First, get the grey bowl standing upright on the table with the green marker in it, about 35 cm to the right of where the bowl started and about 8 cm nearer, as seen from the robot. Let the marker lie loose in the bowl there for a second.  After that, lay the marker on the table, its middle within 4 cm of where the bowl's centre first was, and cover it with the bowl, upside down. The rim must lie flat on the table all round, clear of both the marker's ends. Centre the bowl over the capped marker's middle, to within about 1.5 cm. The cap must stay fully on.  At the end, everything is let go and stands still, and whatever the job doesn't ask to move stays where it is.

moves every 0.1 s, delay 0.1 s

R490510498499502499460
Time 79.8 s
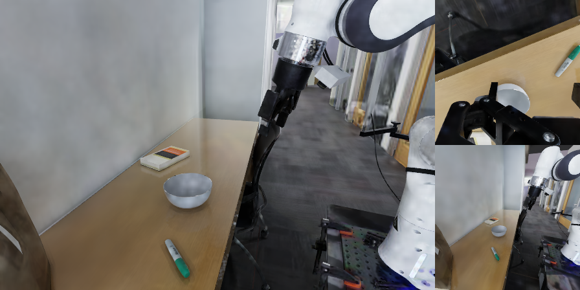C520 R534545396479597515439499421090e666474364

R480520495498504498460
R464535492497507497460
R451546489496509496470
R441552488495511495481
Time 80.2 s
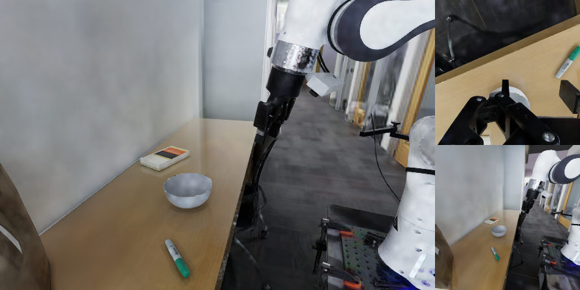C520 R529551394481597514437499423061e660471366

R436555490494512494491
R434555491494512494500
R433554492494512494500
R433554491494512495500
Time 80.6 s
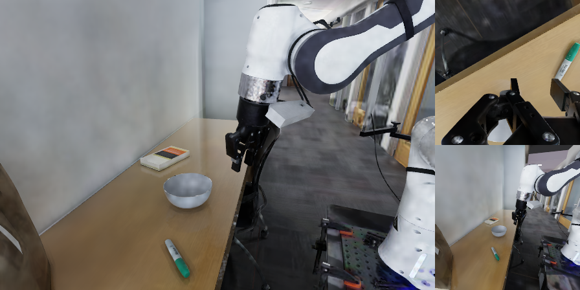C520 R514567390487599511429498430047e637466372

R432554490494512495500
R432554489494512495500
R432555489494512495500
R432555489494513495500
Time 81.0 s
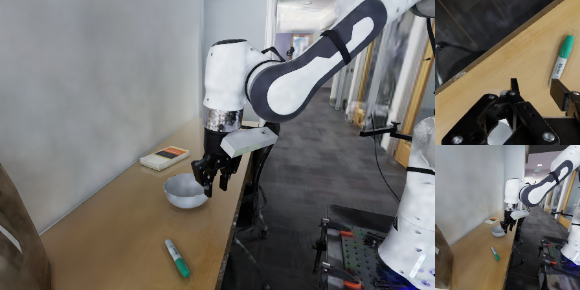C520 R498583387494600507422499438047e612468382

R432555488494513495500
R441548488494511496500
R450540490496509496500
R467525495498506497500
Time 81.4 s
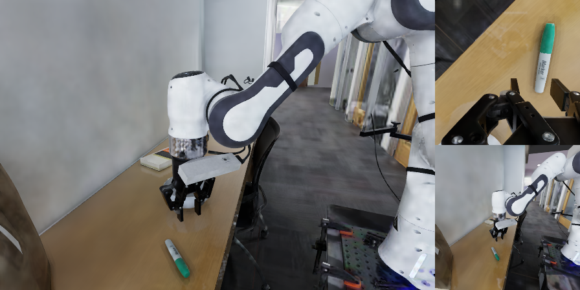C520 R481599383498600501416499446047e591478391

R480511499500504498500
R490502501501503498500
R496496502502502498500
R499496503502502498500
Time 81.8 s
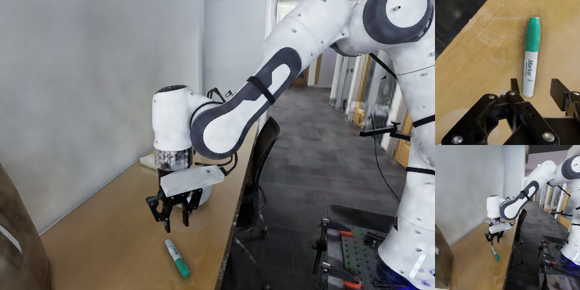C520 R475604382499600498414498449047e582484394

R500497502502502498500
R500499502
hold
hold
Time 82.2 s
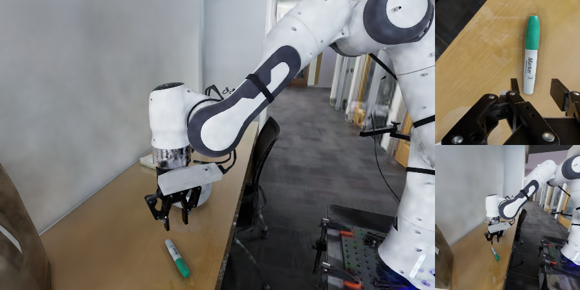C520 R475603383500600499413500450047e582484393

hold
hold
hold
hold
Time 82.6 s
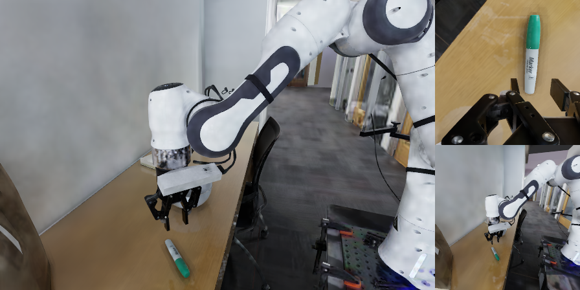C520 R475603383501600500413500451047e582484393

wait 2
R500510496
R500521492
R500537487
R498549483
R497549486
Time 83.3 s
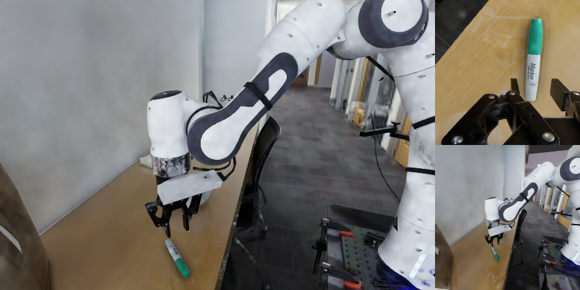C520 R475609381502600500413502450047e579486393

R497543490
R497530496
R496519499
R495512500500500503500
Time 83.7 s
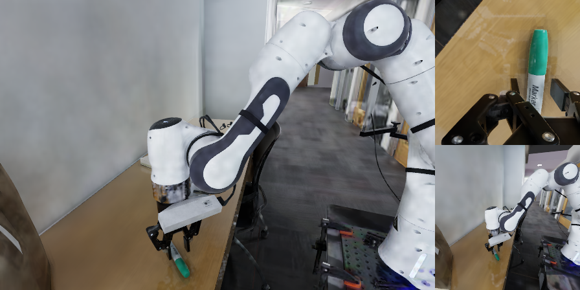C520 R476622378503600500413503450047e574492393

R495509500500500503500
R496506499
R496504499
R496502499
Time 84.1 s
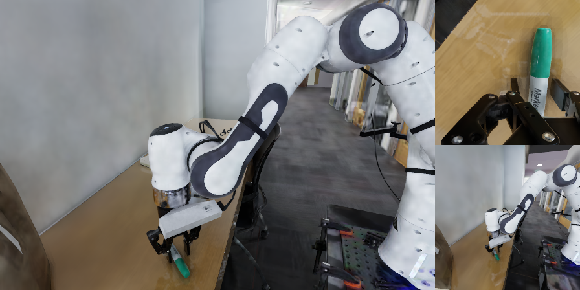C520 R476625378503600500413502450047e573493393

R496501499
R496501499
R496501499
R498501499
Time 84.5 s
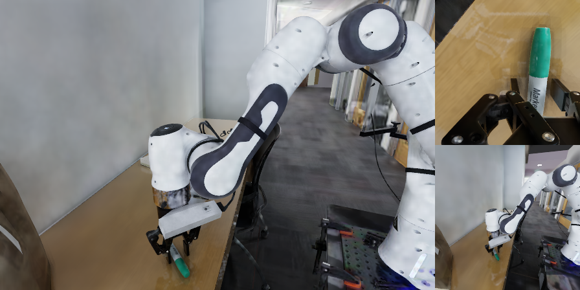C520 R475625378502600500413502450047e572493393

hold
hold
hold
R502500500
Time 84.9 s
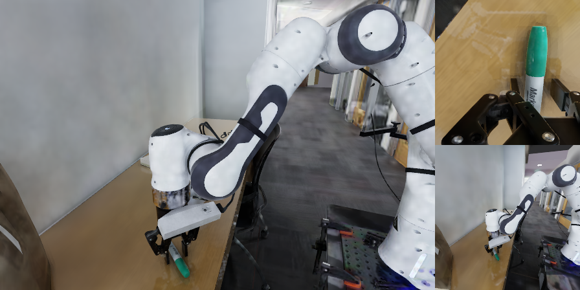C520 R474625378500600500413500450047e572494393

R502500500
R502500500
R502500500
R502499500
hold
R501498501
R501498501
R501498501500500500460
R501498501500500500460
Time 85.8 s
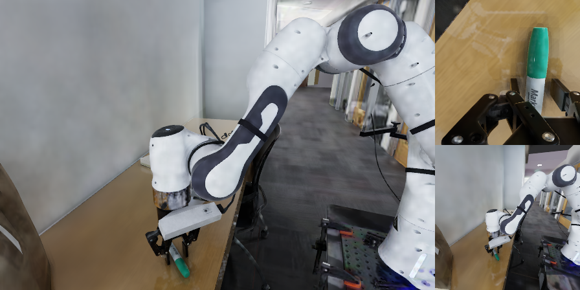C520 R475626378500600500413500450045e572494393

R501498501500500500460
R501498501500500500468
R501498500500500500479
R501498500500500500481
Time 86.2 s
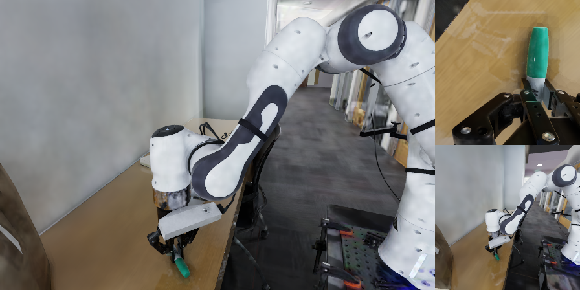C520 R475625378500600500413500450020e572494393

R501499500500500500481
R501499500500500500481
hold
hold
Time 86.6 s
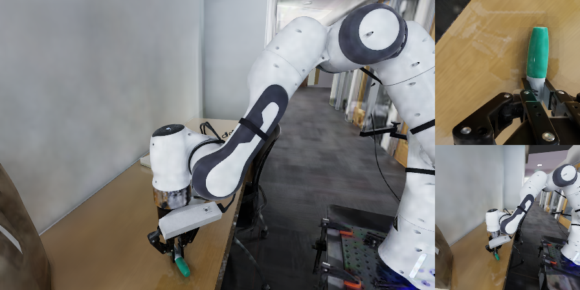C520 R475625378500600500413500450020e573493393

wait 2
R500488507
R500476513
R501458525
R504444533
R506440543498496498490
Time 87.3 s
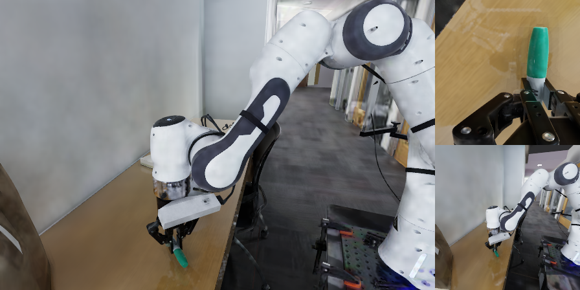C520 R473619382498600502413499451020e576490394

R508441548498494498490
R508452555497491497490
R508464559497488497490
R505479562497486497490
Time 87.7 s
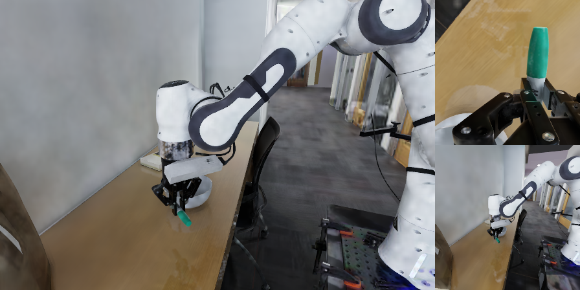C520 R475601400498600503415500448020e584484396

R502489564496484498490
R500497566496483498490
R498500567496482498490
R495503568496482498490
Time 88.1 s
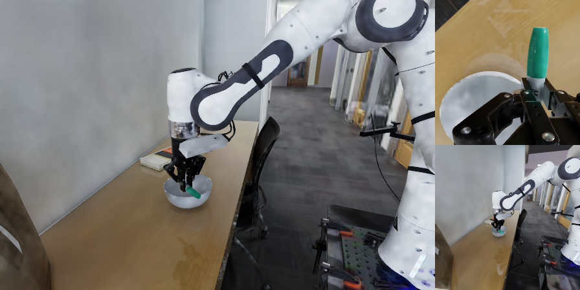C520 R478597422498600504423501437020e587483402

R493505567495482498490
R491506557495484498490
R490506547495487498490
R489506526495491498490
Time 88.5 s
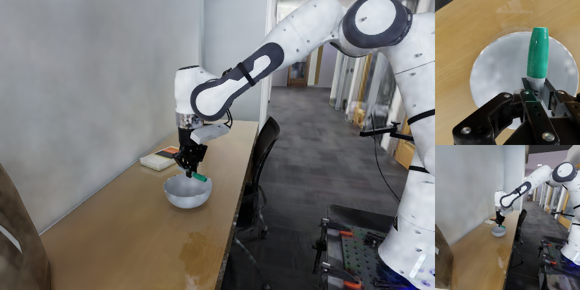C520 R479596442499600504433502426020e587485409

R489505511496494499490
R489504501496495499490
R491503497496496499490
R492503497496497499490
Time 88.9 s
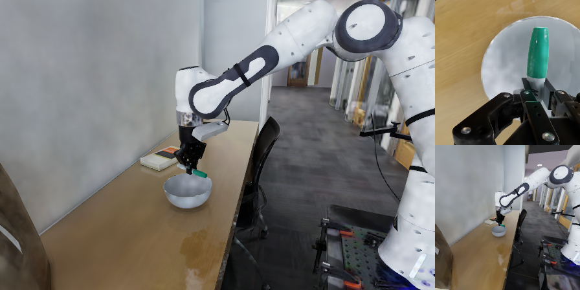C520 R479597448499600503436502423020e586488412

R492503497496497499490
R492503497497498499490
R493502499
R495501500
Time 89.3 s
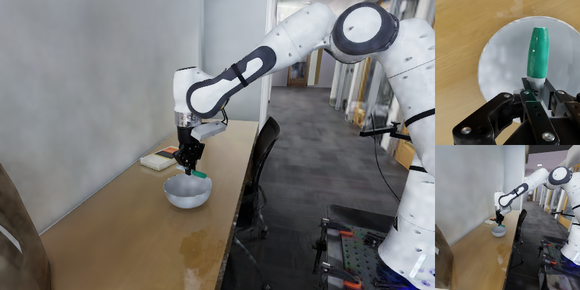C520 R477598447500600501438501421020e585489413

R497500500
hold
R501498499
R502498499
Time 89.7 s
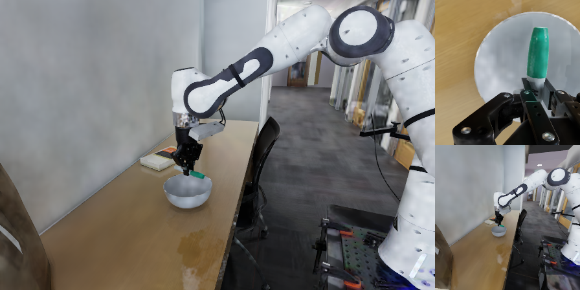C520 R476598447500600500438500421020e583490413

R502499499
R502499500
R502499500
R502499500
R502499500
R502499500
R501509498
R499520497
R498537497
R497551498
R496552501
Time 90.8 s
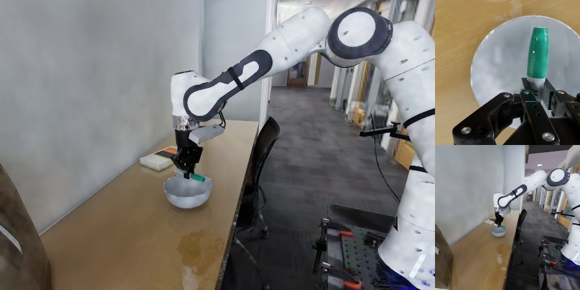C520 R476602446501600499439500421020e582492414

R496547504
R496534505502501502490
R495523506503501502490
R496516506504501502490
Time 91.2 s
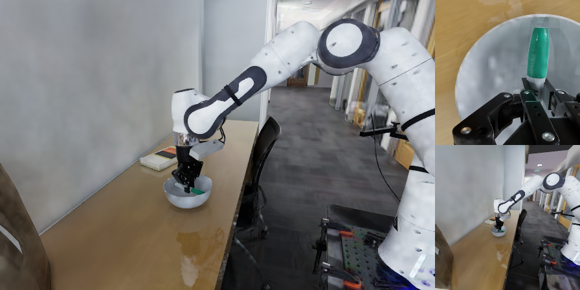C520 R477615445502600497439498421020e579496416

R496514506504501502490
R496512506504501501490
R497510505503501501490
R496508505503501501490
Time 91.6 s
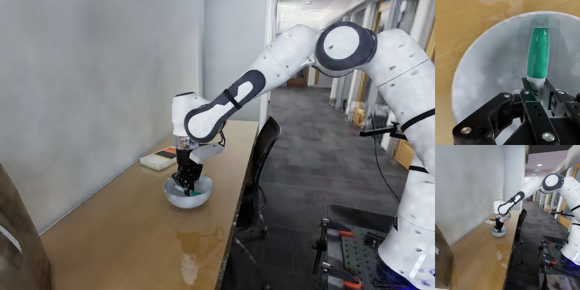C520 R476617445502600497439498421020e578498416

R496507506504501502490
R496506506504501502490
R496506506504501502490
R498506504
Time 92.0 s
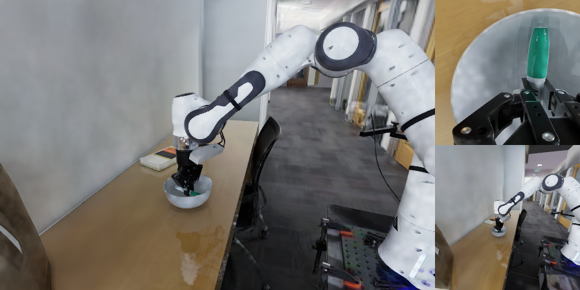C520 R476618445501600498439499421020e578498416

R499505502
R500503501
hold
hold
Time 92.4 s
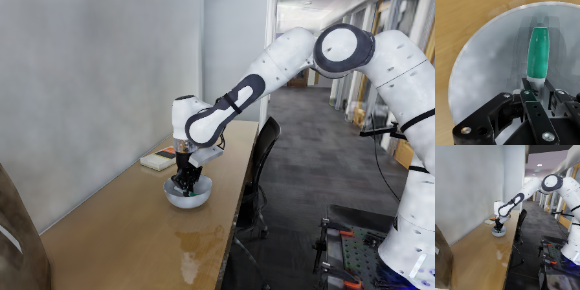C520 R475619446500600500438500421020e577499416

hold
hold
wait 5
R501498500500500500519
R501498500500500500519
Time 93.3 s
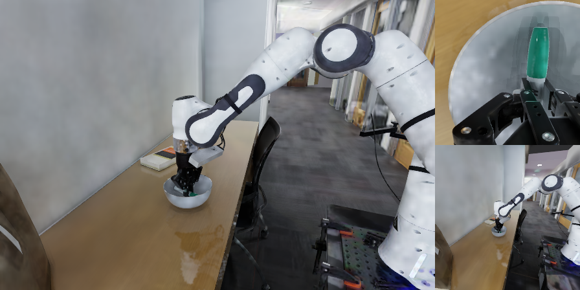C520 R475619446500600500438500421020e577499416

R501498500500500500519
R501498500500500500510
hold
hold
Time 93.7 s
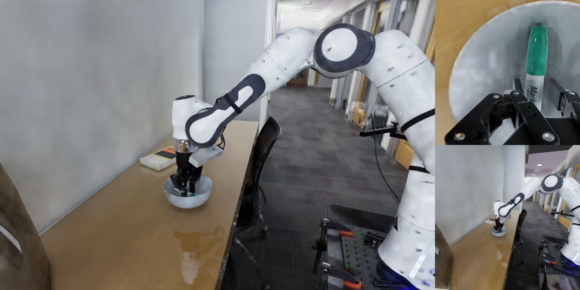C520 R475619446500600500438500421039e577498416

hold
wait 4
R499486498
R497472495
R488457483502500497500
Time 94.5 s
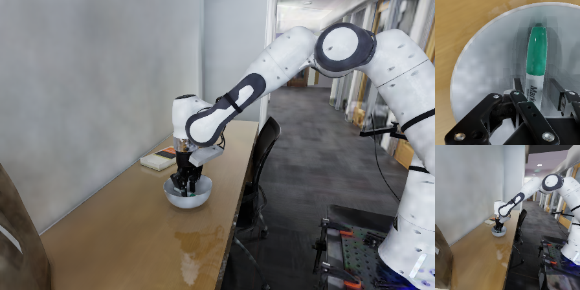C520 R475618446499600501438500421039e578498415

R481448470505500494500
R467459453510500490500
R456475444514500487500
R463506458513500489500
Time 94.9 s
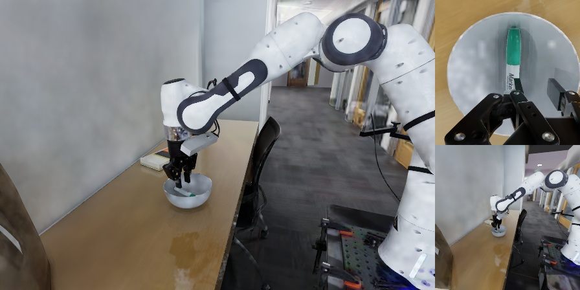C520 R471604438505600507439509421039e577495409

R471533476510501491500
R483544498505501494500
R490541512502502496500
R493531516
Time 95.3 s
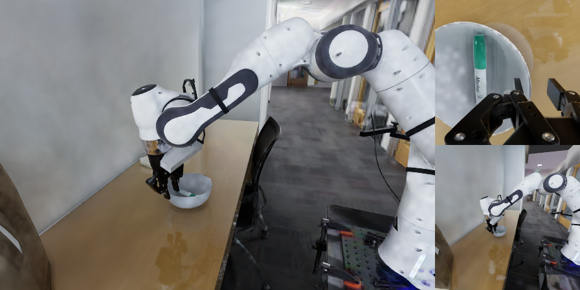C520 R465608427513598517441522422039e569500402

R492521512
R490513506
R489509502
R489507502
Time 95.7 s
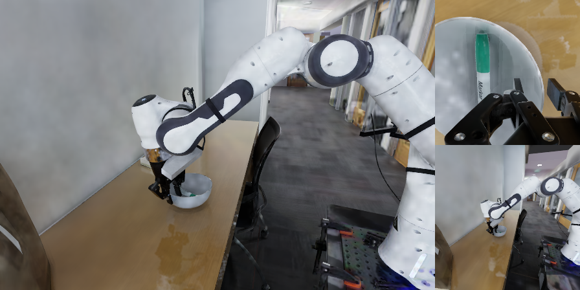C520 R466614430515597518440523424039e567504403

R489507501
R490508501
R491508501
R493506500
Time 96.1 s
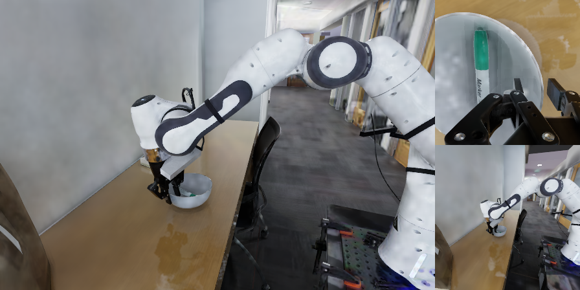C520 R464614430515597518440523424039e566505403

R495503499
R498500498
R500498498
R502497499
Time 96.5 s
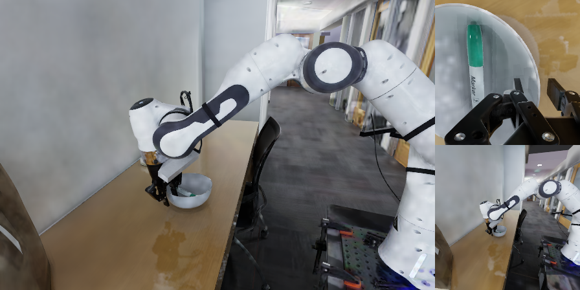C520 R462616430514597518440522424039e565508403

R503498500
R504498500
R504498500
R504498500
R504498500
R504498500
R504498500
R503498500
R503498500
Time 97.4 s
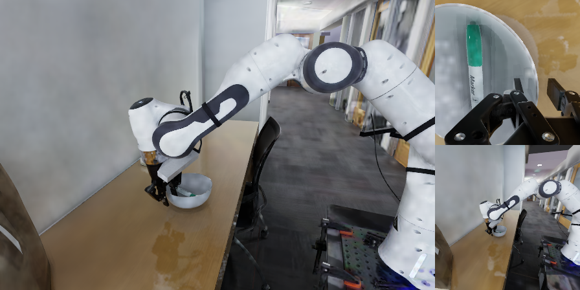C520 R462616430514597518440522424039e565508403

R502499500
R502499500
hold
R502500500500499500462
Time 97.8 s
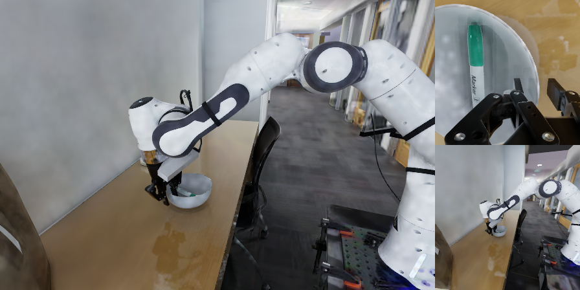C520 R463615430514597518440523424039e565507403

R502501500500499500462
R501501500500500500465
R500500500499500501476
R499500500499500501486
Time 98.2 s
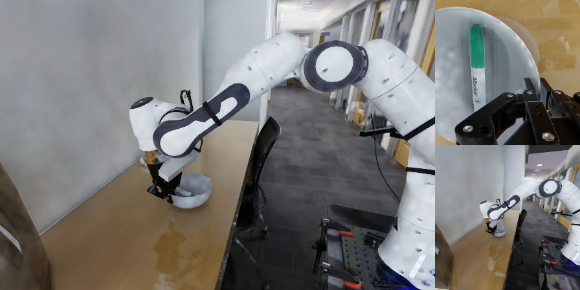C520 R463615430515597518440523424009e565507403

hold
R498500499
R497500499
R497500499
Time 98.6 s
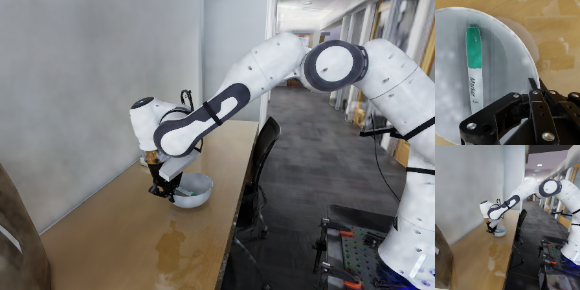C520 R464615430515597517440523423004e565507404

R498500499
hold
hold
R503487504
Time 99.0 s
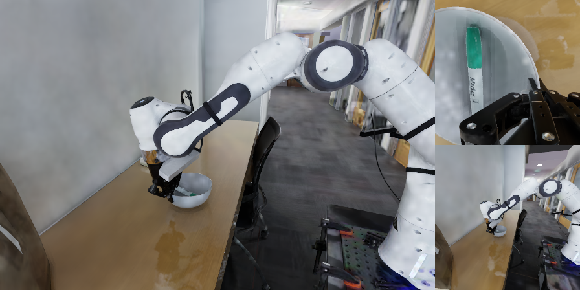C520 R463615430514598517440522423004e566507404

R506474508
R518467525
R530466540
R542476553
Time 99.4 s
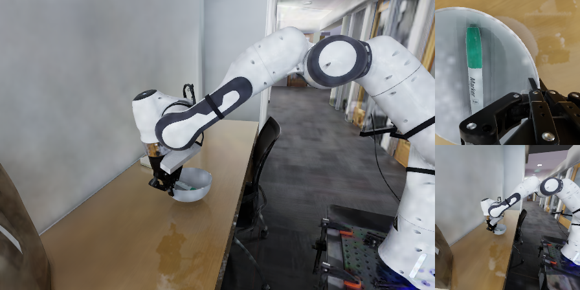C520 R464609435512598518440521423004e568504405

R549487559
R550496561
R548501560
R546501559
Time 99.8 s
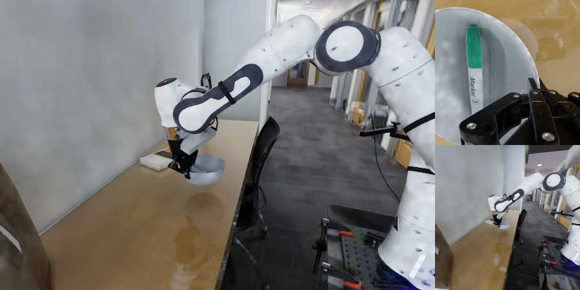C520 R477605454514598517440522423004e576496410

R544500558
R543498558
R542497559
R541497559
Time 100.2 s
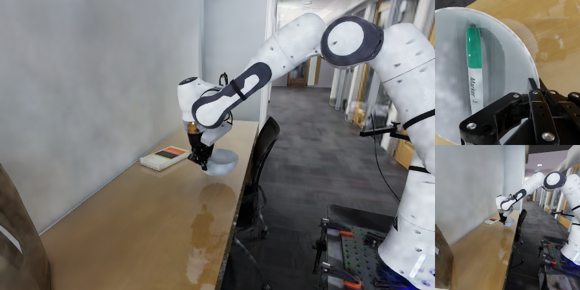C520 R491605473514598517440522423004e582493416

R541497560
R540499560
R539500560
R530511549
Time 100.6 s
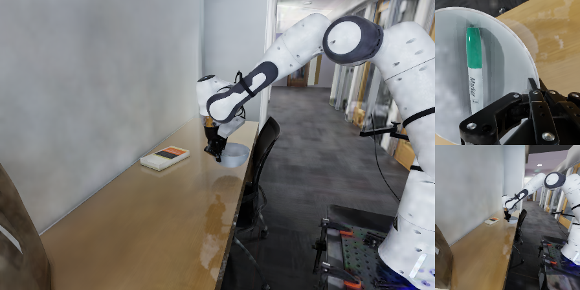C520 R506605493514598517440522423004e588492421

R521522538
R508526522
R499527511
R493524505
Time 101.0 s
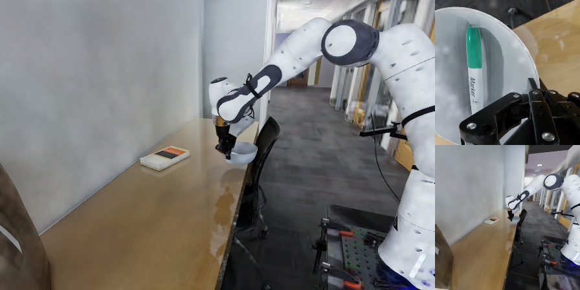C520 R515609504514598516439522424004e590493425

R492520504
R492513505
R493508506
R493504506
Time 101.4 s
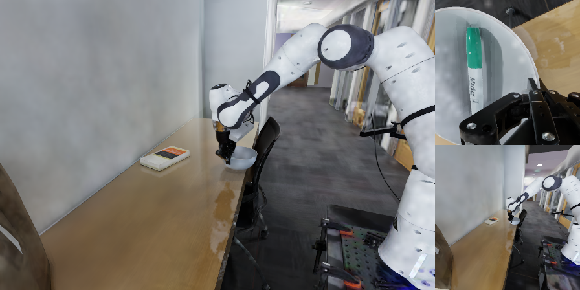C520 R515614503514598516440521423004e589495427

R493503506
R493503506
R494503506
R494503505
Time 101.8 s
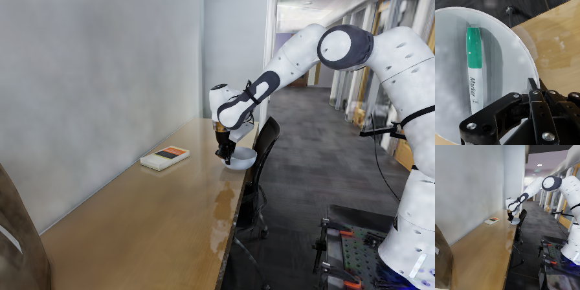C520 R514615504513598516440521423004e589496427

R495502504
R496501503
R498500501
hold
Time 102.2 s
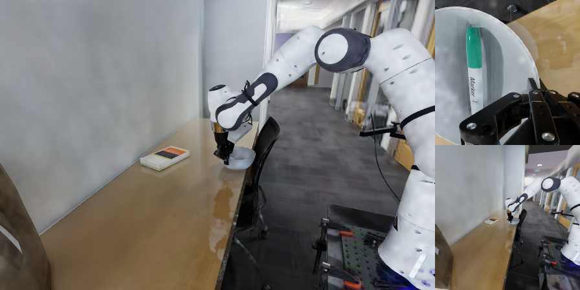C520 R513615505513598517440522423004e588497427

hold
R502500498
R502500498
R502500498
R502500498
R502500498
R502500498
R502500498
R502500499
hold
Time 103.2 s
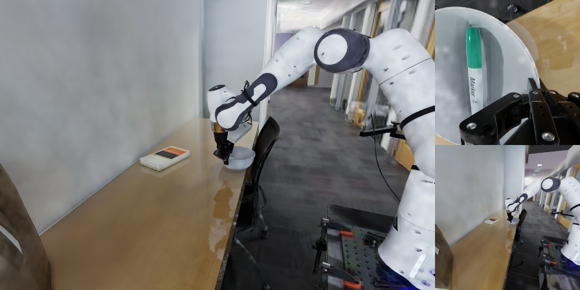C520 R513615505514598517440522423004e587497427

R501500499500500500535
R501500499500500500535
R501500499500500500533
R500499499500500500522
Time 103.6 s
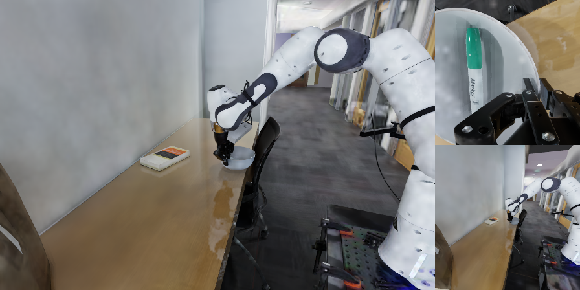C520 R513615505514598517440522423021e587497427

R500499500501500500512
hold
hold
hold
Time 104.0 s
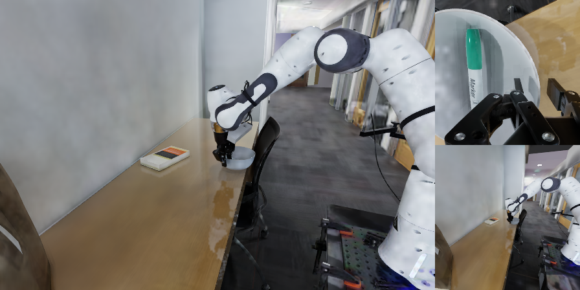C520 R513615505514598517440522423039e587497427

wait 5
R500489499
R498479497
R499463498499500501500
R501450499498500501500
R512457515493500504500
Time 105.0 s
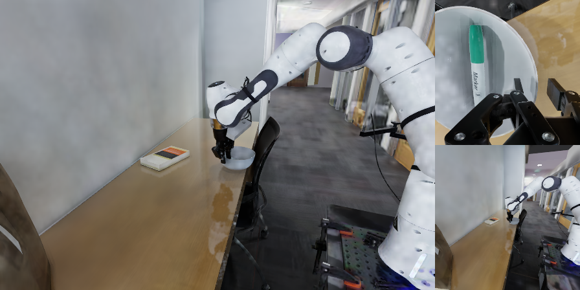C520 R512610505513597518439522424039e589495426

R520469529489500507500
R527485543486499509500
R529498550485499510500
R521504543486498509500
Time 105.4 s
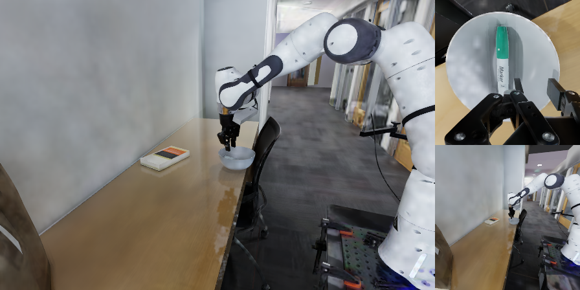C520 R519599513509599512437515424039e594492427

R510506535488498508500
R497507520491497506500
R489506509493497505500
R486504502495497504500
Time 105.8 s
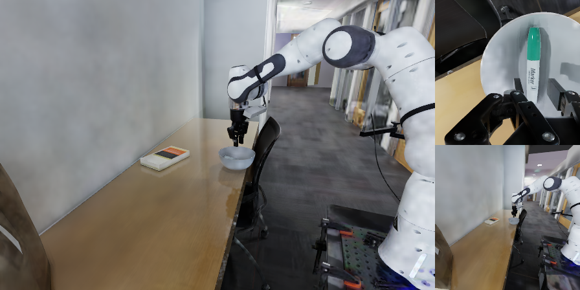C520 R527599524504600504436505424039e598495434

R487503500495497504500
R490502500496498503500
R493502501496498503500
R495502503497498502500
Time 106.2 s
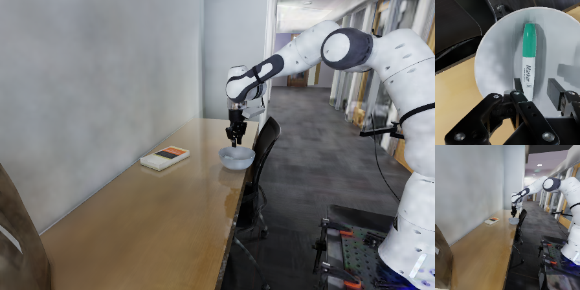C520 R524600523502600502437503423039e597497435

R497502504498499502500
R498501503
hold
hold
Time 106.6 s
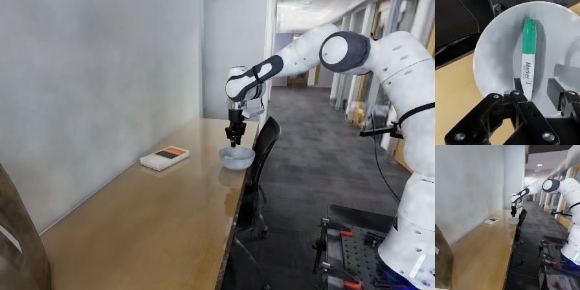C520 R524600524500600500437500422039e597499436

R500499498
R500499498
R501499499
R502499499
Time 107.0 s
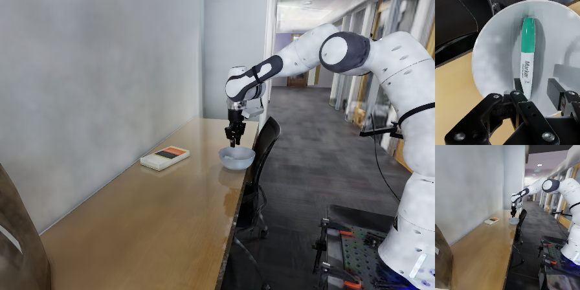C520 R523601524500600499438499422039e597499437

R502499499
R502499499
R502499499
R502499499
R503509497
R504520496
R506535494
R506547494
R505547497
R503542500
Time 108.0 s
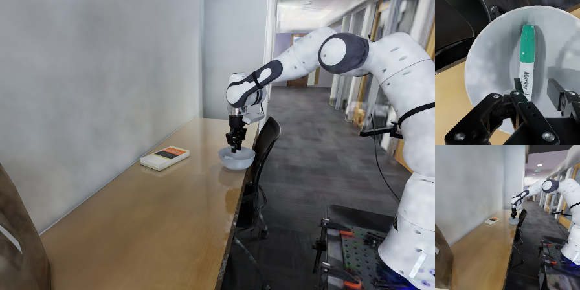C520 R525609522501600498438499422039e597500437

R501530502
R500520504
R499515505
R499513505503499500500
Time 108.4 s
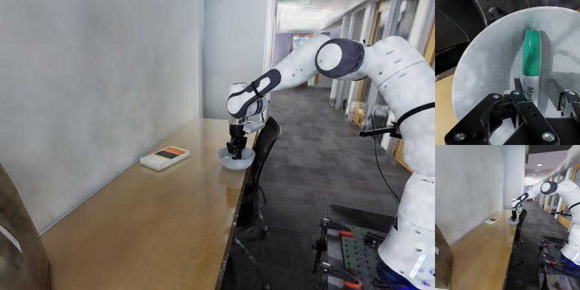C520 R525617521500600497438498422039e596503439

R499511505
R500509505503499500500
R499507505503499500500
R499506505503499500500
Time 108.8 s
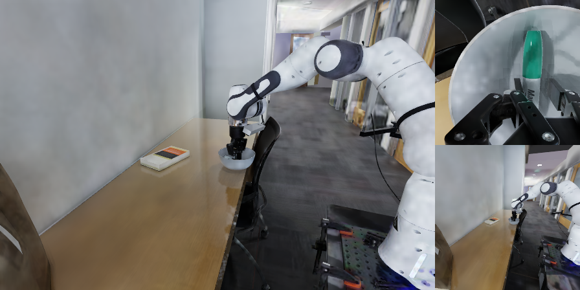C520 R525619520500600497438498422039e596504440

R499505506503499500500
R499505506503499500500
R500505505
R501504503
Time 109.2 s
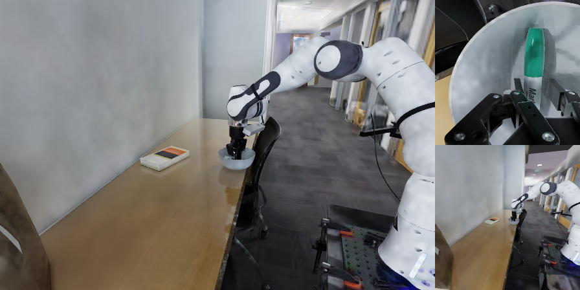C520 R525620521500600498438498422039e596504440

R500502501
hold
hold
hold
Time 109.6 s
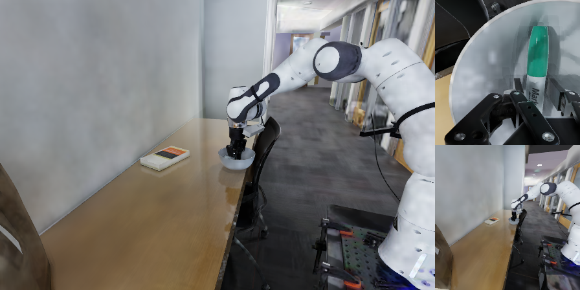C520 R525621522500600499438500421039e595505440

hold
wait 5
R501499499500501500462
R501499499500501500462
R501499499500501500465
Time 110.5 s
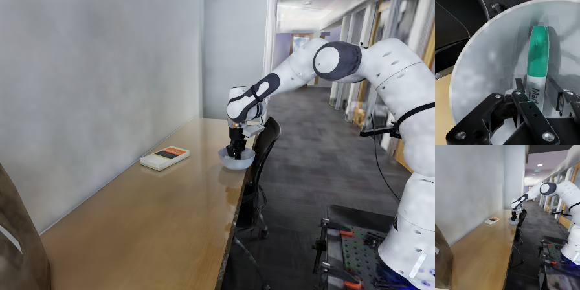C520 R525621522500600500438500421030e595505440

R501499499500501500476
R501499499500501500481
R501499499500501500481
R501499499500500500481
hold
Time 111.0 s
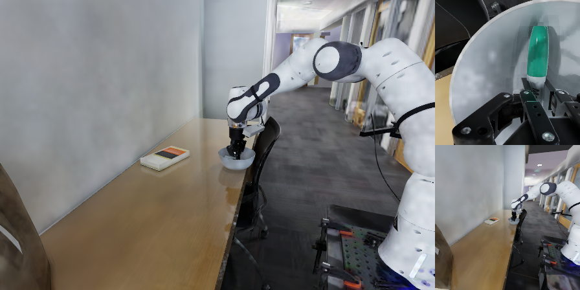C520 R525621522500600500438500421020e595504440

hold
hold
hold
R500486500
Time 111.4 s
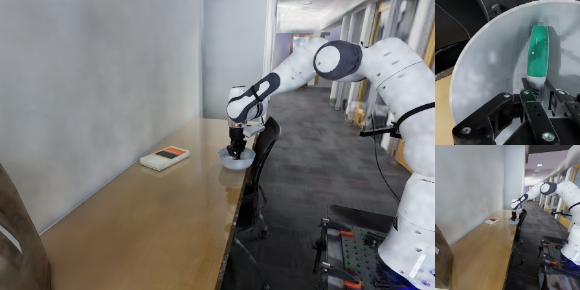C520 R525621522500600500438500421020e595504439

R500473501
R497452496
R496437490
R485442470
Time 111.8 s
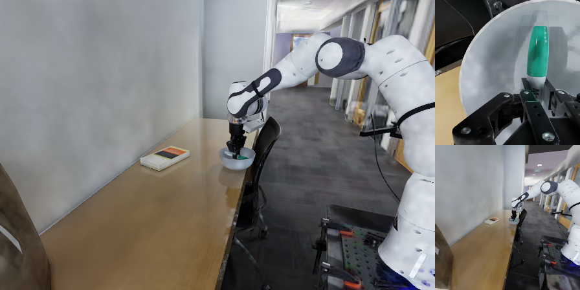C520 R525613523500600502438501421020e596501437

R473454452
R464478436497500500490
R460497429497500500490
R461507428497501500490
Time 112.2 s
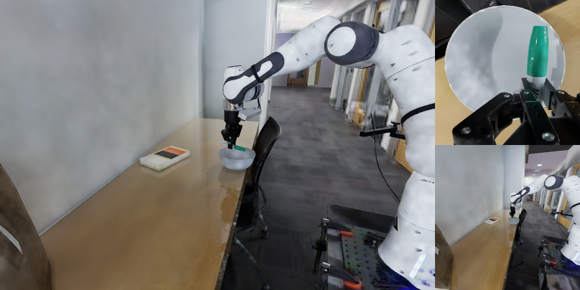C520 R517599512500600502439502421020e596493430

R461510432
R461509435
R461507437
R460506438
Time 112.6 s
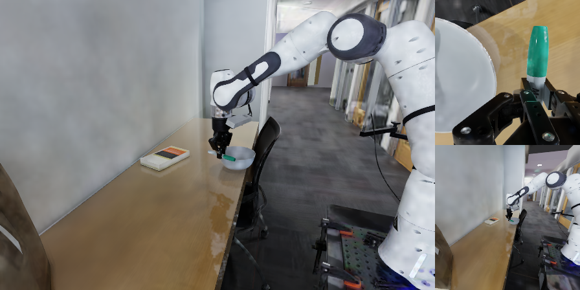C520 R504602491501600500438501421020e592490424

R459505439
R459506440
R459506440
R458507441
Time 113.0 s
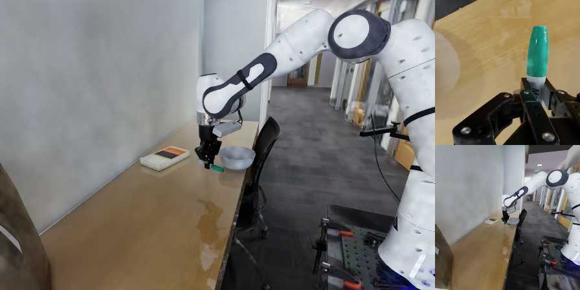C520 R492604471500600500438500422020e588490418

R457508441
R458520447
R460533452
R470545471
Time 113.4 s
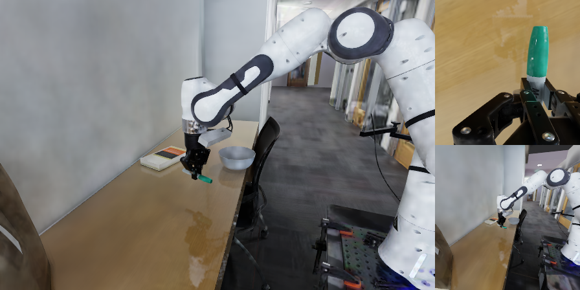C520 R481606452500600500438500422020e583491413

R479553488
R485545501
R488534508
R488523509
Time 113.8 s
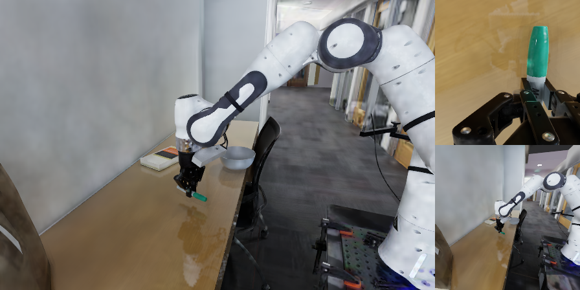C520 R478620444500600500438500421020e578496412

R487516507
R487510506
R487507505
R487505505
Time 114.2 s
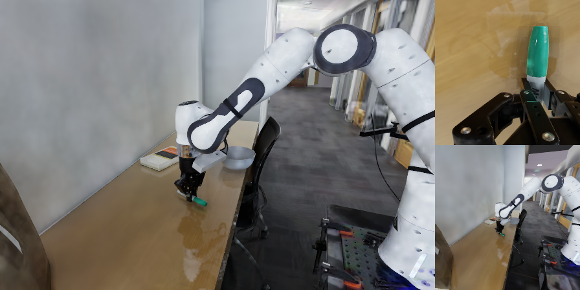C520 R478624445500600500438500422020e576498414

R488505505
R489504504
R492503502
R495501501
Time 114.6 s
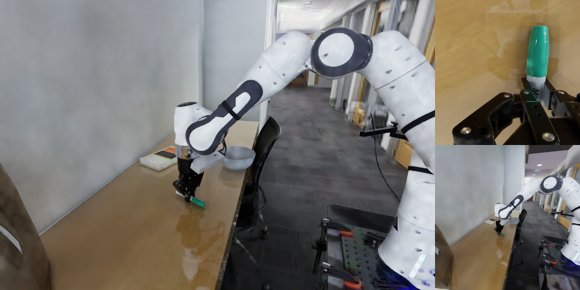C520 R476625446500600500438500422020e575500414

R498499500
hold
R503499499
R503499499
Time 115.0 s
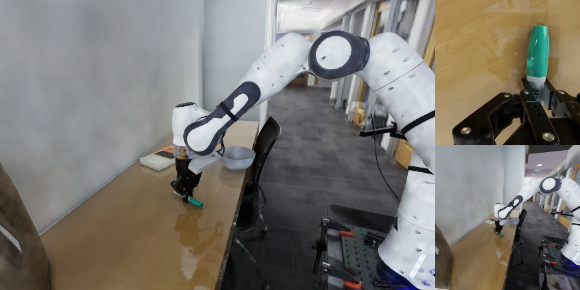C520 R474625447499600500438500422020e574501414

R503499499
R502499499
R502499499
R501499499
R501499499
hold
R501499499500499499519
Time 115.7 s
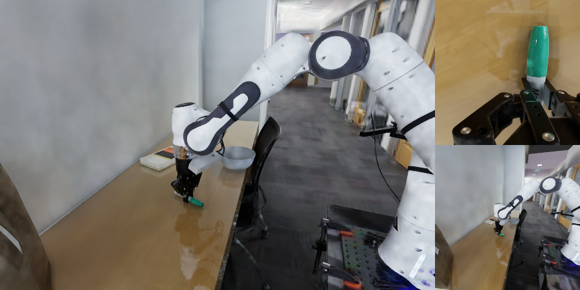C520 R475625447500600500438500422020e574501414

R501499499500499499519
R501499500500499500519
R500499500500500500509
hold
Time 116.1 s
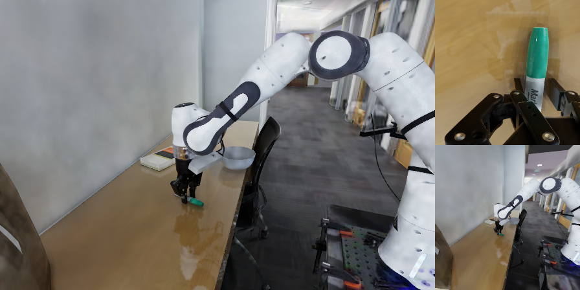C520 R475625446501600500438500421039e574501414

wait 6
R502486503
R503473505
R508455513
R514442520
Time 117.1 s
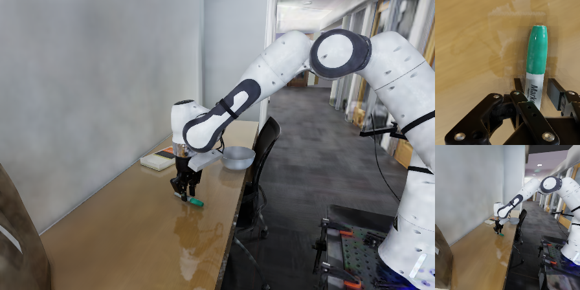C520 R475622447501600501438501422039e575499414

R523443532501499499500
R530450541502499497500
R537468549504499496500
R540484555505498495500
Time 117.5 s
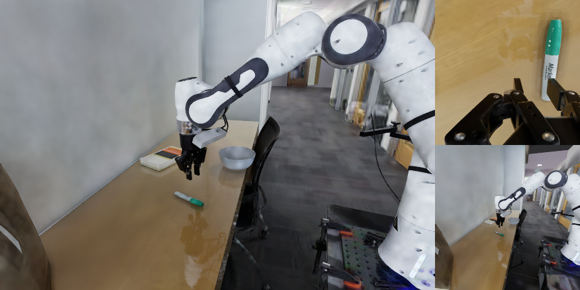C520 R480604457503600504437505423039e581493413

R542497558506498494500
R542504559506497494500
R542506559506497494500
R541505559507497494500
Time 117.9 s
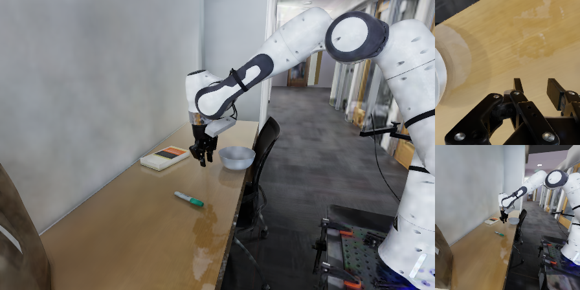C520 R493601476509599511437515424039e585491415

R539505558507497494500
R538506557506497494500
R530506548505497495500
R523507540504497496500
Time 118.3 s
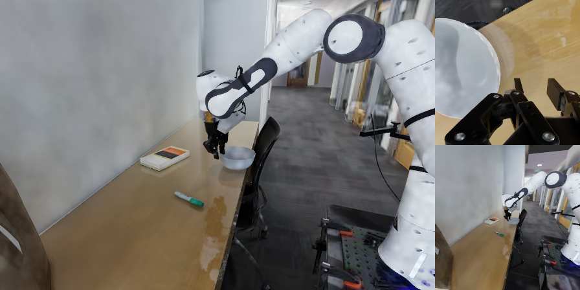C520 R506600494516597519438525425039e587491418

R511508525502497498500
R501508514501497500500
R495508507500497500500
R493507505500497501500
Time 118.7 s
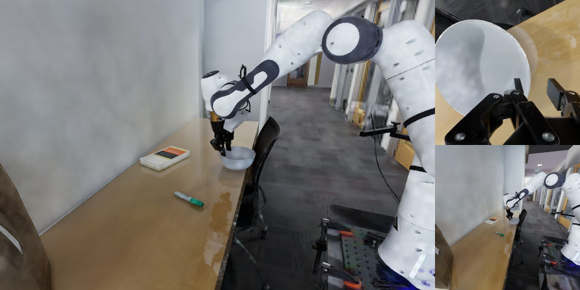C520 R512601501519596522439529426039e588491420

R493507505500497501500
R494507504500497501500
R494507504500497501500
R495505503
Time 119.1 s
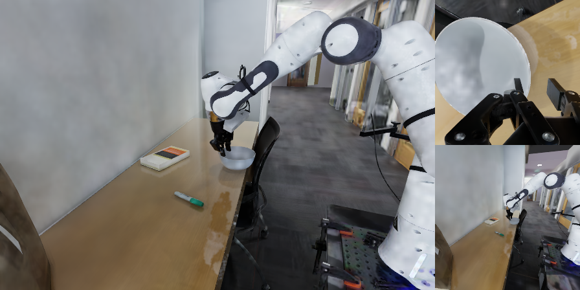C520 R511601502519596522440529426039e587492420

R496503502
R498501502
hold
hold
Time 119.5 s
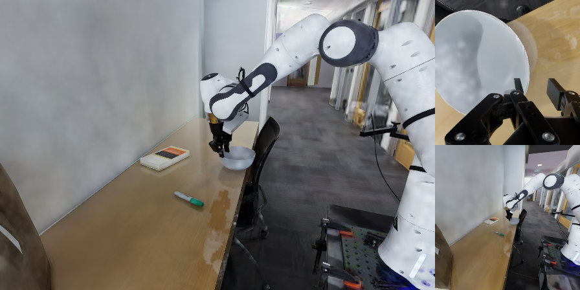C520 R510603502518596523441529425039e586493421

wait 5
R501499498
R501499498
R503512501
R506524504
R509536506
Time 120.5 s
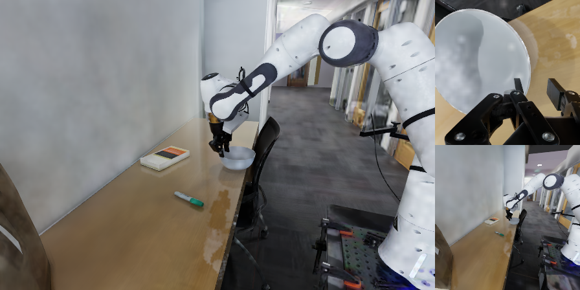C520 R510603503518596523441529425039e586493421

R511544508
R510538506
R507528505
R505518504
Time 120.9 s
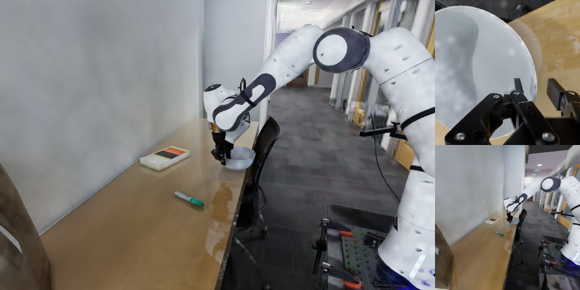C520 R512614505517596522441528424039e585497424

R504512503
R504507503
R503504502
R503503502
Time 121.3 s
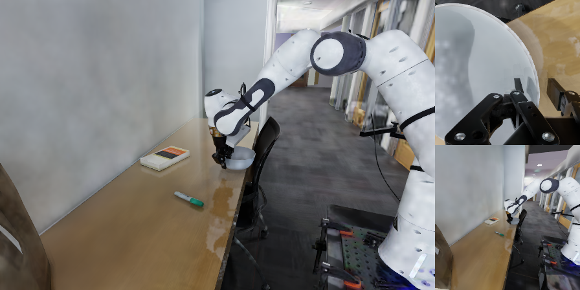C520 R513618505517596522442528424039e584499426

R503502502
R503502502
R503502502
R503502501
R502502500
hold
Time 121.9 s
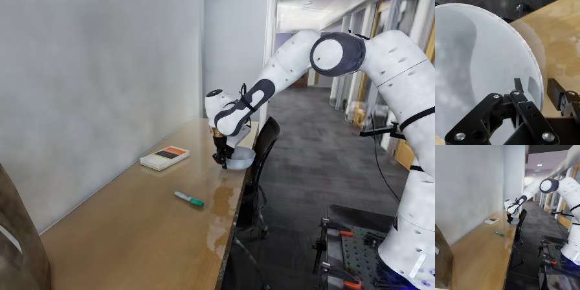C520 R513619506517596522441528424039e584499426

hold
R500499498
R500499498
hold
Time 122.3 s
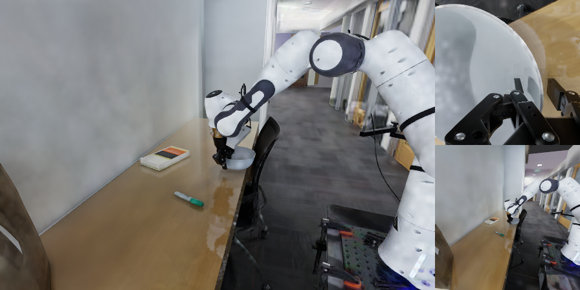C520 R513619506518596523441529424039e584499425

hold
hold
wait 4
R500499500499500500462
R500499500499500500462
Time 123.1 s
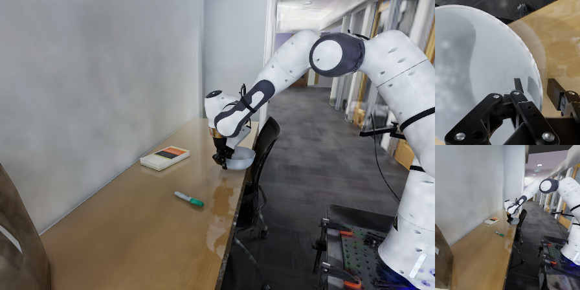C520 R514619506518596523441529425037e584499425

R500499500499500500465
R500499500499500500476
R500499500499500500486
R500499499499500500495
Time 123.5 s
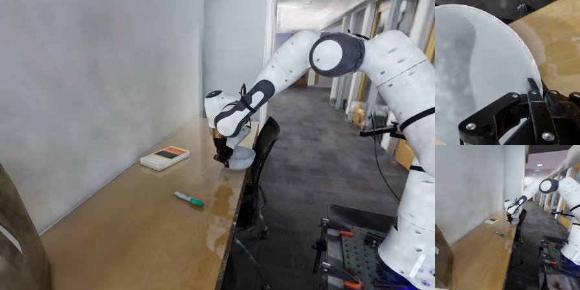C520 R514619506518596523441529425006e584499425

R500499499499500500495
R500499499499500500495
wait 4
R497486498
R493472497498500501495
R484454488494500505495
R477441480489499508495
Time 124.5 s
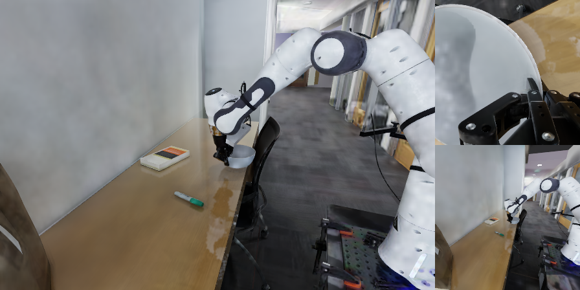C520 R513615505517596521440527425006e585497425

R473438467483499513495
R471440459479499516495
R471446454476499518495
R472450453476499519495
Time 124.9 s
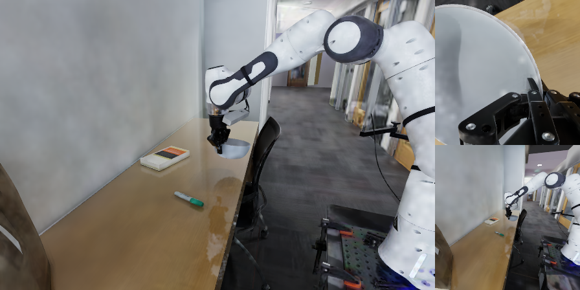C520 R504596495504600504438505422006e591491422

R471455453475499520495
R470458453475500520495
R470463454474500520495
R470468455474500520495
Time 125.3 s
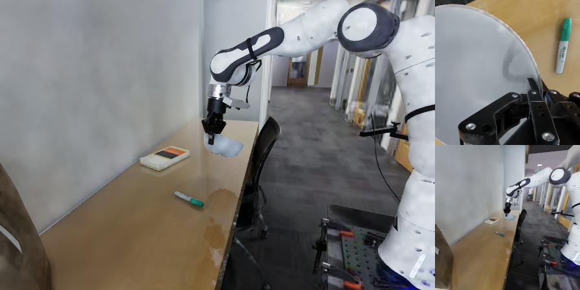C520 R494581479482596477441471425006e597486422

R471474457474500521495
R471479459474500521495
R473487461474501521495
R473493462474501520495
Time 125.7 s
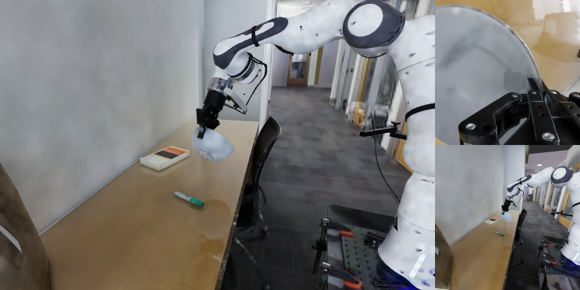C520 R485570463463579452452439437006e600485424

R473500463473501520495
R472504464473501520495
R472507466472501520495
R472509467472501520495
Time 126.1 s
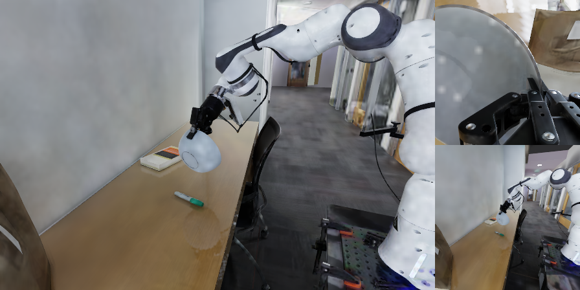C520 R477567450449554433468416457006e601488428

R472509468472502521495
R472509468472502521495
R474511470472502521495
R475513472471502520495
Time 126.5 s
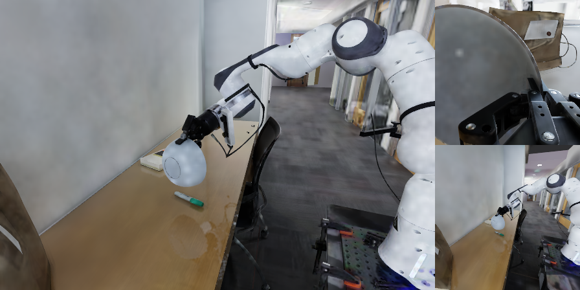C520 R469567437441521422488402482006e600497436

R484527486473502519495
R492540500474502518495
R497542513479502514495
R499539521484502511495
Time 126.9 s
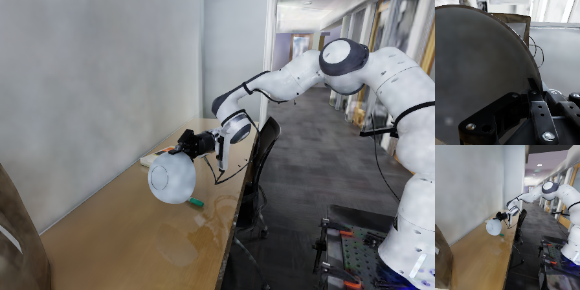C520 R466573429440491420506400507006e597511444

R498530522489502507495
R497523518492502504495
R497520513495501502495
R498520509496500501495
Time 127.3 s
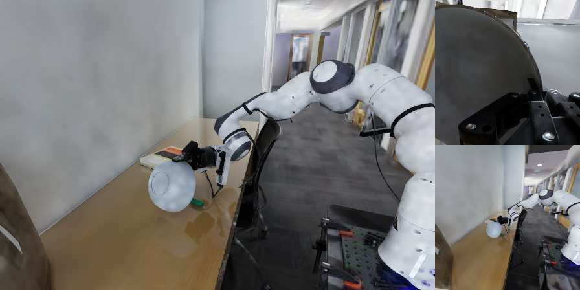C520 R467580434440476424515403518006e596524450

R498518506
R499517504
R499516502
R499516501
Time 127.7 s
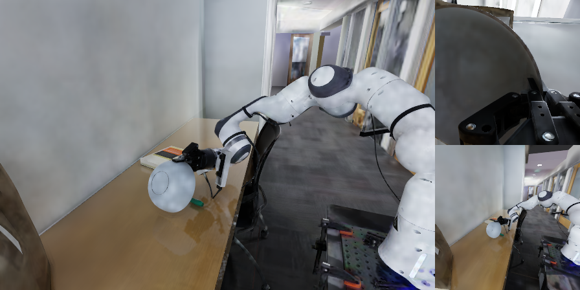C520 R467581435440473424517404521006e596528451

R499515501
R499515501
R499515501
R499512500
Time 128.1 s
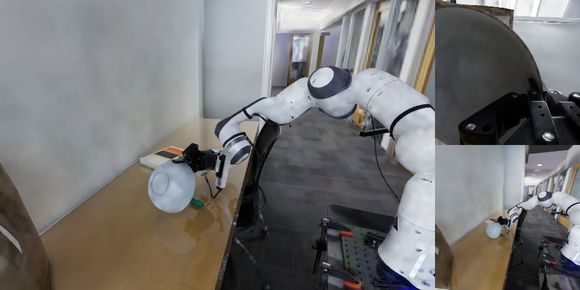C520 R467582435440473425517404521006e596529451

R499508500
R499504499
hold
hold
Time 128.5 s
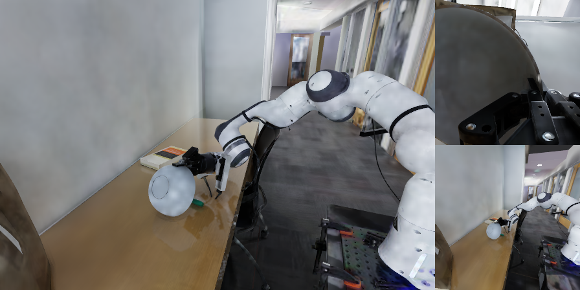C520 R466585436440473425517404521006e595531451

hold
hold
R502499500
R502499500
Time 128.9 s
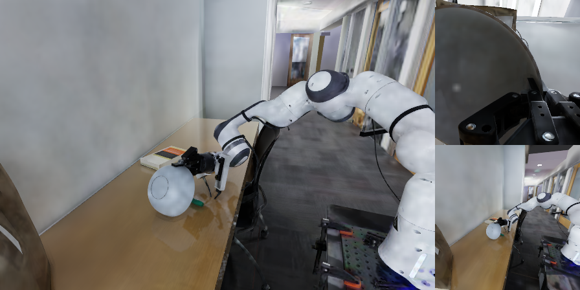C520 R466585436440473424516404521006e594531451

R502499499
hold
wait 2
R501500498
R501500498
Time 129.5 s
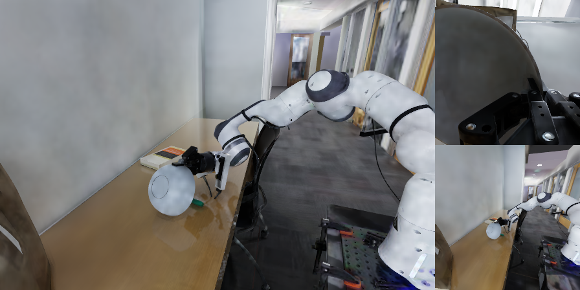C520 R466585436441473424516404521006e594531451

R501500498
hold
R504499503501500499514
R506498508503501498508
R509500512505501497516
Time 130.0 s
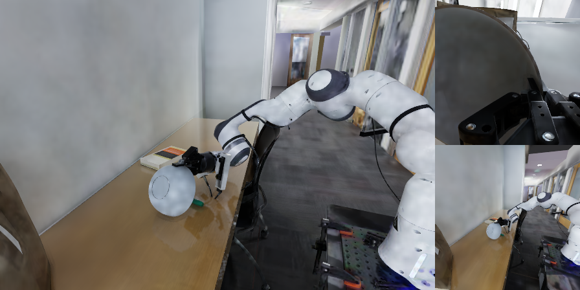C520 R466585436441474424515403521011e595530451

R512502515506501496506
R514505517507500494515
R515508519507501494509
R515511518508501493516
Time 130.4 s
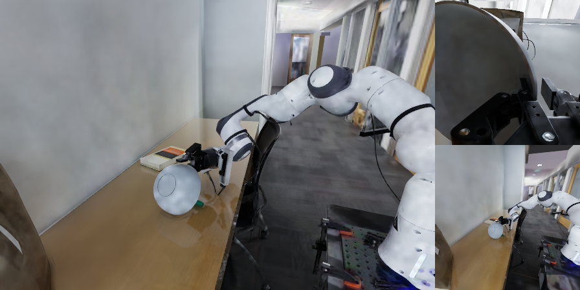C520 R469585439440481422512402515028e596526451

R514513517509501492508
R512516516511501491517
R511517515512502490510
R509520513513502489520
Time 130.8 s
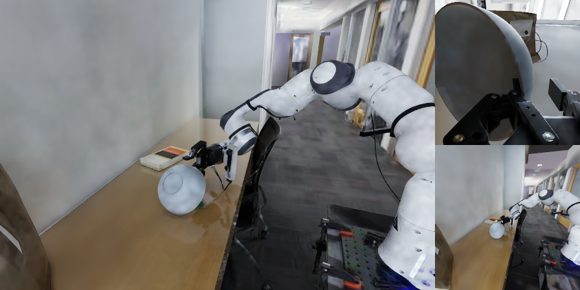C520 R474588445440492421505400506047e598522450

R508522510514502489511
R505525507514501488522
R503528504515501488512
R500532501515501488527
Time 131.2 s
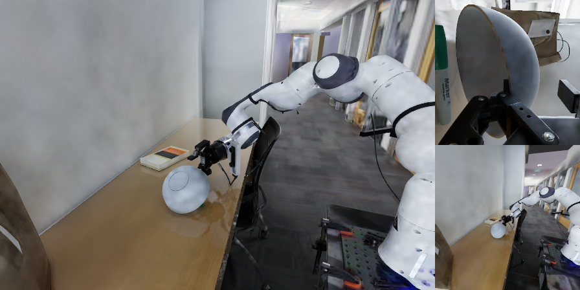C520 R477594449439509421495400493068e598517448

R499532499514501489517
R499527498511501491516
R499524498509501493507
R499521499507501494500
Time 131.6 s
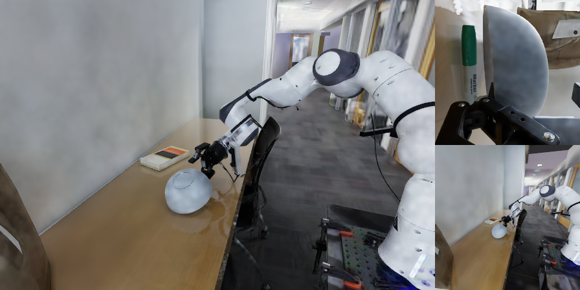C520 R478601450440524423485403481091e596513446

R499520500506500494500
R499519499506500495500
R498517499505501496500
R497516499505501496500
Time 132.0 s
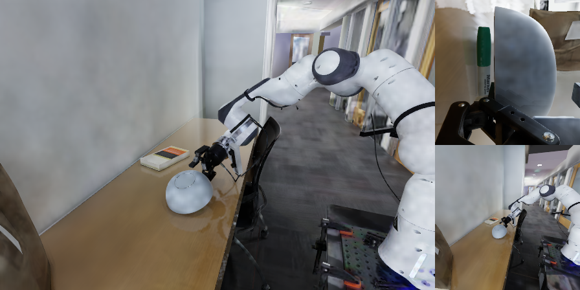C520 R478604450442530425481405476091e595512445

R497516498505501496500
R497516498505500496500
R497513497504500497500
R497510497503500497500
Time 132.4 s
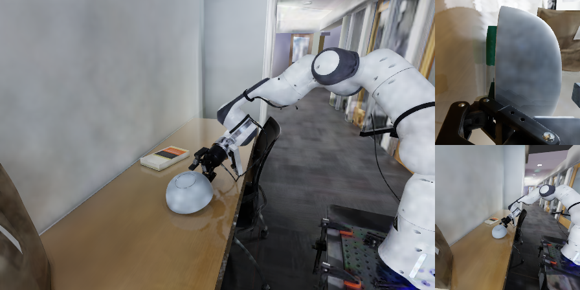C520 R478607450442535426479406473091e594512444

R497509497502501498500
R497508497
R497508497
R497507497
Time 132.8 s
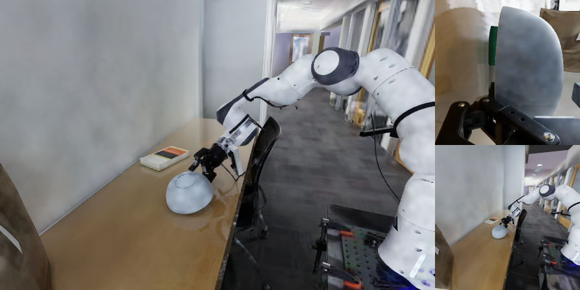C520 R478608450443536426478407472091e594512444

R497506497
R497504497
R498502498
hold
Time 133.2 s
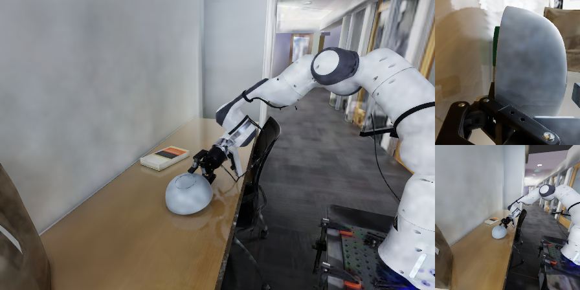C520 R478610450443538427477407471091e594512443

hold
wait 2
R503501505501500499500
R507503510503500498500
R510504514504500497500
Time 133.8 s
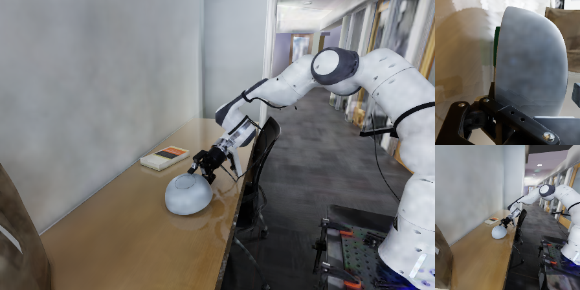C520 R478610450443539427476408470091e594512443

R512504516504500497500
R513504517505500496500
R513504517505500496500
R513501517504500497500
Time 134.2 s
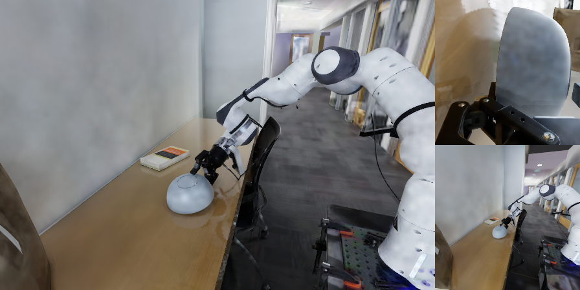C520 R481612453445544429473410466091e594511443

R513499517502500498500
R514494518
R515489518
R514477516502499498500
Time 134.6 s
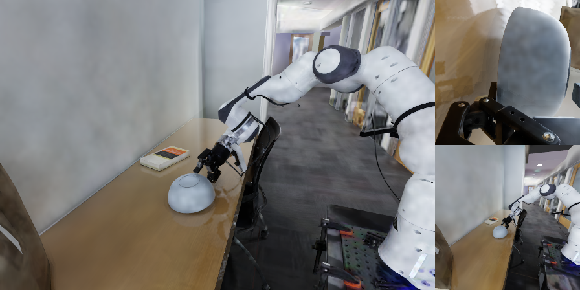C520 R483612458445547431471412463091e595510443

R513466513503499497500
R511451509507498494500
R511440506511498490500
R510440500515498487500
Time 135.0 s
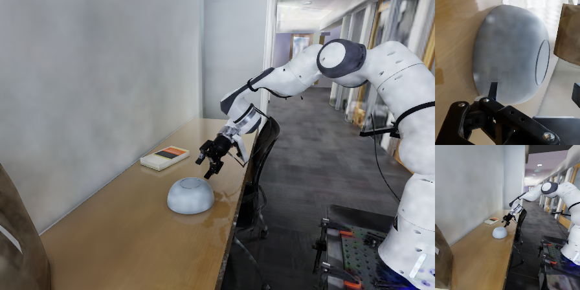C520 R485604463446552434468415459091e597504441

R509445494518499484500
R507454490519499484500
R505462490519500484500
R505472492516500486500
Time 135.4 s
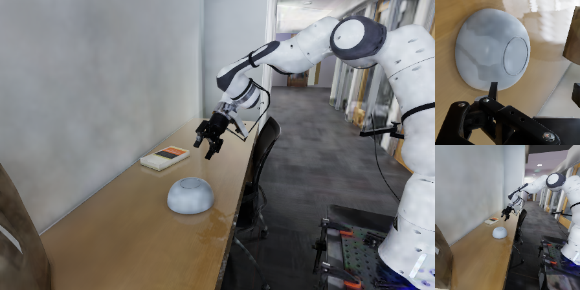C520 R485586463456570444457428445091e598491430

R505479496514501489500
R506490499509501493500
R507499502504501496500
R507504503
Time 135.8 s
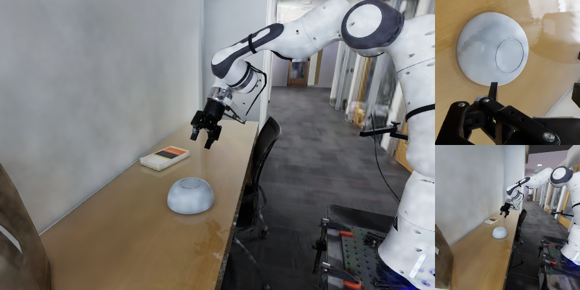C520 R485578460463581454451441436091e598485421

R506506503
R504505502
R502504501
R501503500
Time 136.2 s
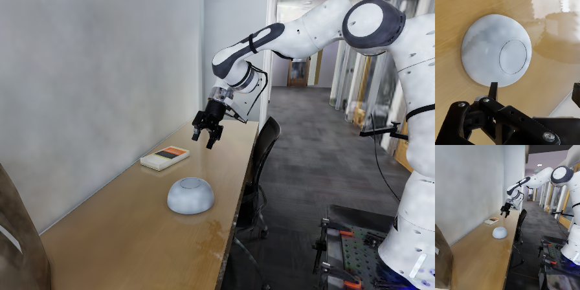C520 R486579461464581455449442436091e599484421

hold
hold
hold
hold
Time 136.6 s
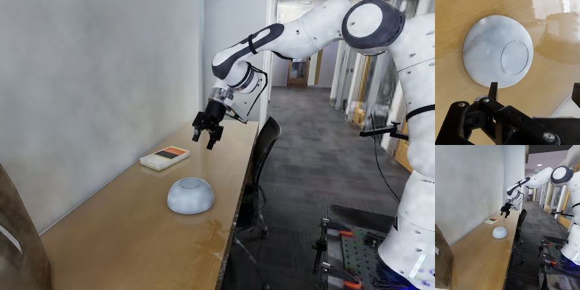C520 R486579461465582455449442436091e598484421

hold
hold
hold
hold
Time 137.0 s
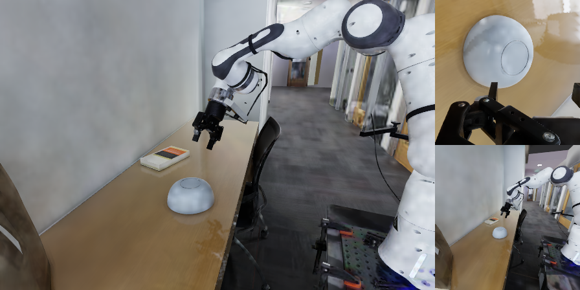C520 R486580461465582455449443436091e598484421

hold
hold
hold
hold
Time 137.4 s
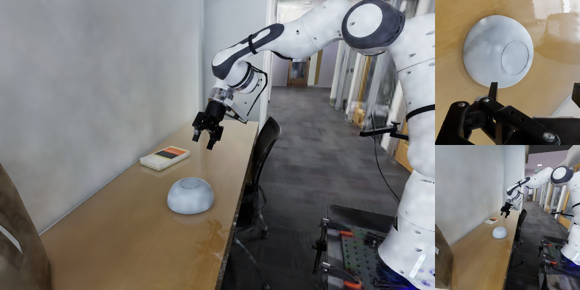C520 R486580461465582455449443436091e598484421

hold
hold
hold
hold
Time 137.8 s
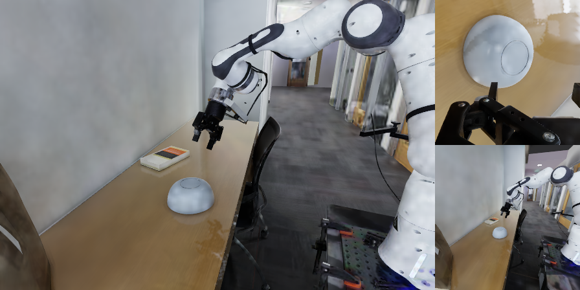C520 R486580461465582455449443436091e598484421

done
